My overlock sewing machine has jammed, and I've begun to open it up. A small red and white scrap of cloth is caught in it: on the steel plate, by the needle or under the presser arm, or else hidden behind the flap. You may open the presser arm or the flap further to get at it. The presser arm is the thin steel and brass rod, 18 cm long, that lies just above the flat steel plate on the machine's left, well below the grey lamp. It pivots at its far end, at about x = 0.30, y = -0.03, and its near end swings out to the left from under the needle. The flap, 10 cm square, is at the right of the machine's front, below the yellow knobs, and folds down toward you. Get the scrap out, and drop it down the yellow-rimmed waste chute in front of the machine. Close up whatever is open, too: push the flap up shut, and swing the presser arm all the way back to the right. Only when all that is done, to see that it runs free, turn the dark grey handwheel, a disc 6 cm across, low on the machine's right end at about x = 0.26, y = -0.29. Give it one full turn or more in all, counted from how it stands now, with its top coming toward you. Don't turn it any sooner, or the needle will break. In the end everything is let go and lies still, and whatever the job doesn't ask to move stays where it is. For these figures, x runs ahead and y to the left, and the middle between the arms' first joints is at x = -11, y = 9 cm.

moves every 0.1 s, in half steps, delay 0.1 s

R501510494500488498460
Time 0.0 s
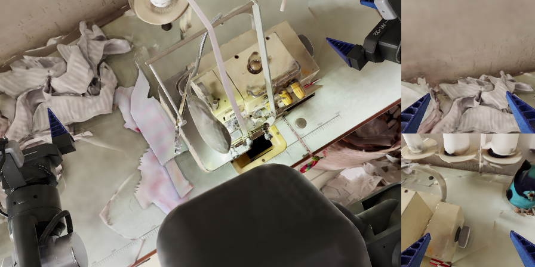C581 R565721335438559553567504574103e628635251 L413722288471528591595503530103e458714165

R502522488501476494460
R505520495499480494460
R503520494499478496460
R503524490501474494461
R505520493501480496477
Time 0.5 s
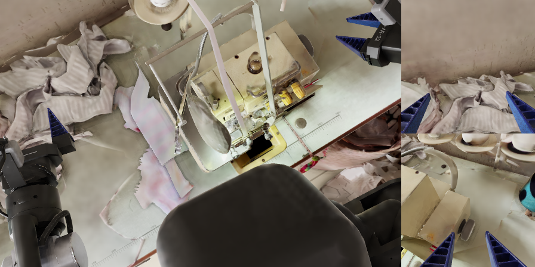C581 R566726332432562539551502586033e627638255 L413722288471528591595503530103e458714165

R503520492501478496492
R503524490499474494500
R505520493499480496500
R505518493501480496500
R503524490501474494500
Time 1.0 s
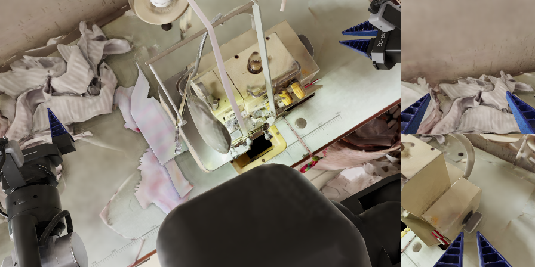C581 R566732329428564524532500595018e625641261 L413722288471528591595503530103e458714165

R503520494501480494500
R503518494499480494500
R504522488499474494500
R503518496501478496500
R501518494500482498500
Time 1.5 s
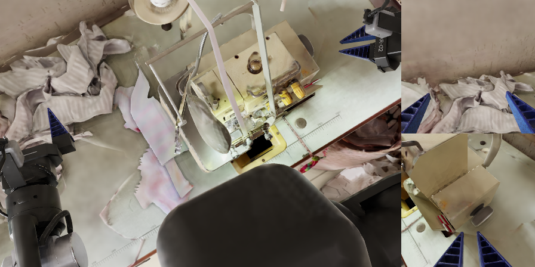C581 R567738326428569508510499599018e623646268 L413722288471528591595503530103e458714165

R501516494501482496500
R501516494501482496500
R501512496500486498500
R501512496500488498500
R501512496500486498500
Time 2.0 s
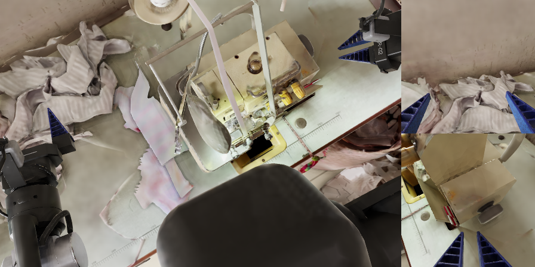C581 R568742324429571497495499600018e621652271 L413722288471528591595503530103e458714165

R499510496500488498500
R500510498500490498500
R501510496500490498500
R500508498500492498500
R500506498500494500500
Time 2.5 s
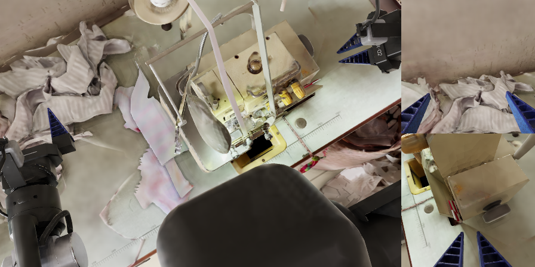C581 R568744323432572490484499599018e619656273 L413722288471528591595503530103e458714165

R498506498500494500500
R501506496500492498500
R500506498500492498500
R500506498500494500500
R498506498500494500500
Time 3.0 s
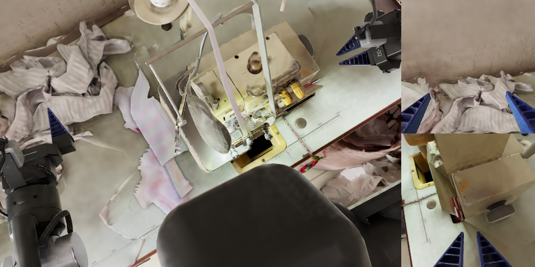C581 R569746322433573486478499598018e618658274 L413722288471528591595503530103e458714165

R501506496498494498500
R498506498500494498500
R498506498500494500500
R501506496500494500500
R500506498500494498500
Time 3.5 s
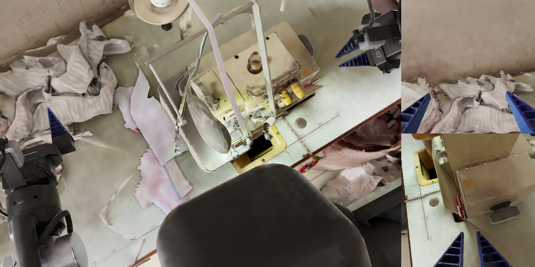C581 R569747322435574482473500596018e617660276 L413722288471528591595503530103e458714165

R500506498500494498500
R498504498
hold
hold
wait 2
R494502489500498500530
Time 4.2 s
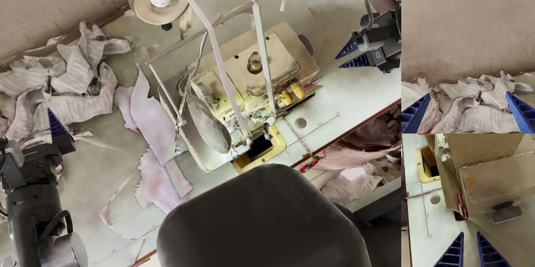C581 R569748321436574480470500595018e616661276 L413722288471528591595503530103e458714165

R489500478498498500530
R488498474498500500517
R488498476
R488498474
R494498485
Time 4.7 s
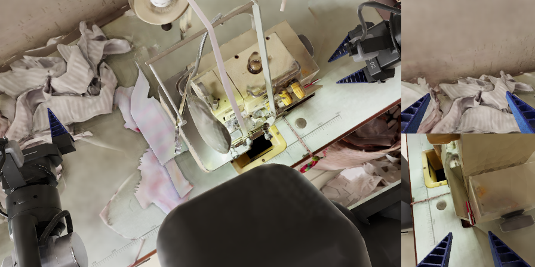C581 R566748316436574479469500595047e618658274 L413722288471528591595503530103e458714165

R492498485
R489498480
R488498474
R488500474500498500500
R488500476
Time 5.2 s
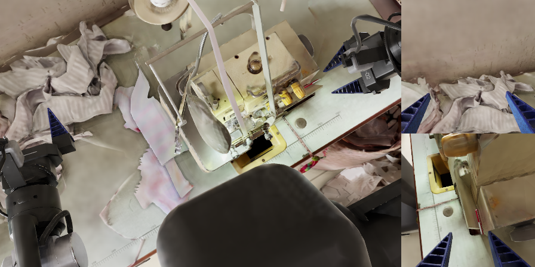C581 R563748310436574479469500595047e620655272 L413722288471528591595503530103e458714165

R485506481
R484512485
R487510490
R489512492
R486516496
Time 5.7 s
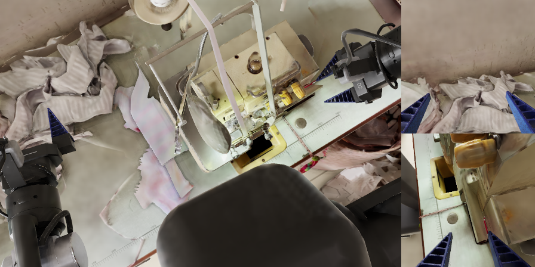C581 R560751306437574479468500595047e621654271 L413722288471528591595503530103e458714165

R494512487498506502500
R505504479500512502500
R511504479500510498500
R507504479498516498500
R507504479500526500500
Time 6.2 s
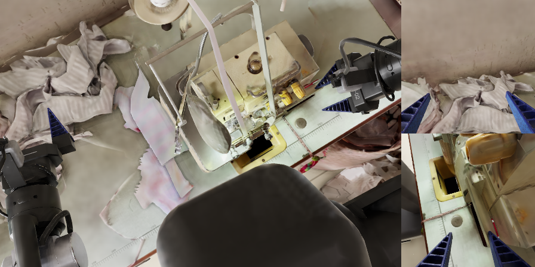C581 R559753303435574484476500597047e623653268 L413722288471528591595503530103e458714165

R510506477498520500500
R508510477498520500500
R507510481500526500500
R508508477498520500500
R505510481500520500500
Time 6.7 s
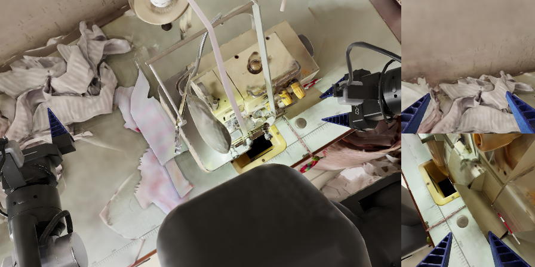C581 R561755298433574498498501600048e625648262 L413722288471528591595503530103e458714165

R505514483500526500500
R503514480498522500500
R502514484498522500500
R502518486500528500500
R502516486500522500500
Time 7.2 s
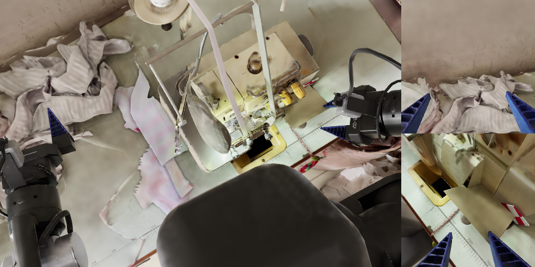C581 R562759294434574513519500598048e628648255 L413722288471528591595503530103e458714165

R500516486498522500500
R502522488498528500500
R500520484498522502500
R498498498498516502500
R498480510500518500500
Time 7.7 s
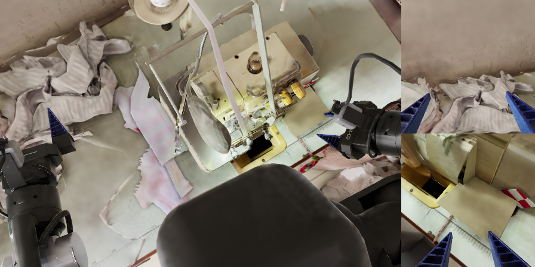C581 R563763291438574526539501592048e629651249 L413722288471528591595503530103e458714165

R498472514500518500500
R497482506500510500500
R498494512500504500500
R498498516500504500500
R497498520500506500500
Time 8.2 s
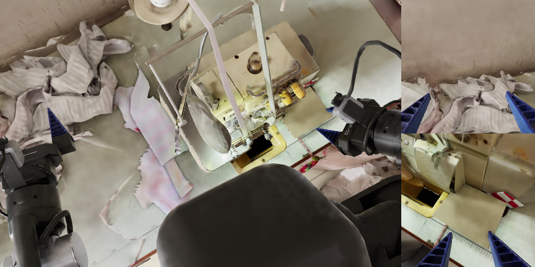C581 R562759294441574532549501587048e629648249 L413722288471528591595503530103e458714165

R495498517
R496498516500504500500
R498500516
R497500510
R498498512500502500500
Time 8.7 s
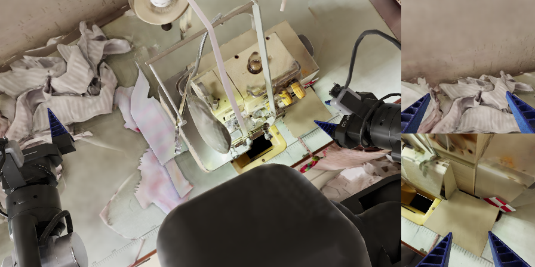C581 R561759298442574534552501586048e629648251 L413722288471528591595503530103e458714165

R500500512
R500500510500504500500
R500500510
R497498508
R499498508
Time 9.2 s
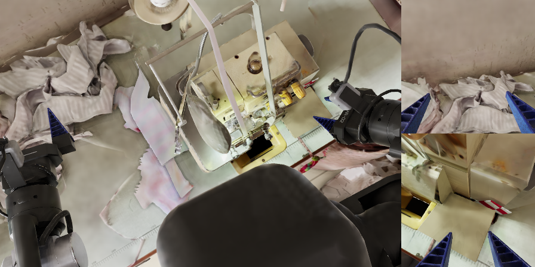C581 R561759300443574535554501584048e628648253 L413722288471528591595503530103e458714165

R499500508500502500500
R499500508
R499500508500502500500
R501500508
R501500508500502498500
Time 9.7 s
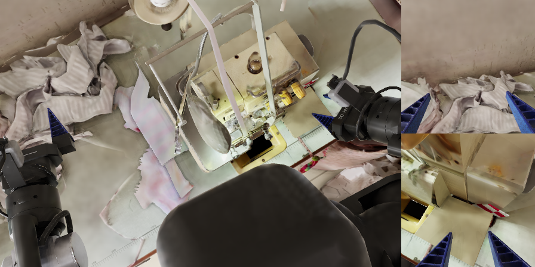C581 R560759302443574536554501584048e628648254 L413722288471528591595503530103e458714165

R499498508
R497498508500502500500
R499498508
R499500508500502500500
R499500506
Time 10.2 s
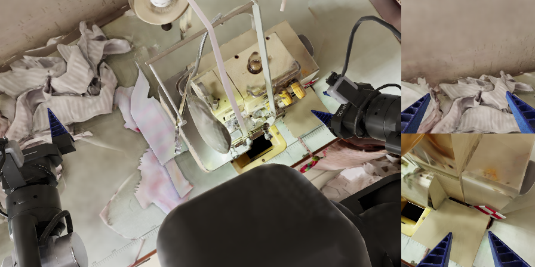C581 R560759303444575537556500583048e627648256 L413722288471528591595503530103e458714165

hold
hold
hold
R497506510495514507474
R493512517490526515474
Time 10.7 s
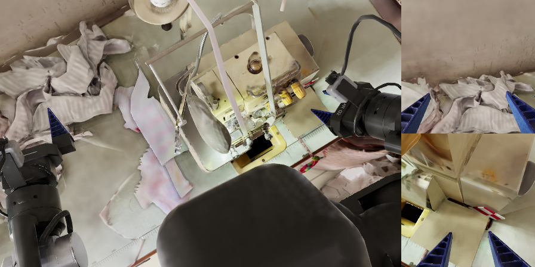C581 R560759304445574538558502582042e627649256 L413722288471528591595503530103e458714165

R493514519490528515486
R491514519490526513500
R494510513493518509500
R494508511495516509500
R494510511493518509500
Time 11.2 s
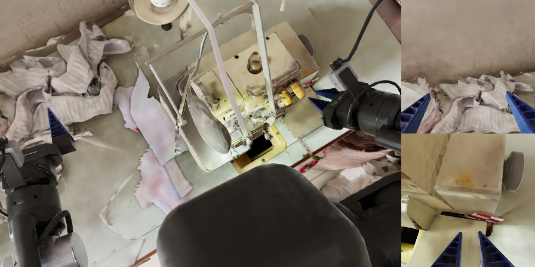C581 R558762308445572543573516567022e627656254 L413722288471528591595503530103e458714165

R494510513493518509500
R494508513495516509500
R497508510495514507500
R497508510495512505500
R495508509495510505500
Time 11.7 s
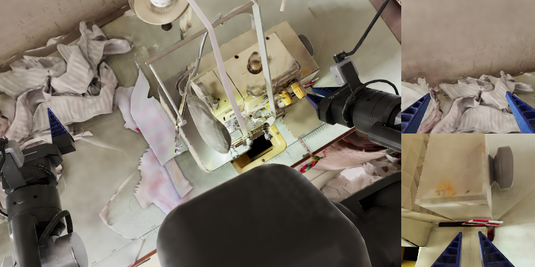C581 R557764311447570547580525554022e627660253 L413722288471528591595503530103e458714165

R495506507495508505500
R497504506497506504500
R497504506
R497506504
R497506504500502500500
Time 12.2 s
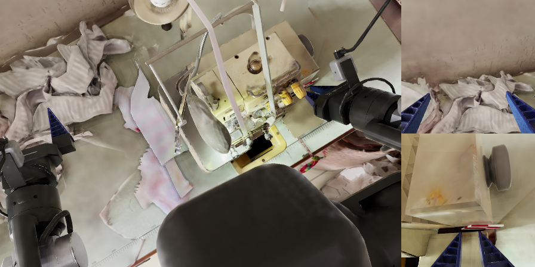C581 R556766312447570548582529549022e626663254 L413722288471528591595503530103e458714165

R497506504
R495504505500502502500
R497504506
R498504502
R496504501
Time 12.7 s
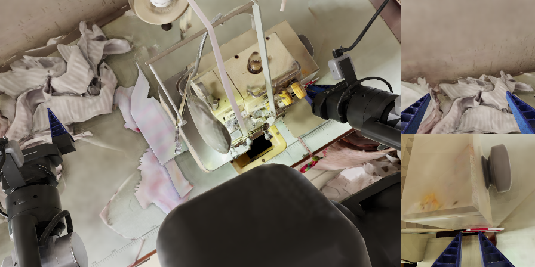C581 R555767313447570549583529548022e626664254 L413722288471528591595503530103e458714165

R495504503
R497504504
R497504504
R495506503
R495504503
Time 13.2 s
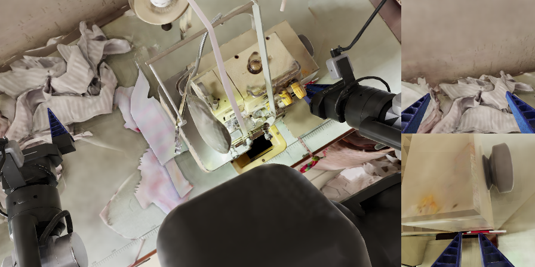C581 R554768314447570548583530548022e625665255 L413722288471528591595503530103e458714165

hold
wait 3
R499500504
R499500506
R499500506
R499498504
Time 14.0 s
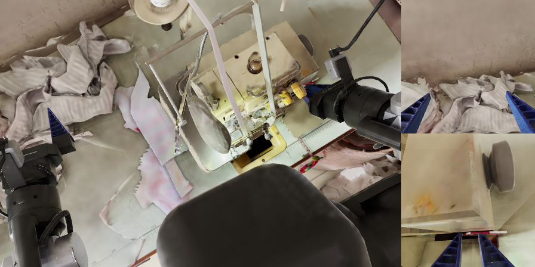C581 R554769314447570548583530548022e625666255 L413722288471528591595503530103e458714165

R499496504
R497496504
R499498504
R499498504
R497498504
R497498504
R499498504
R499498504
R497498504
R499498504
R499498504
R497498504500502500495
R497498504500502500495
R499498504500500500494
R501498504500500500494
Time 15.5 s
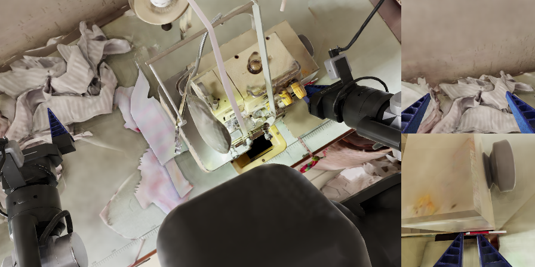C581 R554769314447570548583530547018e625666255 L413722288471528591595503530103e458714165

R501498506502500500494
R501498506502500498494
R501498506500502498495
R501498506500500500495
R501498506502500500507
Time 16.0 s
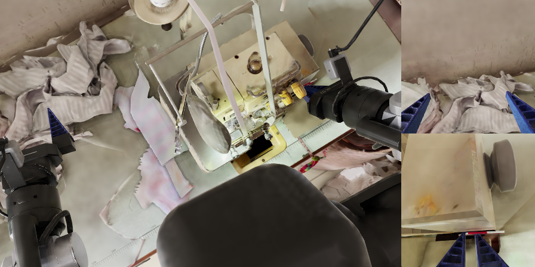C581 R554769314447570548583530547014e625666256 L413722288471528591595503530103e458714165

R503498507
R501498506
R501498506
R501498506
R501498506
R501498506
R501498506
R501498506
R501498506
R501498506
R501498506
R501498506
R501498506
R504492503
R504488501
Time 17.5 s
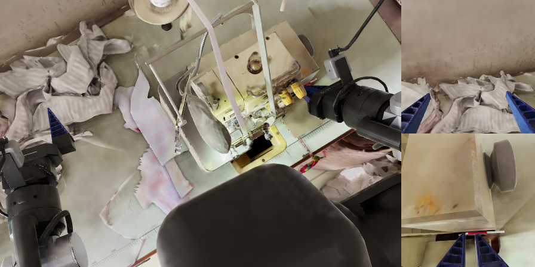C581 R554769314447570548583530547014e625666255 L413722288471528591595503530103e458714165

R502480498
R500474498
R501472496
R503472494
R506474489
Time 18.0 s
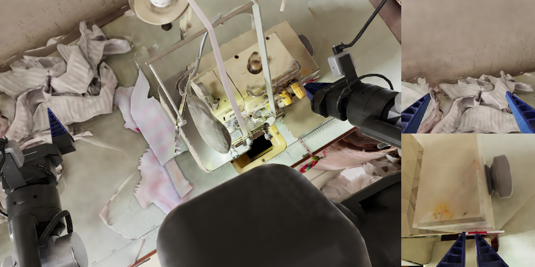C581 R554763314447569549583529548014e626661255 L413722288471528591595503530103e458714165

R509480483
R509492483
R506502489
R503504492
R503504492
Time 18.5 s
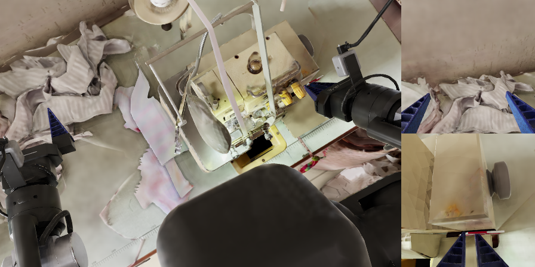C581 R555758313447569549583529548014e627657253 L413722288471528591595503530103e458714165

R503504492
R505506495
R503504496
R503502496
hold
hold
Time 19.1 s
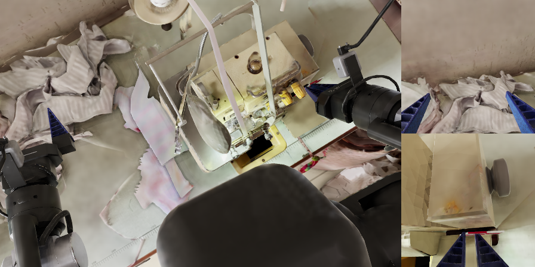C581 R555759312447570549583529547014e628657253 L413722288471528591595503530103e458714165

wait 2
R498496490502498502500
R497492477505496505500
R498490471505496505500
R500490474505498505500
R499490478505498505500
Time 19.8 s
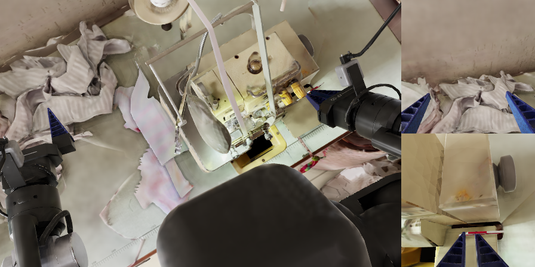C581 R555757308444566550581530551014e629658247 L413722288471528591595503530103e458714165

R497494477503498505500
R493494477504498503500
R490494474506498503500
R490492472505498505500
R492492472503498505500
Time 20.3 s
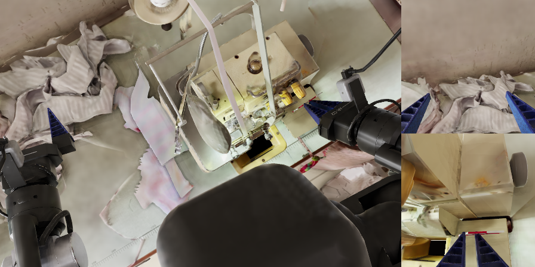C581 R553755301441562551578531554014e629660237 L413722288471528591595503530103e458714165

R487496478
R481500481504498503500
R479502479
R479502479
R479500479502500502500
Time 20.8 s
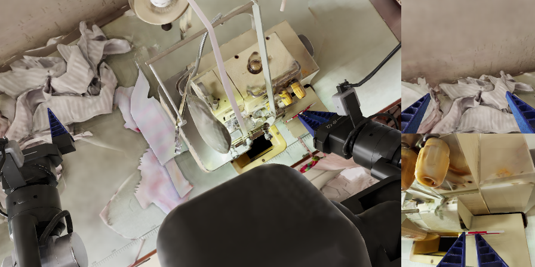C581 R549755296438559552577531556014e628663230 L413722288471528591595503530103e458714165

R479500481
R481504481
R478504483502498500500
R474502482
R474500482
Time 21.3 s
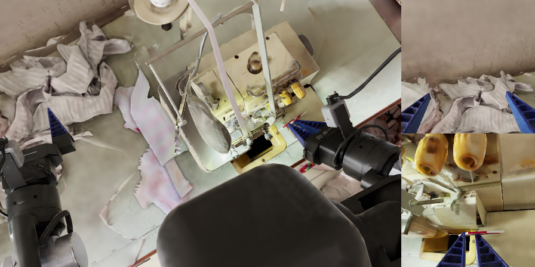C581 R544755291438558552576531557014e627665226 L413722288471528591595503530103e458714165

R474500482500500502500
R476502484
R476504484502498502500
R476504484
R476506482
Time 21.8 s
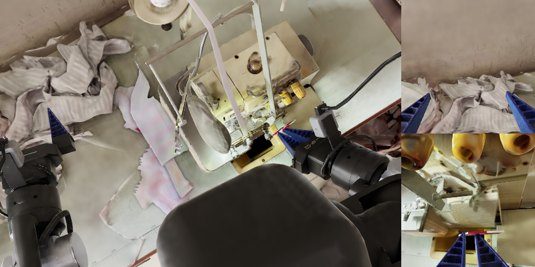C581 R538756286436557552575531558014e625669224 L413722288471528591595503530103e458714165

R476508482502500502500
R476506484
R484506487
R487510492
R489514494
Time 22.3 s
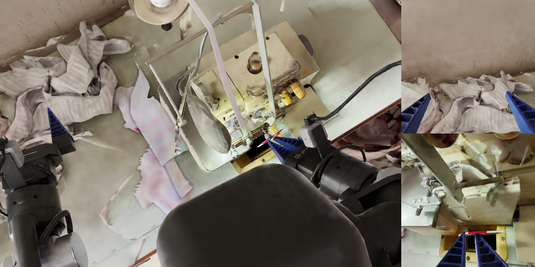C581 R533758282436556552575532558014e623673221 L413722288471528591595503530103e458714165

R490516497
R490514497
R492514497
R494514497
R492510497
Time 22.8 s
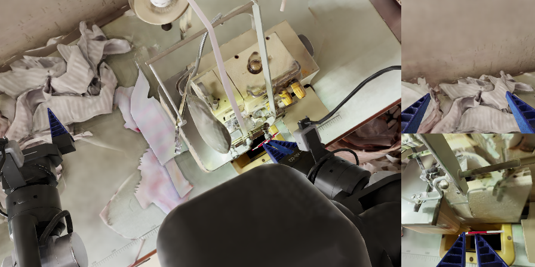C581 R531761281436556552575532558014e621677220 L413722288471528591595503530103e458714165

R494506497
R496506497
R496508499
R494508499
R496508499
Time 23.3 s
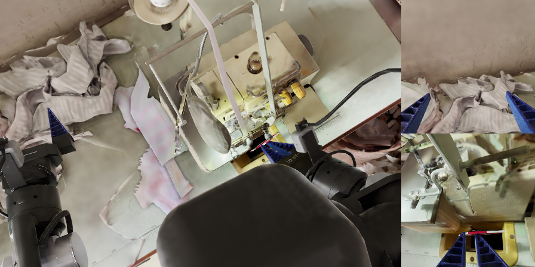C581 R530763281436556552575532558014e620678219 L413722288471528591595503530103e458714165

R496508497
R496508499
R494506499
R494506499
R496506499
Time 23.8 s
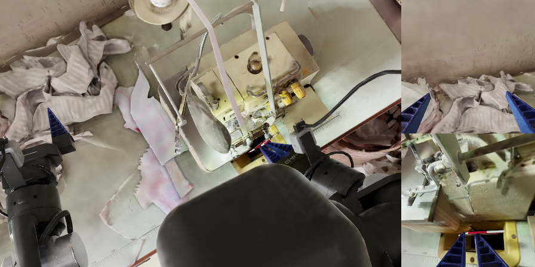C581 R530765281436556552575532558014e619680219 L413722288471528591595503530103e458714165

R496506499
R496506497
R496506497
R496508499
R496508499
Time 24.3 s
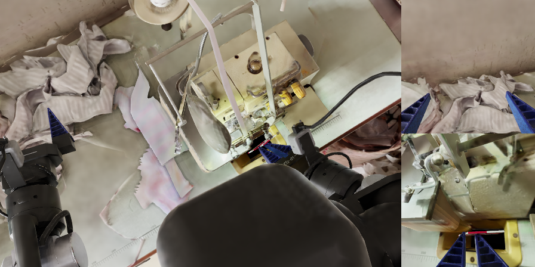C581 R530766280436556552575532558014e619681218 L413722288471528591595503530103e458714165

R496504499
R496502499
hold
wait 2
R498500500502500500519
R500500500502500500519
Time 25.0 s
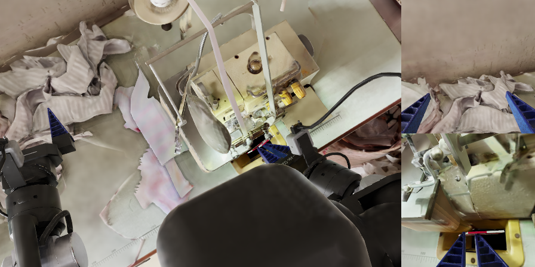C581 R529767280436556552575532558017e618682218 L413722288471528591595503530103e458714165

R502502500500500500510
hold
hold
hold
hold
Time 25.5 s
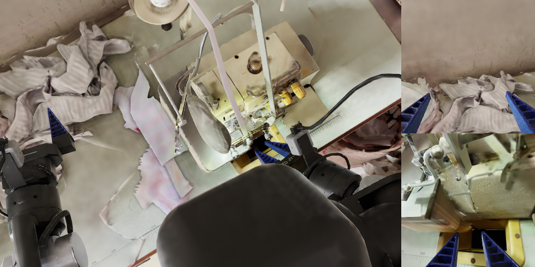C581 R529767280436556552575531559031e618682218 L413722288471528591595503530103e458714165

hold
hold
hold
R503490492509492497469
R508480485515482496469
R511484483511486496483
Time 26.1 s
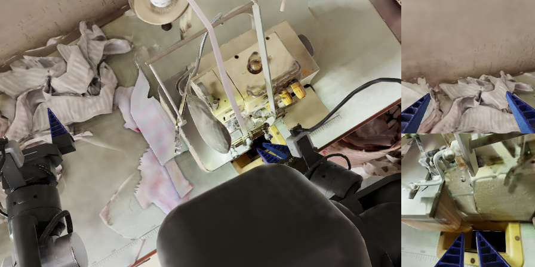C581 R529765279434554552572528564008e618681216 L413722288471528591595503530103e458714165

R512484488513486494500
R511480483517482495500
R512484486513484496500
R512484486513486496500
R513480484517482495500
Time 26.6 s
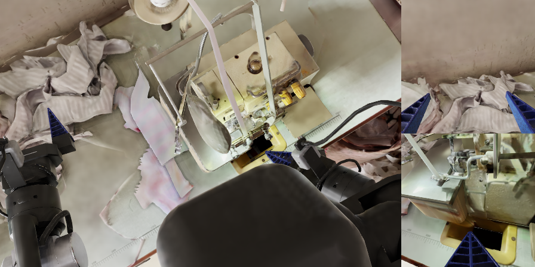C581 R531761276428550548562515577000e619676212 L413722288471528591595503530103e458714165

R510484485513486496500
R510484487513486496500
R510480485515482494500
R510484487513486496500
R505492493506494499500
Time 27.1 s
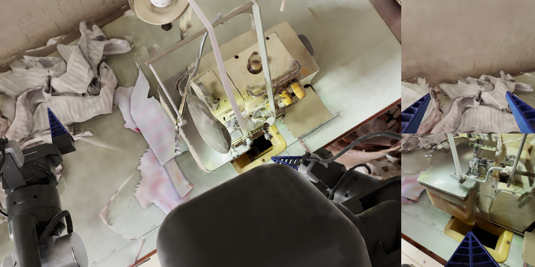C581 R534756272423547543550501587000e618672207 L413722288471528591595503530103e458714165

R505500497
hold
hold
hold
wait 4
R509504505500498500500 L496504497498500498460
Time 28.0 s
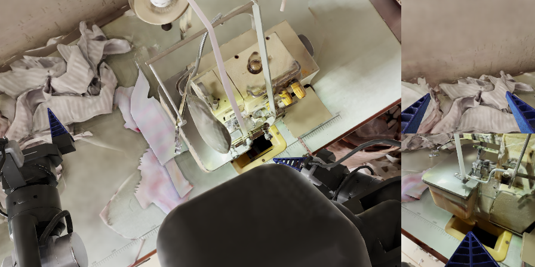C581 R534755271423547543548500588000e618671205 L413722288471528591595503530103e457714165

R521508509500496500500 L493510495497500493460
R526508512500494500500 L491512493497502493460e460490486
R524508514 L491512493497502493460e454488483
R524510514500496498500 L493512495495502493460
R524510512500494500500 L493512495495500493460
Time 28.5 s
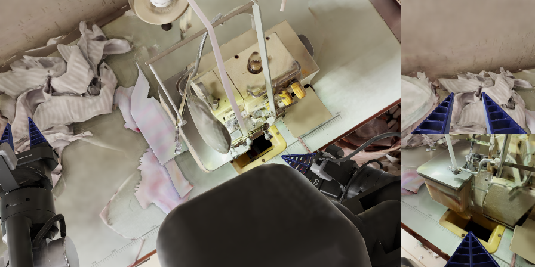C581 R540757273421547540545500589000e619671207 L411725287473532591596498529031e451712162

R524508514 L489508494497500493476
R526510514502496500500 L493510495497502491495e469488489
R524508514 L493510493497502493500e471488490
R524510516500496500500 L495510495497502493500
R522508514 L493512493497500493500
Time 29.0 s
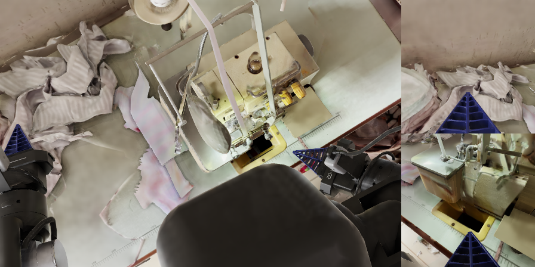C581 R546760276419546537542501591000e619673210 L410727285477537590596492528000e446710161

R526510514502496498500 L493512493495500493500
R524510512502494500500 L495512493495500493500
R522508514 L493508495497500493500
R522510515500496500500 L495510495497502491500
R520512517500494500500 L495512493495502491500
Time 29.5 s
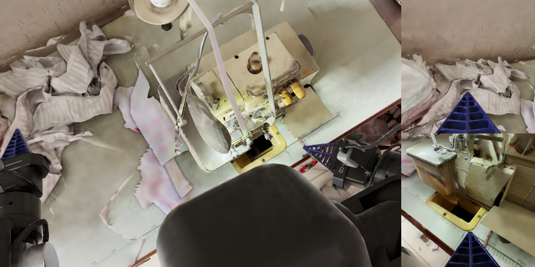C581 R552762279418546534538501592000e620675214 L409730283480542589595486528000e442709160

R521514519500494498500 L495512493495500493500
R522514517500494498500 L497510493497500493500
R520514517500494500500 L497510493495502491500
R516512515 L497510493495500491500
R515512519502496500500 L497510493497500491500
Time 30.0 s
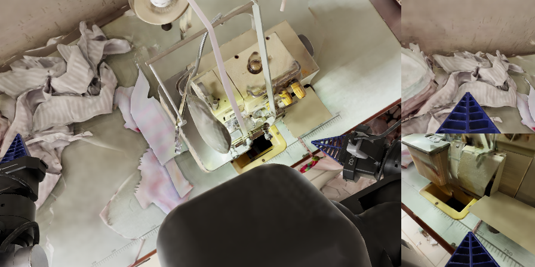C581 R558766282416546530534501594000e621678220 L408733282484547587594480527000e438707159

R515512521502494500500 L501512492496502489500
R514514524500494500500 L500514490493502491500
R513514522500494500500 L501512492496500489500
R509512518 L501510494495500491500
R505506521 L503512492493502491500
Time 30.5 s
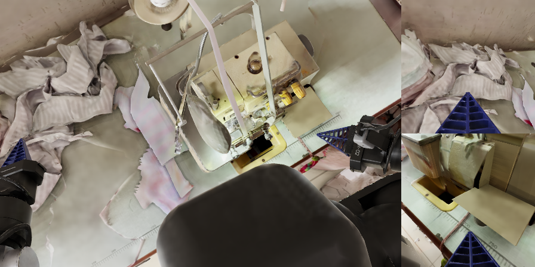C581 R562769287415546526530500596000e620682226 L409737280490551585592472528000e435705158

R498500526 L509512491494502487500
R495496532 L509514491494502485500
R496498524500498500500 L507510493496502489500
R497488518 L507508493495500491500
R496478514500496500500 L513508494494500489500
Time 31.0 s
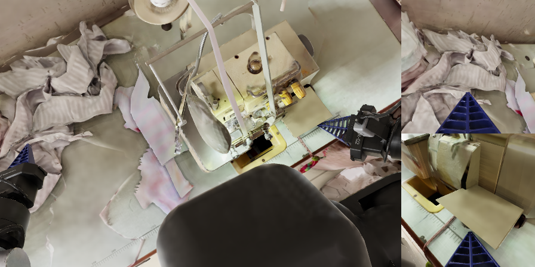C581 R562769292415546525529500596000e620683231 L411740277497556583589463528000e432704158

R496472516 L515508494494502489500
R496472516500496500500 L515508494494502489500
R497482510 L509506495497500491500
R496482514502496500500 L510504498497502491500
R496478516500496502500 L517506495496502489500
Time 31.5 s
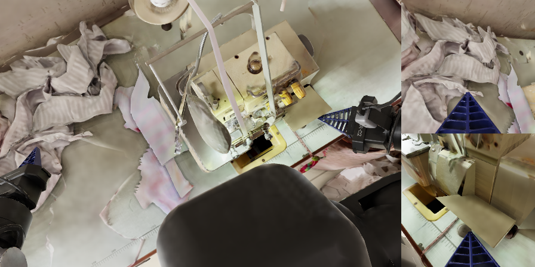C581 R561764295414546523526500597000e622679233 L415742276504560580585456529000e431703159

R495474521500496502500 L521506495494502489500
R493474521502494500500 L523506493494502489500
R494482513 L512502498497500493500
R491484517500496502500 L516502498497500491500
R491482521 L525504496496502489500
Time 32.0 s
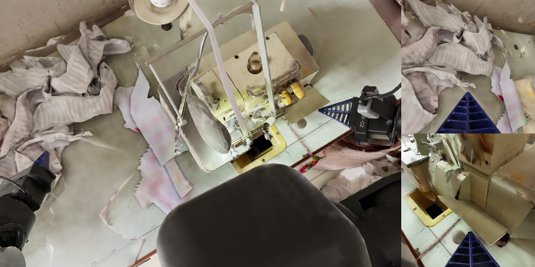C581 R560759299413546519522501598000e623677237 L420743274510563577581450530000e430703159

R490480527502496500500 L529504496494504487500
R488482524502494500500 L529504496494502487500
R491486517 L514502498497500493500
R494492515500496500500 L518500499497502493500
R491492521 L529500498496502489500
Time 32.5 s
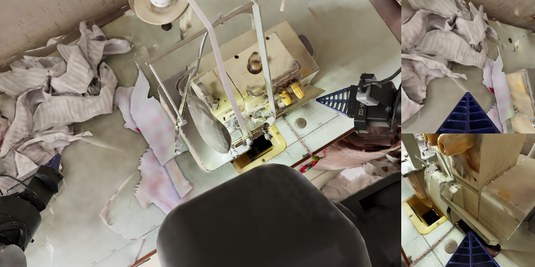C581 R558755303412545516518500598000e624676242 L425744273517565574577444531000e429703160

R488490526500496502500 L531500499496502489500
R490490525500494502500 L531500499496502489500
R493492521 L526500500495502491500
R494496513 L526498500497502491500
R495500505 L530498501498502490500
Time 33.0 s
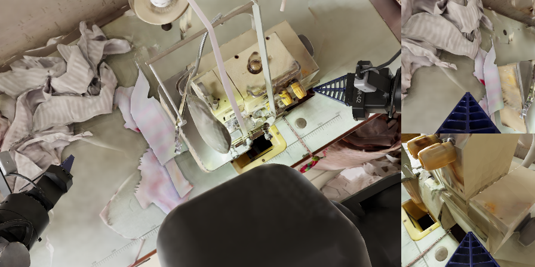C581 R556753309411544513515501599000e623677247 L432745273524566571572439533000e429704162

R497500506 L531498499496502489500
R497498506 L530498501495502491500
R495498505 L532498501495502491500
R495500505 L524498500497500491500
R495498505 L522496501499500494500
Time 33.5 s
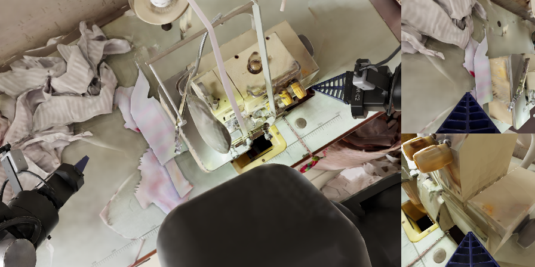C581 R556753310411544513515501599000e623677248 L440745272531567568567434535000e430705163

R497498506 L528496500497502491500
R497500508 L531498499495502491500
R495500507 L530496501497502491500
R495500505 L530496501497502491500
R497500506 L530496501497502491500
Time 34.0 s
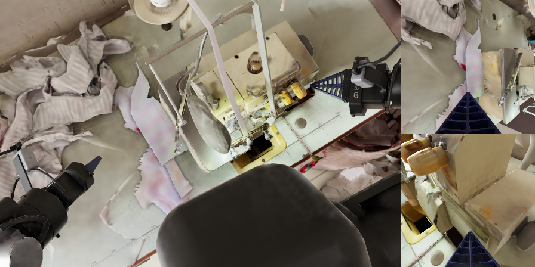C581 R555753311411544513515501599000e622677249 L446744272536566565562430536000e431706164

R497498504 L530494503497502491500
L530494503497500491500
L530494503497502493500
L530496501497502493500
L530494503497502491500
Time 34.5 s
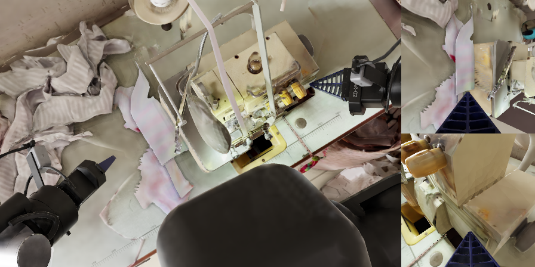C581 R555753311411544513515501599000e622677249 L454743272542566563557427538000e432707166

L530496503497502491500
R508494501498502498500 L528494502497500493500
R518486501495506495500 L528494500497500493500
R524482500493508495500 L530494503497502493500
R524482500493506495500 L528494502497502493500
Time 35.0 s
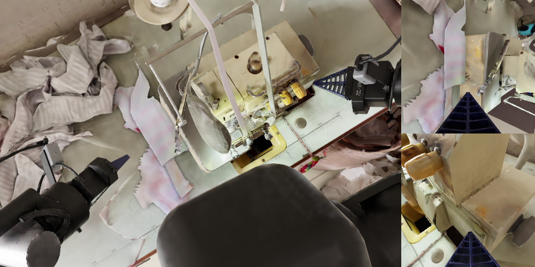C581 R557751311413546515518503598000e624674249 L461742272546565561552425540000e433708168

R522484501493506495500 L526494504499502494500
R520486501494506497500 L524496502497500493500
R516488498496506497500 L522496501497500495500
R516490498494506497500 L520494503499502496500
R514488500494504497500 L518494503
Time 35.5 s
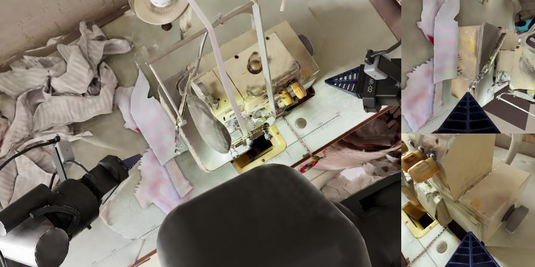C581 R562747311415550517524508597000e626667248 L467741272550564558549423542000e435710170

R514490502496504497500 L516496502499500496500
R512492500498504498500 L514498502
R510492500496504497500 L514498502498502498500
R510492500 L512496500
R508492501498502498500 L510496502501500496500
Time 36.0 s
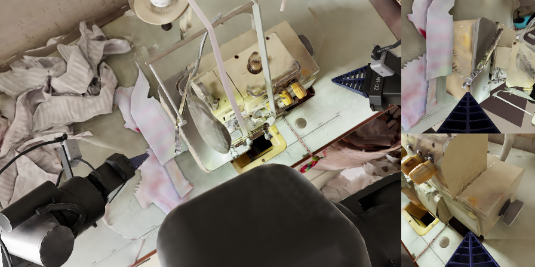C581 R565745311417553518527511596000e627663247 L471740273552563557547423543000e436710171

R508494499 L512496502
R508494501498502500500 L510500500
R508496499 L508500499498500498500
R508496499498502498500 L508498501
R506496499 L508498501
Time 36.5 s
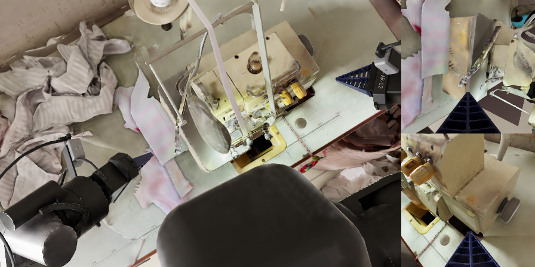C581 R567744311418554518529512595000e628661247 L473740273553562557545422543000e436711172

R504494501498502500500 L508498501498500498500
R506494501 L508498501
R506496501498502498500 L508498501
R506496499 L506498501
R506494501498502500500 L506498501500502498500
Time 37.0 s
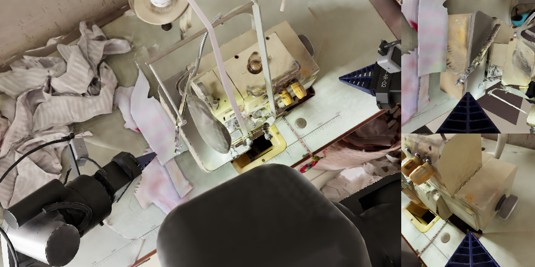C581 R568743312419555518531514594000e628659247 L475740273554562557544422544000e437711172

R506496501 L508498501
R506496499498502498500 L508498501
R508496499 L508498501498500498500
R504496501 L504498501
hold
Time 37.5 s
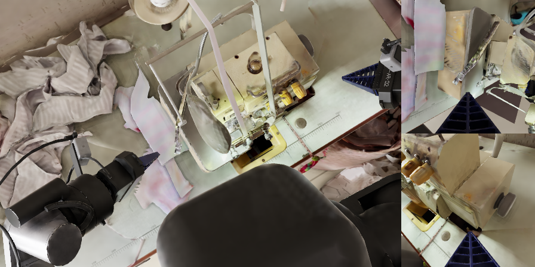C581 R569742312420556519532514594000e629657247 L476739273555562556544421544000e437712173

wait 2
R500500502496506499540 L504506511503498496500
R497502504492510501540 L507514519505496495500
R495502503492510501540 L509520520505494495500
R497502504492510499535 L509522518505494495500
R498502502494506499522 L506516513505496495500
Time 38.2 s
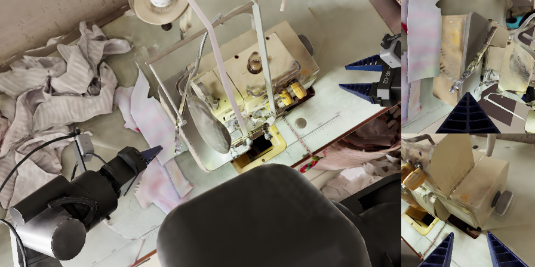C581 R569742313421558522539519590050e629656247 L477742277556558560539418542000e440713173

R495502503494508501508 L506518511
R495502505492512501500 L508522513503496496500
R495502505490512500500 L510522516505496497500
R497504504492508501500 L507520509
R497504504490510498500 L509522505e496498499
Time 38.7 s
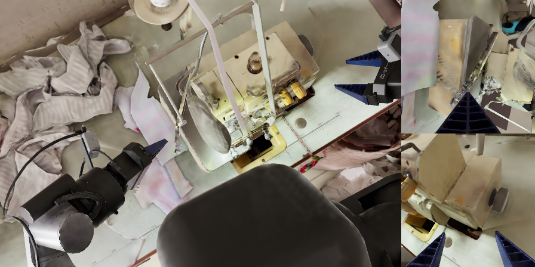C581 R568742314423559524547526585065e629654248 L479746281556554563536416540000e444714173

R495504507488516498500 L509524505500498498500e494498499
R493502505490514500500 L508524503
R495502505488514500500 L516514500
R495504505486516500500 L527504498
R495504503488512500500 L523500495
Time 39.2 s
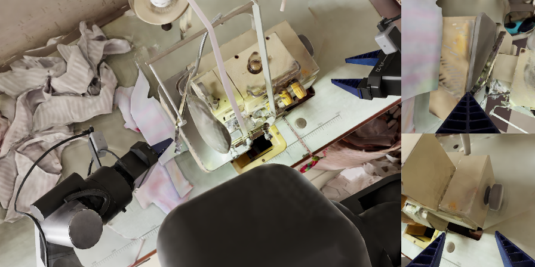C581 R567743317427562528558534574065e629650251 L482751282555553564535415540000e445714173

R495506503488514500500 L525500494e497498493
R495506507486518500500 L531500495e497498493
R495504503490512500500 L527500494
R497504504490512498500 L527500496
R495504505486516500500 L531500495
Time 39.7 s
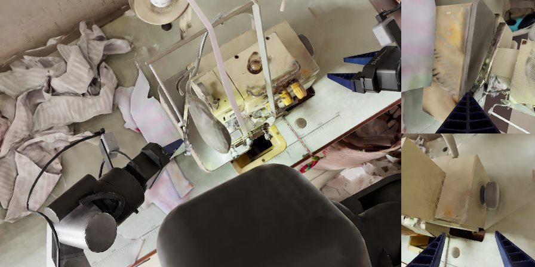C581 R567744319431565531567542561065e628647254 L488751281555553564535415540000e446714172

R493504503488512500500 L527498496
R495504503488514498500 L527498498e494498499
R495502507486516500500 L533498499e494498501
R495502503490512500500 L526498500
R497504508490514498500 L526498500
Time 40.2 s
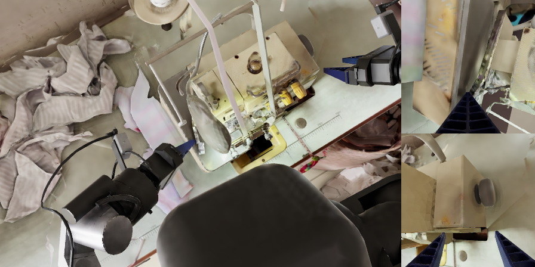C581 R566744320436569532575548546065e626643259 L494751281555553564534415541000e447715172

R495504507486516500500 L530498505
R495504505490512500500 L526496502
R495502505490512500500 L526496504e493500507
R493504507486516500500 L532498505e493500509
R495502507490512498500 L526498504
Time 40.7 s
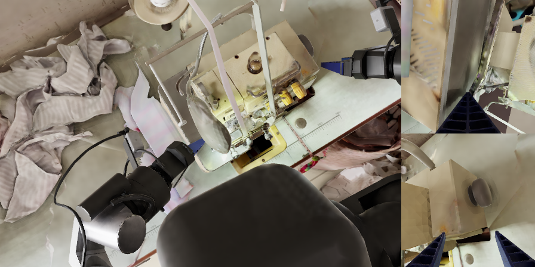C581 R565745322440573533580552529065e624639264 L500751282555553564534415541000e449715174

R495502505490512500500 L525498506
R495504507486518500500 L529498510
R495502507490514498500 L523498508e492500513
R493502507490514500500 L521498507e486500514
R495504509484520500500 L523498510
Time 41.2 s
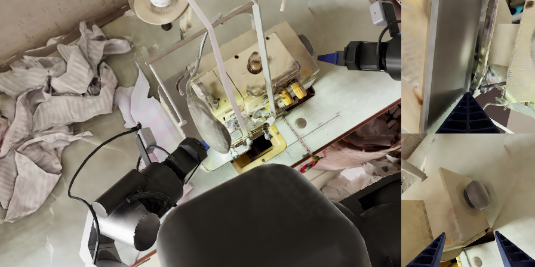C581 R564746324445577533583554512065e621636269 L506751284555553564534415541000e450716177

R494502513484520500500 L523498510
R492502513484520500500 L521496509
R494504511484520500500 L515496506e488500514
R494500515486520500500 L512496504e478498513
R492502513484520500500 L508498503
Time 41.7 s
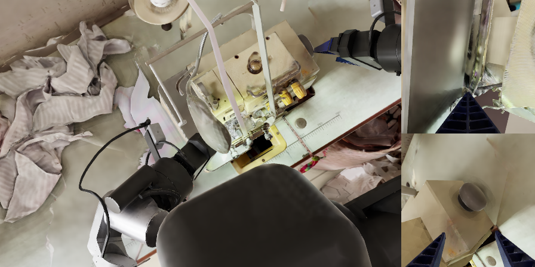C581 R563747327452582530583554485065e618635273 L510751286555553564534415541000e449716180

R490504513484520500500 L508498503
R490502513484520502500 L507496505
R490502513484520502500 L509494505e486498510
R492504513484520500500 L510494503e482496509
R492504513484520500500 L510492503
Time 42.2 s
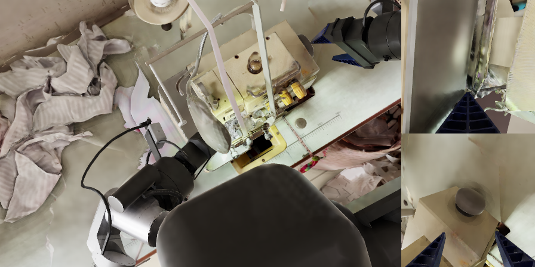C581 R562748330458587525577549460065e617638276 L510752286555554564535416542000e447716181

R492506513484522502500 L499484496
R490506513484522502500 L492478489
R493506509486516500500 L484482485
R493504509492510501500 L478492483
R493506507492510499500 L478490483
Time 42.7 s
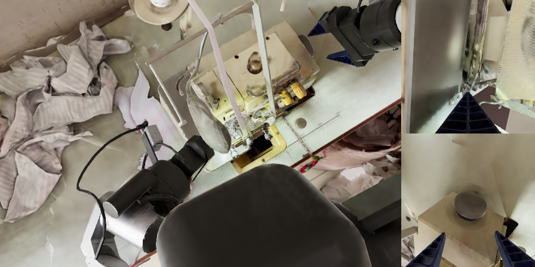C581 R560749332462590520568542440065e616643279 L508749284556553564534415540000e443715179

R493508503490510498500 L479490481
R491508505492508501500 L481488481498500502500
R495510505494510501500 L480486483497500504500
R493510505494510501500 L480482485497500504500
R495508505492510499500 L480486483495500503500
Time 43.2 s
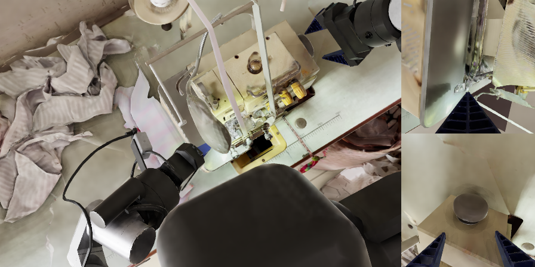C581 R559752333463592516562537430065e613644282 L503745280555555563535416541000e439713176

R495506505494508499500 L486488488
R495508505496506499500 L486488486497500504500
R493512503494506499500 L484488483
R493512503494506499500 L484486487497500504500
R495510505496506499500 L486490488
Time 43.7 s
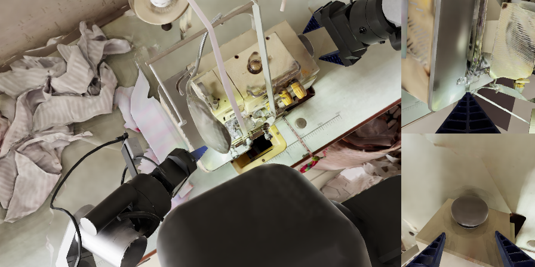C581 R558754334465593513556532424065e609642287 L499742276554558561538418544000e436711174

R495508503496504499500 L487488490497500504500
R493508503496504499500 L489490490
R496506501 L491490495
R496506501498502500500 L491492495
R496508501 L491494493498500502500
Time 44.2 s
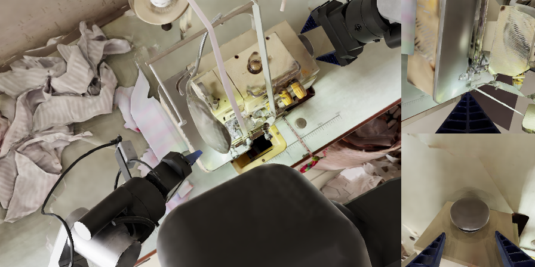C581 R557756334466593511553529420065e606642289 L497739274553560560539420545000e434710173

R496508501500502500500 L493494491
R496506501498502500500 L493494493498500502500
R494506501 L493494495
R496506501500502500500 L493494495
R498506500 L495494495500500502500
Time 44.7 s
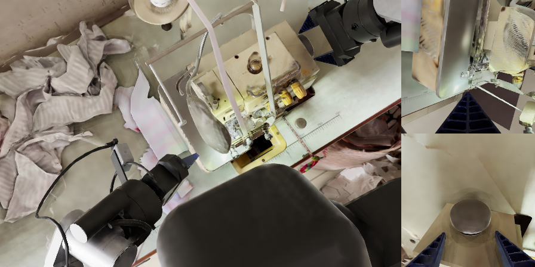C581 R556757335466594511551528419065e605643290 L495738272552561559540421547000e433710173

R496504499498500502500 L495496495
R494504501 L494496497
R498506500498502500500 L494498497500500502500
R496504497 L495498495
R496504499 L495496495498500502500
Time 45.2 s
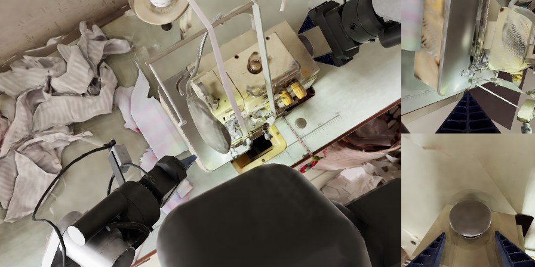C581 R556758335466593510550527418065e604644291 L494737271552562559541422547000e432709173

R496504501 L495496495
R496504501500500500500 L496494497
R498506502498502500500 L494496497
R496506499 L495496495500500502500
R498506498 L495498495
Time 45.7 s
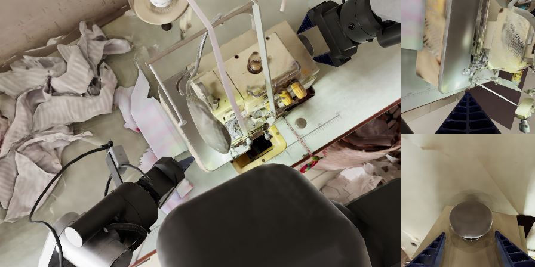C581 R556759335466594510549526417065e603645292 L493736270551563558541422548000e431709173

R496502499 L496498497
hold
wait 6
R497504508 L500500500498500502540
R495506517 L500500500498500502540
R492500523 L501496504502500500540
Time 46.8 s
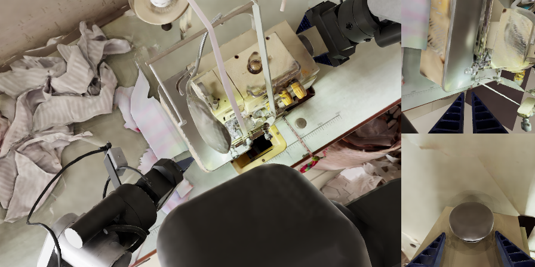C581 R555760336466594509549526417065e602646293 L492736269550565557542424549021e431708173

R490494525 L502498502502500500528
R491504521 L500500498500500500515
R493516517 L500500500498500500505
R495516517
R495516519e484510510
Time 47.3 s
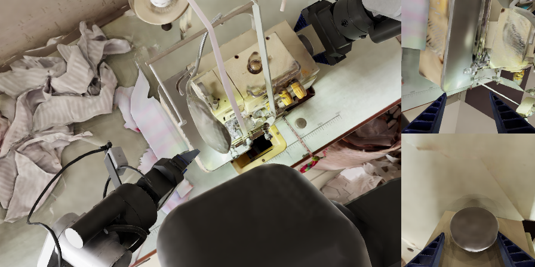C581 R554764337467594507550524417067e599649294 L492735270550564558542424549059e431709173

R492518523e482514511
R494516523
R492516523
R492518525
R490514525
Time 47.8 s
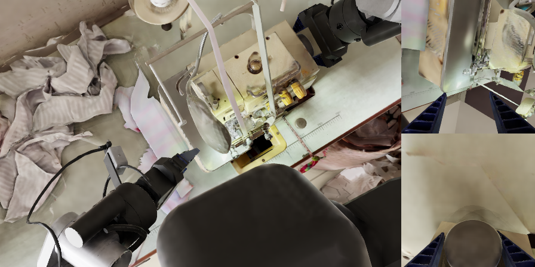C581 R554770338467594507550524417067e597653296 L492735270550564558542424549059e431709173

R498506512
R504500501
R510500489
R515504480
R516508476
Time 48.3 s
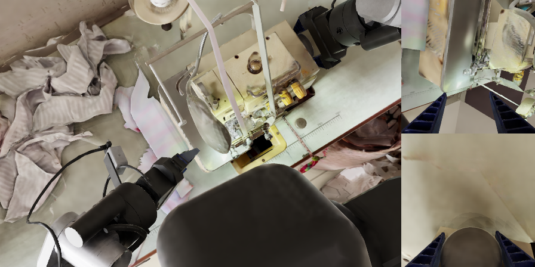C581 R554772338466594510549527417066e597655295 L492735270550565558542424549059e431709173

R513494480
R514484478
R514484478
R514484478
R514482478
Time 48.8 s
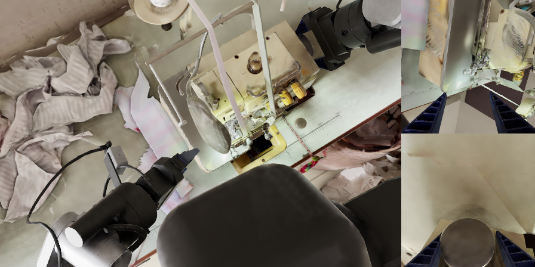C581 R555768336465593511548528417067e600651294 L492735270550565558542424549059e431709174

R513484480
R515484478
R518484476
R518488476
R507494491
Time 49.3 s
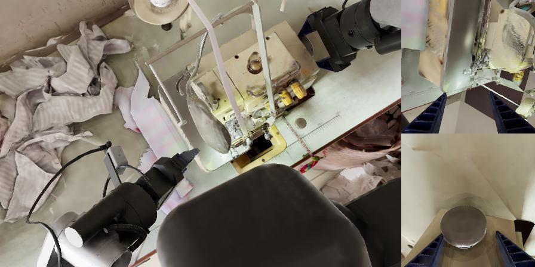C581 R556762334465593511549528417067e603646292 L492735270550565558542424549059e431709174

R499498508
R493496517
R490492525
R490494523
R488492523
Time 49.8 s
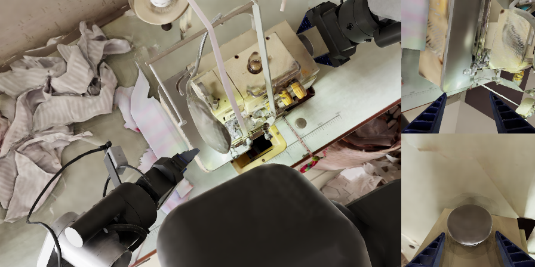C581 R555761336466594509549526417066e601646293 L492735270550565558542424549059e431709174

R486490524
R487504520
R489516519
R489516517506502503500
R489514521506502503500
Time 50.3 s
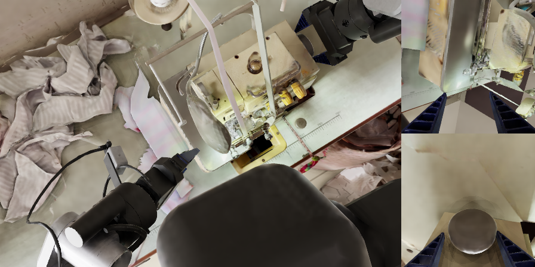C581 R555764337467594507550523417067e599648295 L492735270550565558542424549059e431709174

R488516523
R488514523
R488514523
R488518524
R490514523
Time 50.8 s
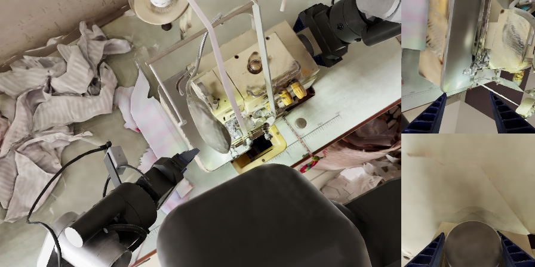C581 R554770338467594507550524417067e597653296 L492735270550565558542424549059e431709174

R498506510
R504500499
R510502489
R513506480
R514508476
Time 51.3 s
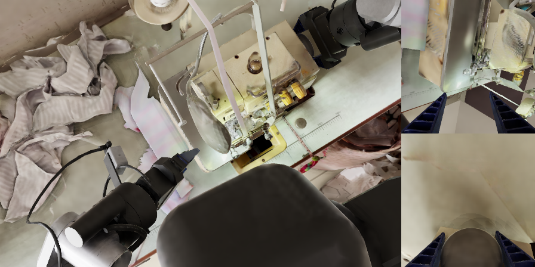C581 R554772338466594510549527417066e597655295 L492735270550565558542424549059e431709174

R513494480
R514484478
R514484478
R514484478
R513480480
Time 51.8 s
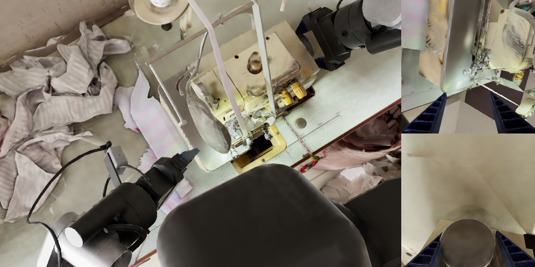C581 R555768336465593512548528417067e600651294 L492735270550565558542424549059e431709174

R513484480
R516486476
R516484472
R517488470
R508496487
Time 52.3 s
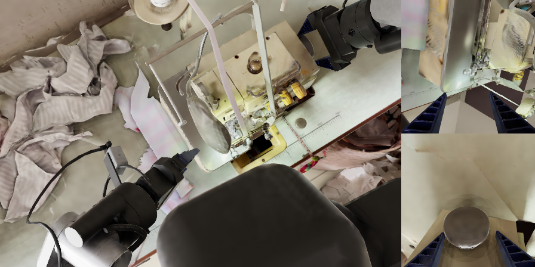C581 R556762334465593512548529417067e603646292 L492735270550565558542424549059e431709174

R500500502
R492498513
R489494521
R490492523
R488492523
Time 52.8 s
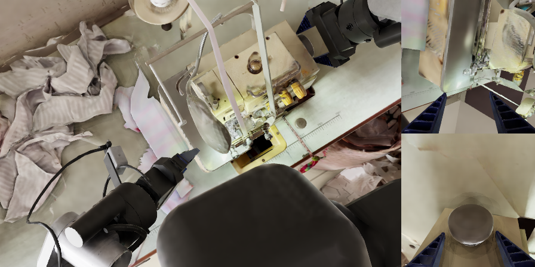C581 R555761336466594509549526417066e601646293 L492735270550565558542424549059e431709174

R486492524
R489506517
R492516515
R494516515
R495516519
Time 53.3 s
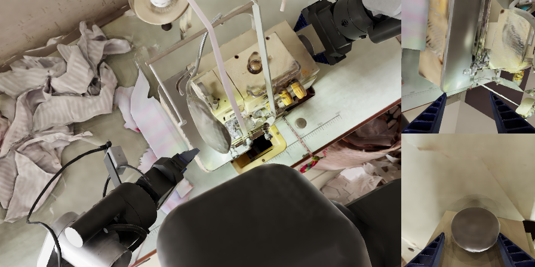C581 R554764337467594507550524417067e599648295 L492735270550565558542424549059e431709174

R495520521
R495518521
R494516523
R494518525
R494516523
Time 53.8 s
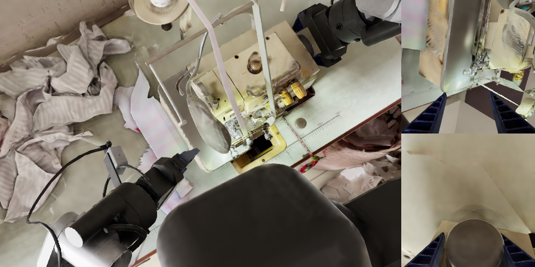C581 R553770338467594507550524417067e597653296 L492735270550565558542424549059e431709174

R500506512
R506500501
R510500489
R515504480
R514508476
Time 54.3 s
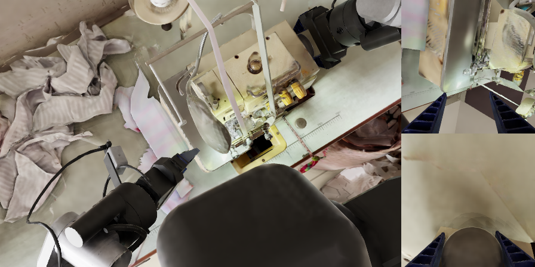C581 R554772338466593510549527417066e597655295 L492735270550565558542424549059e431709174

R513496480
R515484478
R515484478
R514484478
R514482478
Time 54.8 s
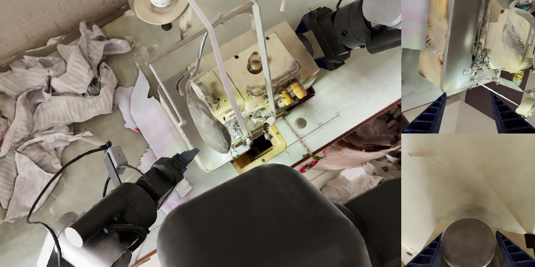C581 R555768336465593512548528417067e600651294 L492735270550565558542424549059e431709174

R513484480
R516486476
R518484472
R516488472
R508496487
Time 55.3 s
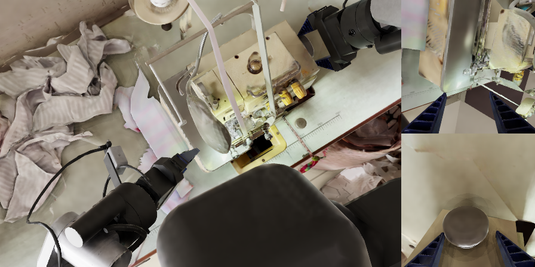C581 R556762334465593512548528417067e603646292 L492735270550565558542424549059e431709174

R498500502
R492498513
R489494521
R490492523
R488492523
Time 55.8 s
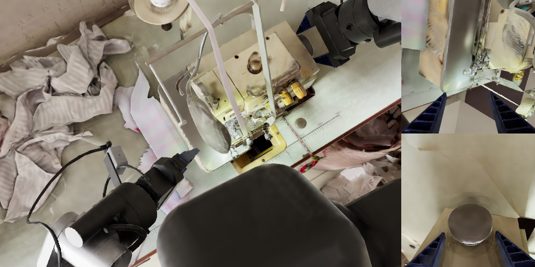C581 R555761336466594509549526417066e601646293 L492735270550565558542424549059e431709174

R486492524
R489504521
R491516519
R491516517
R489514521
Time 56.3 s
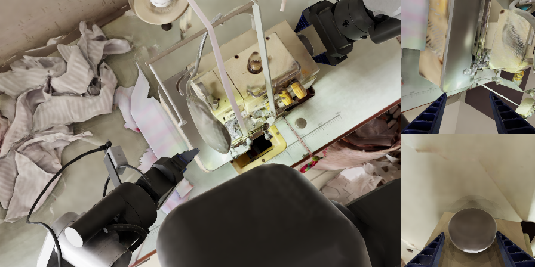C581 R555764337467594507550524417067e599648295 L492735270550565558542424549059e431709174

R488518523
R490516523
R490514523
R488516524
R488514524
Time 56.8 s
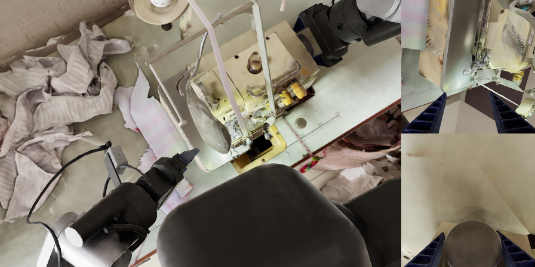C581 R554770338467594507550524417067e597653296 L492735270550565558542424549059e431709174

R497506510
R504500499
R510502489
R513506480
R516508476
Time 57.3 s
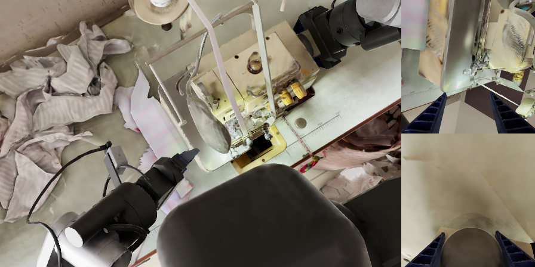C581 R554772338466594510549527417066e597655295 L492735270550565558542424549059e431709174

R513492480
R514482478
R514484478
R514484478
R514482478
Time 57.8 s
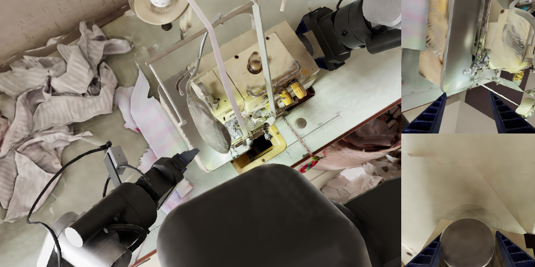C581 R555768336465593512548528417067e600651294 L492735270550565558542424549059e431709174

R513484480
R515486478
R518484476
R518486476
R507494491
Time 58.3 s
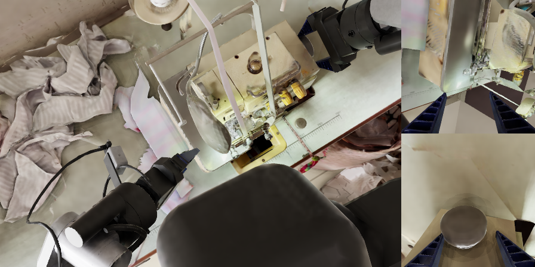C581 R556762334465593511549528417067e603646292 L492735270550565558542424549059e431709174

R499498508
R493496517
R493496517
R503486509
R512478502
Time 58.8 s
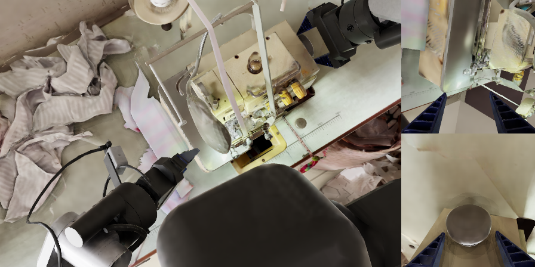C581 R556761335466594509549526417066e602645292 L492735270550565558542424549059e431709174

R516474502
R514474500
R514474500
R514476500
R512478500
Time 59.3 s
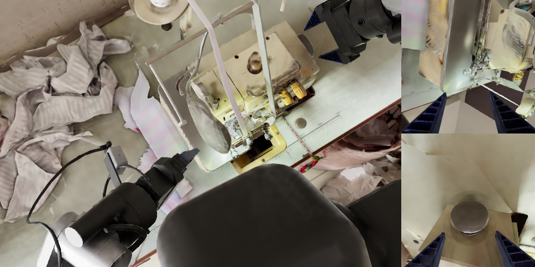C581 R559755335466594510549526417066e605641290 L492735270550565558542424549059e431709174

R508486501
R506488501
R508484501
R510482502
R508484501
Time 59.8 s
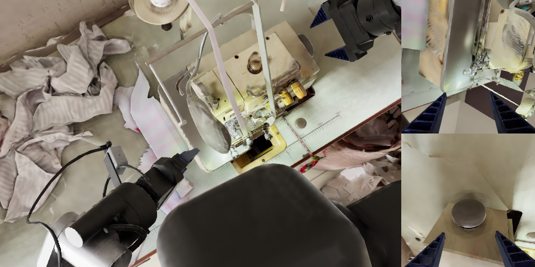C581 R561751335466594509549526417066e606639288 L492735270550565558542424549059e431709174

R506486501
R504488503
R504488503
R506488501
R506488501
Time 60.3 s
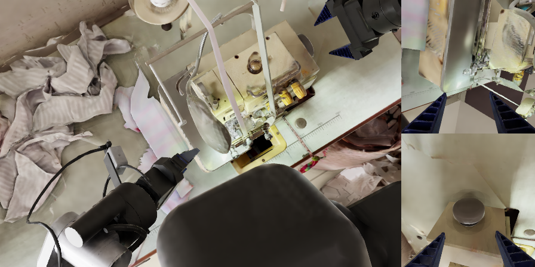C581 R563748335466594509549526417066e608637287 L492735270550565558542424549059e431709174

R504490501
R502492502
R502492502
R504492503
R504492503
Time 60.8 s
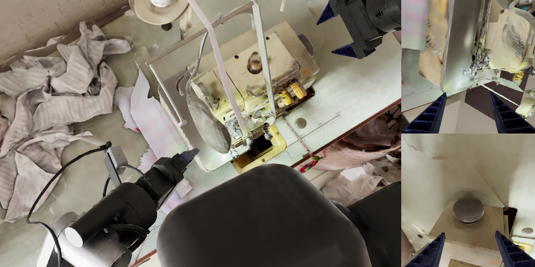C581 R564746335466594509549526417066e608636286 L492735270550565558542424549059e431709174

R504492501
R504490503
R502490500
R502492502
R504492501
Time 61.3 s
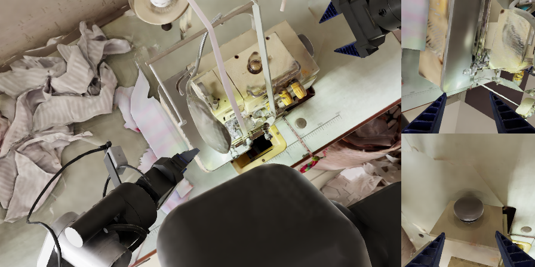C581 R565745335466594509549526417066e609635285 L492735270550565558542424549059e431709174

R504492503
R502492502
R502494502
R502496502
hold
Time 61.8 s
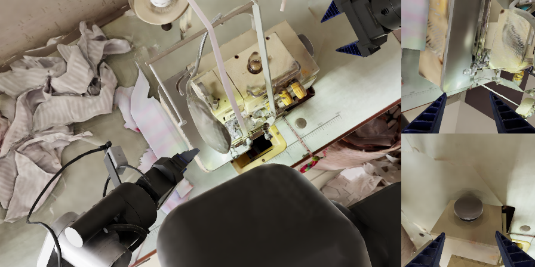C581 R565744335466594509549526417066e609635285 L492735270550565558542424549059e431709174

hold
R494508501
R490520500
R486528498
R490528497
R492522497
R492524497
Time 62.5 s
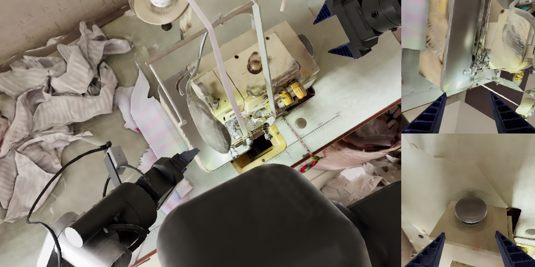C581 R562748336466593510549527417066e607637287 L492735270550565558542424549059e431709174

R490526497
R490528497
R490528497
R494524497
R492524497
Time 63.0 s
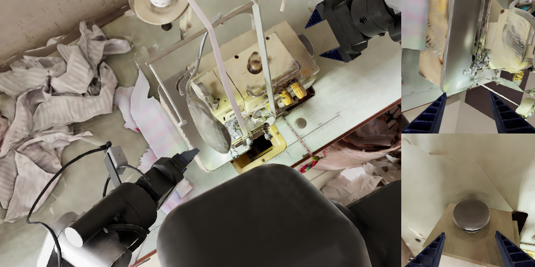C581 R559754336466593510549527417066e605641290 L492735270550565558542424549059e431709174

R490526498
R488528496
R492528497
R494524497
R493510503
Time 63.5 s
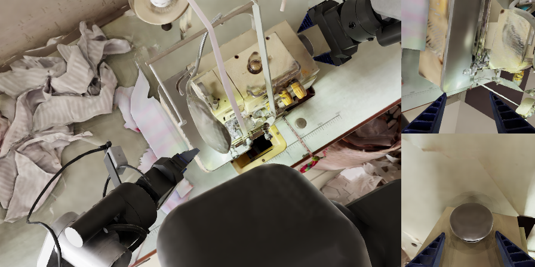C581 R556760336466594510549527417066e602644292 L492735270550565558542424549059e431709174

R492500511
R489496519
R486494522
R489506519
R491516517
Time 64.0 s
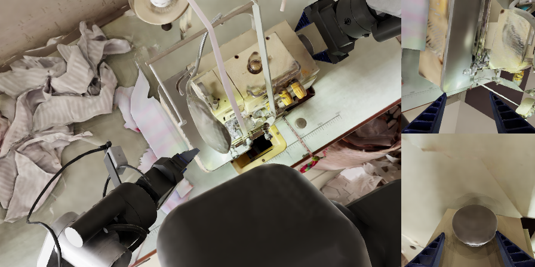C581 R555761337467594507550524417067e600647294 L492735270550565558542424549059e431709174

R492518515
R489518519
R489520521
R489516521
R488516523
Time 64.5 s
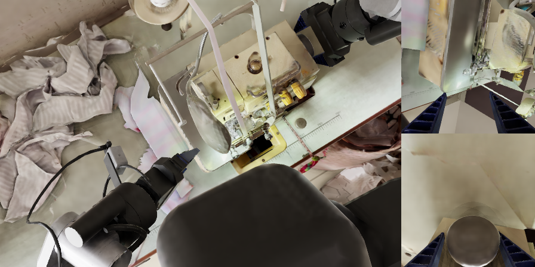C581 R554767338467594507550524417067e598651295 L492735270550565558542424549059e431709174

R488518523
R488516523
R497508510
R502502498
R508502487
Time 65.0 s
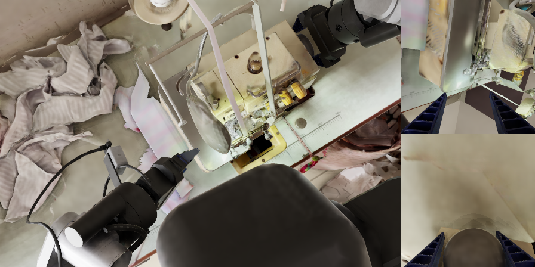C581 R554772339467594508550525417067e596655296 L492735270550565558542424549059e431709174

R513506480
R514508476
R512496477
R512486476
R512486477
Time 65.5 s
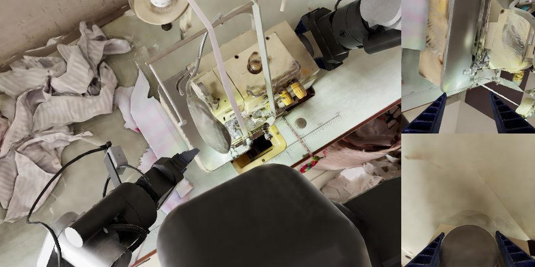C581 R555770337465593512548528417067e599653294 L492735270550565558542424549059e431709174

R512486477
R514482476
R512484477
R514488474
R516486472
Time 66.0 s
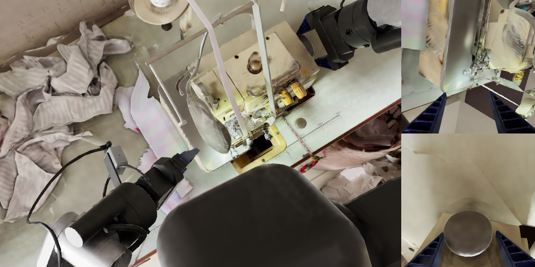C581 R556764335465593512548529417067e602647293 L492735270550565558542424549059e431709174

R516490472
R506496487
R498500502
R492500513
R492498513
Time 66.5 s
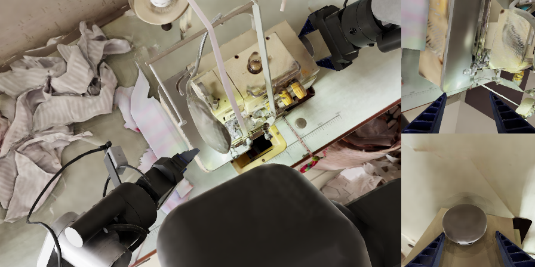C581 R556761334466594510549526417066e603645292 L492735270550565558542424549059e431709174

R501488508
R510480502
R516474500
R514476498
R512476498
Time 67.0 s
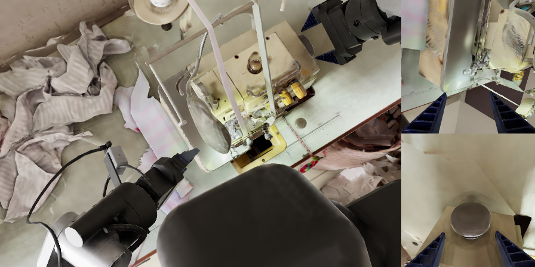C581 R558757336466594510549526417066e604643291 L492735270550565558542424549059e431709174

R512476498
R512478500
R512480498
R512478498
R514474500
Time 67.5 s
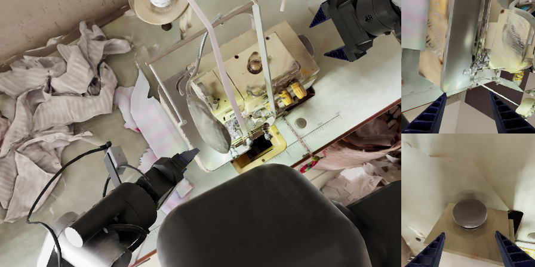C581 R561751336466594510549526417066e606639288 L492735270550565558542424549059e431709174

R514474502
R512474502
R512474500
R510478500
R504488501
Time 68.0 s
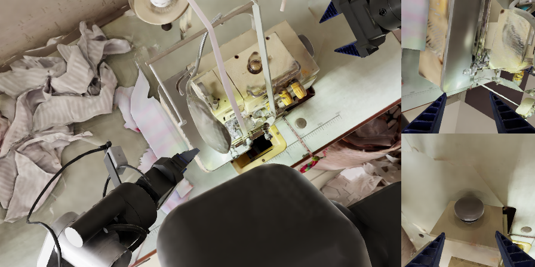C581 R565744336466594510549526417066e609635285 L492735270550565558542424549059e431709174

hold
hold
hold
hold
hold
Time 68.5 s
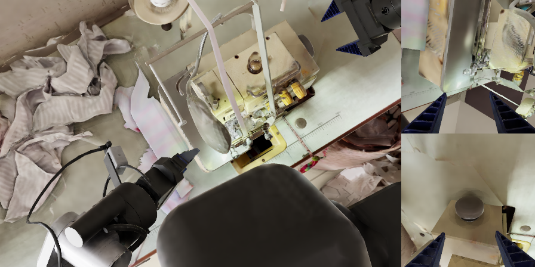C581 R565744336466594510549526417066e609635285 L492735270550565558542424549059e431709174

hold
hold
hold
hold
hold
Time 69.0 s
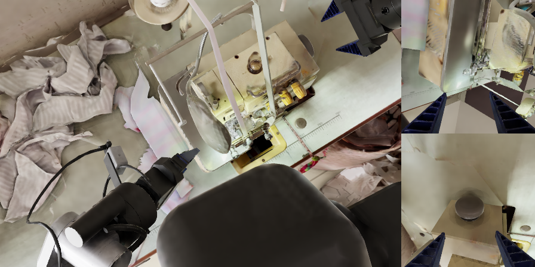C581 R565743336466594510549526417066e609635285 L492735270550565558542424549059e431709174

hold
hold
hold
hold
hold
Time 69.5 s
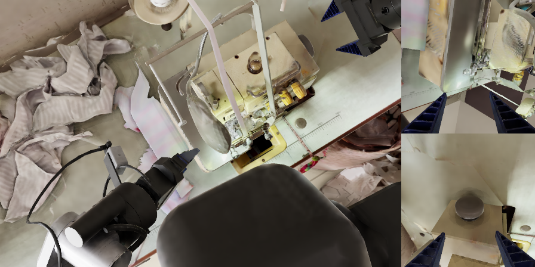C581 R565743336466594510549526417066e609635285 L492735270550565558542424549059e431709174

done
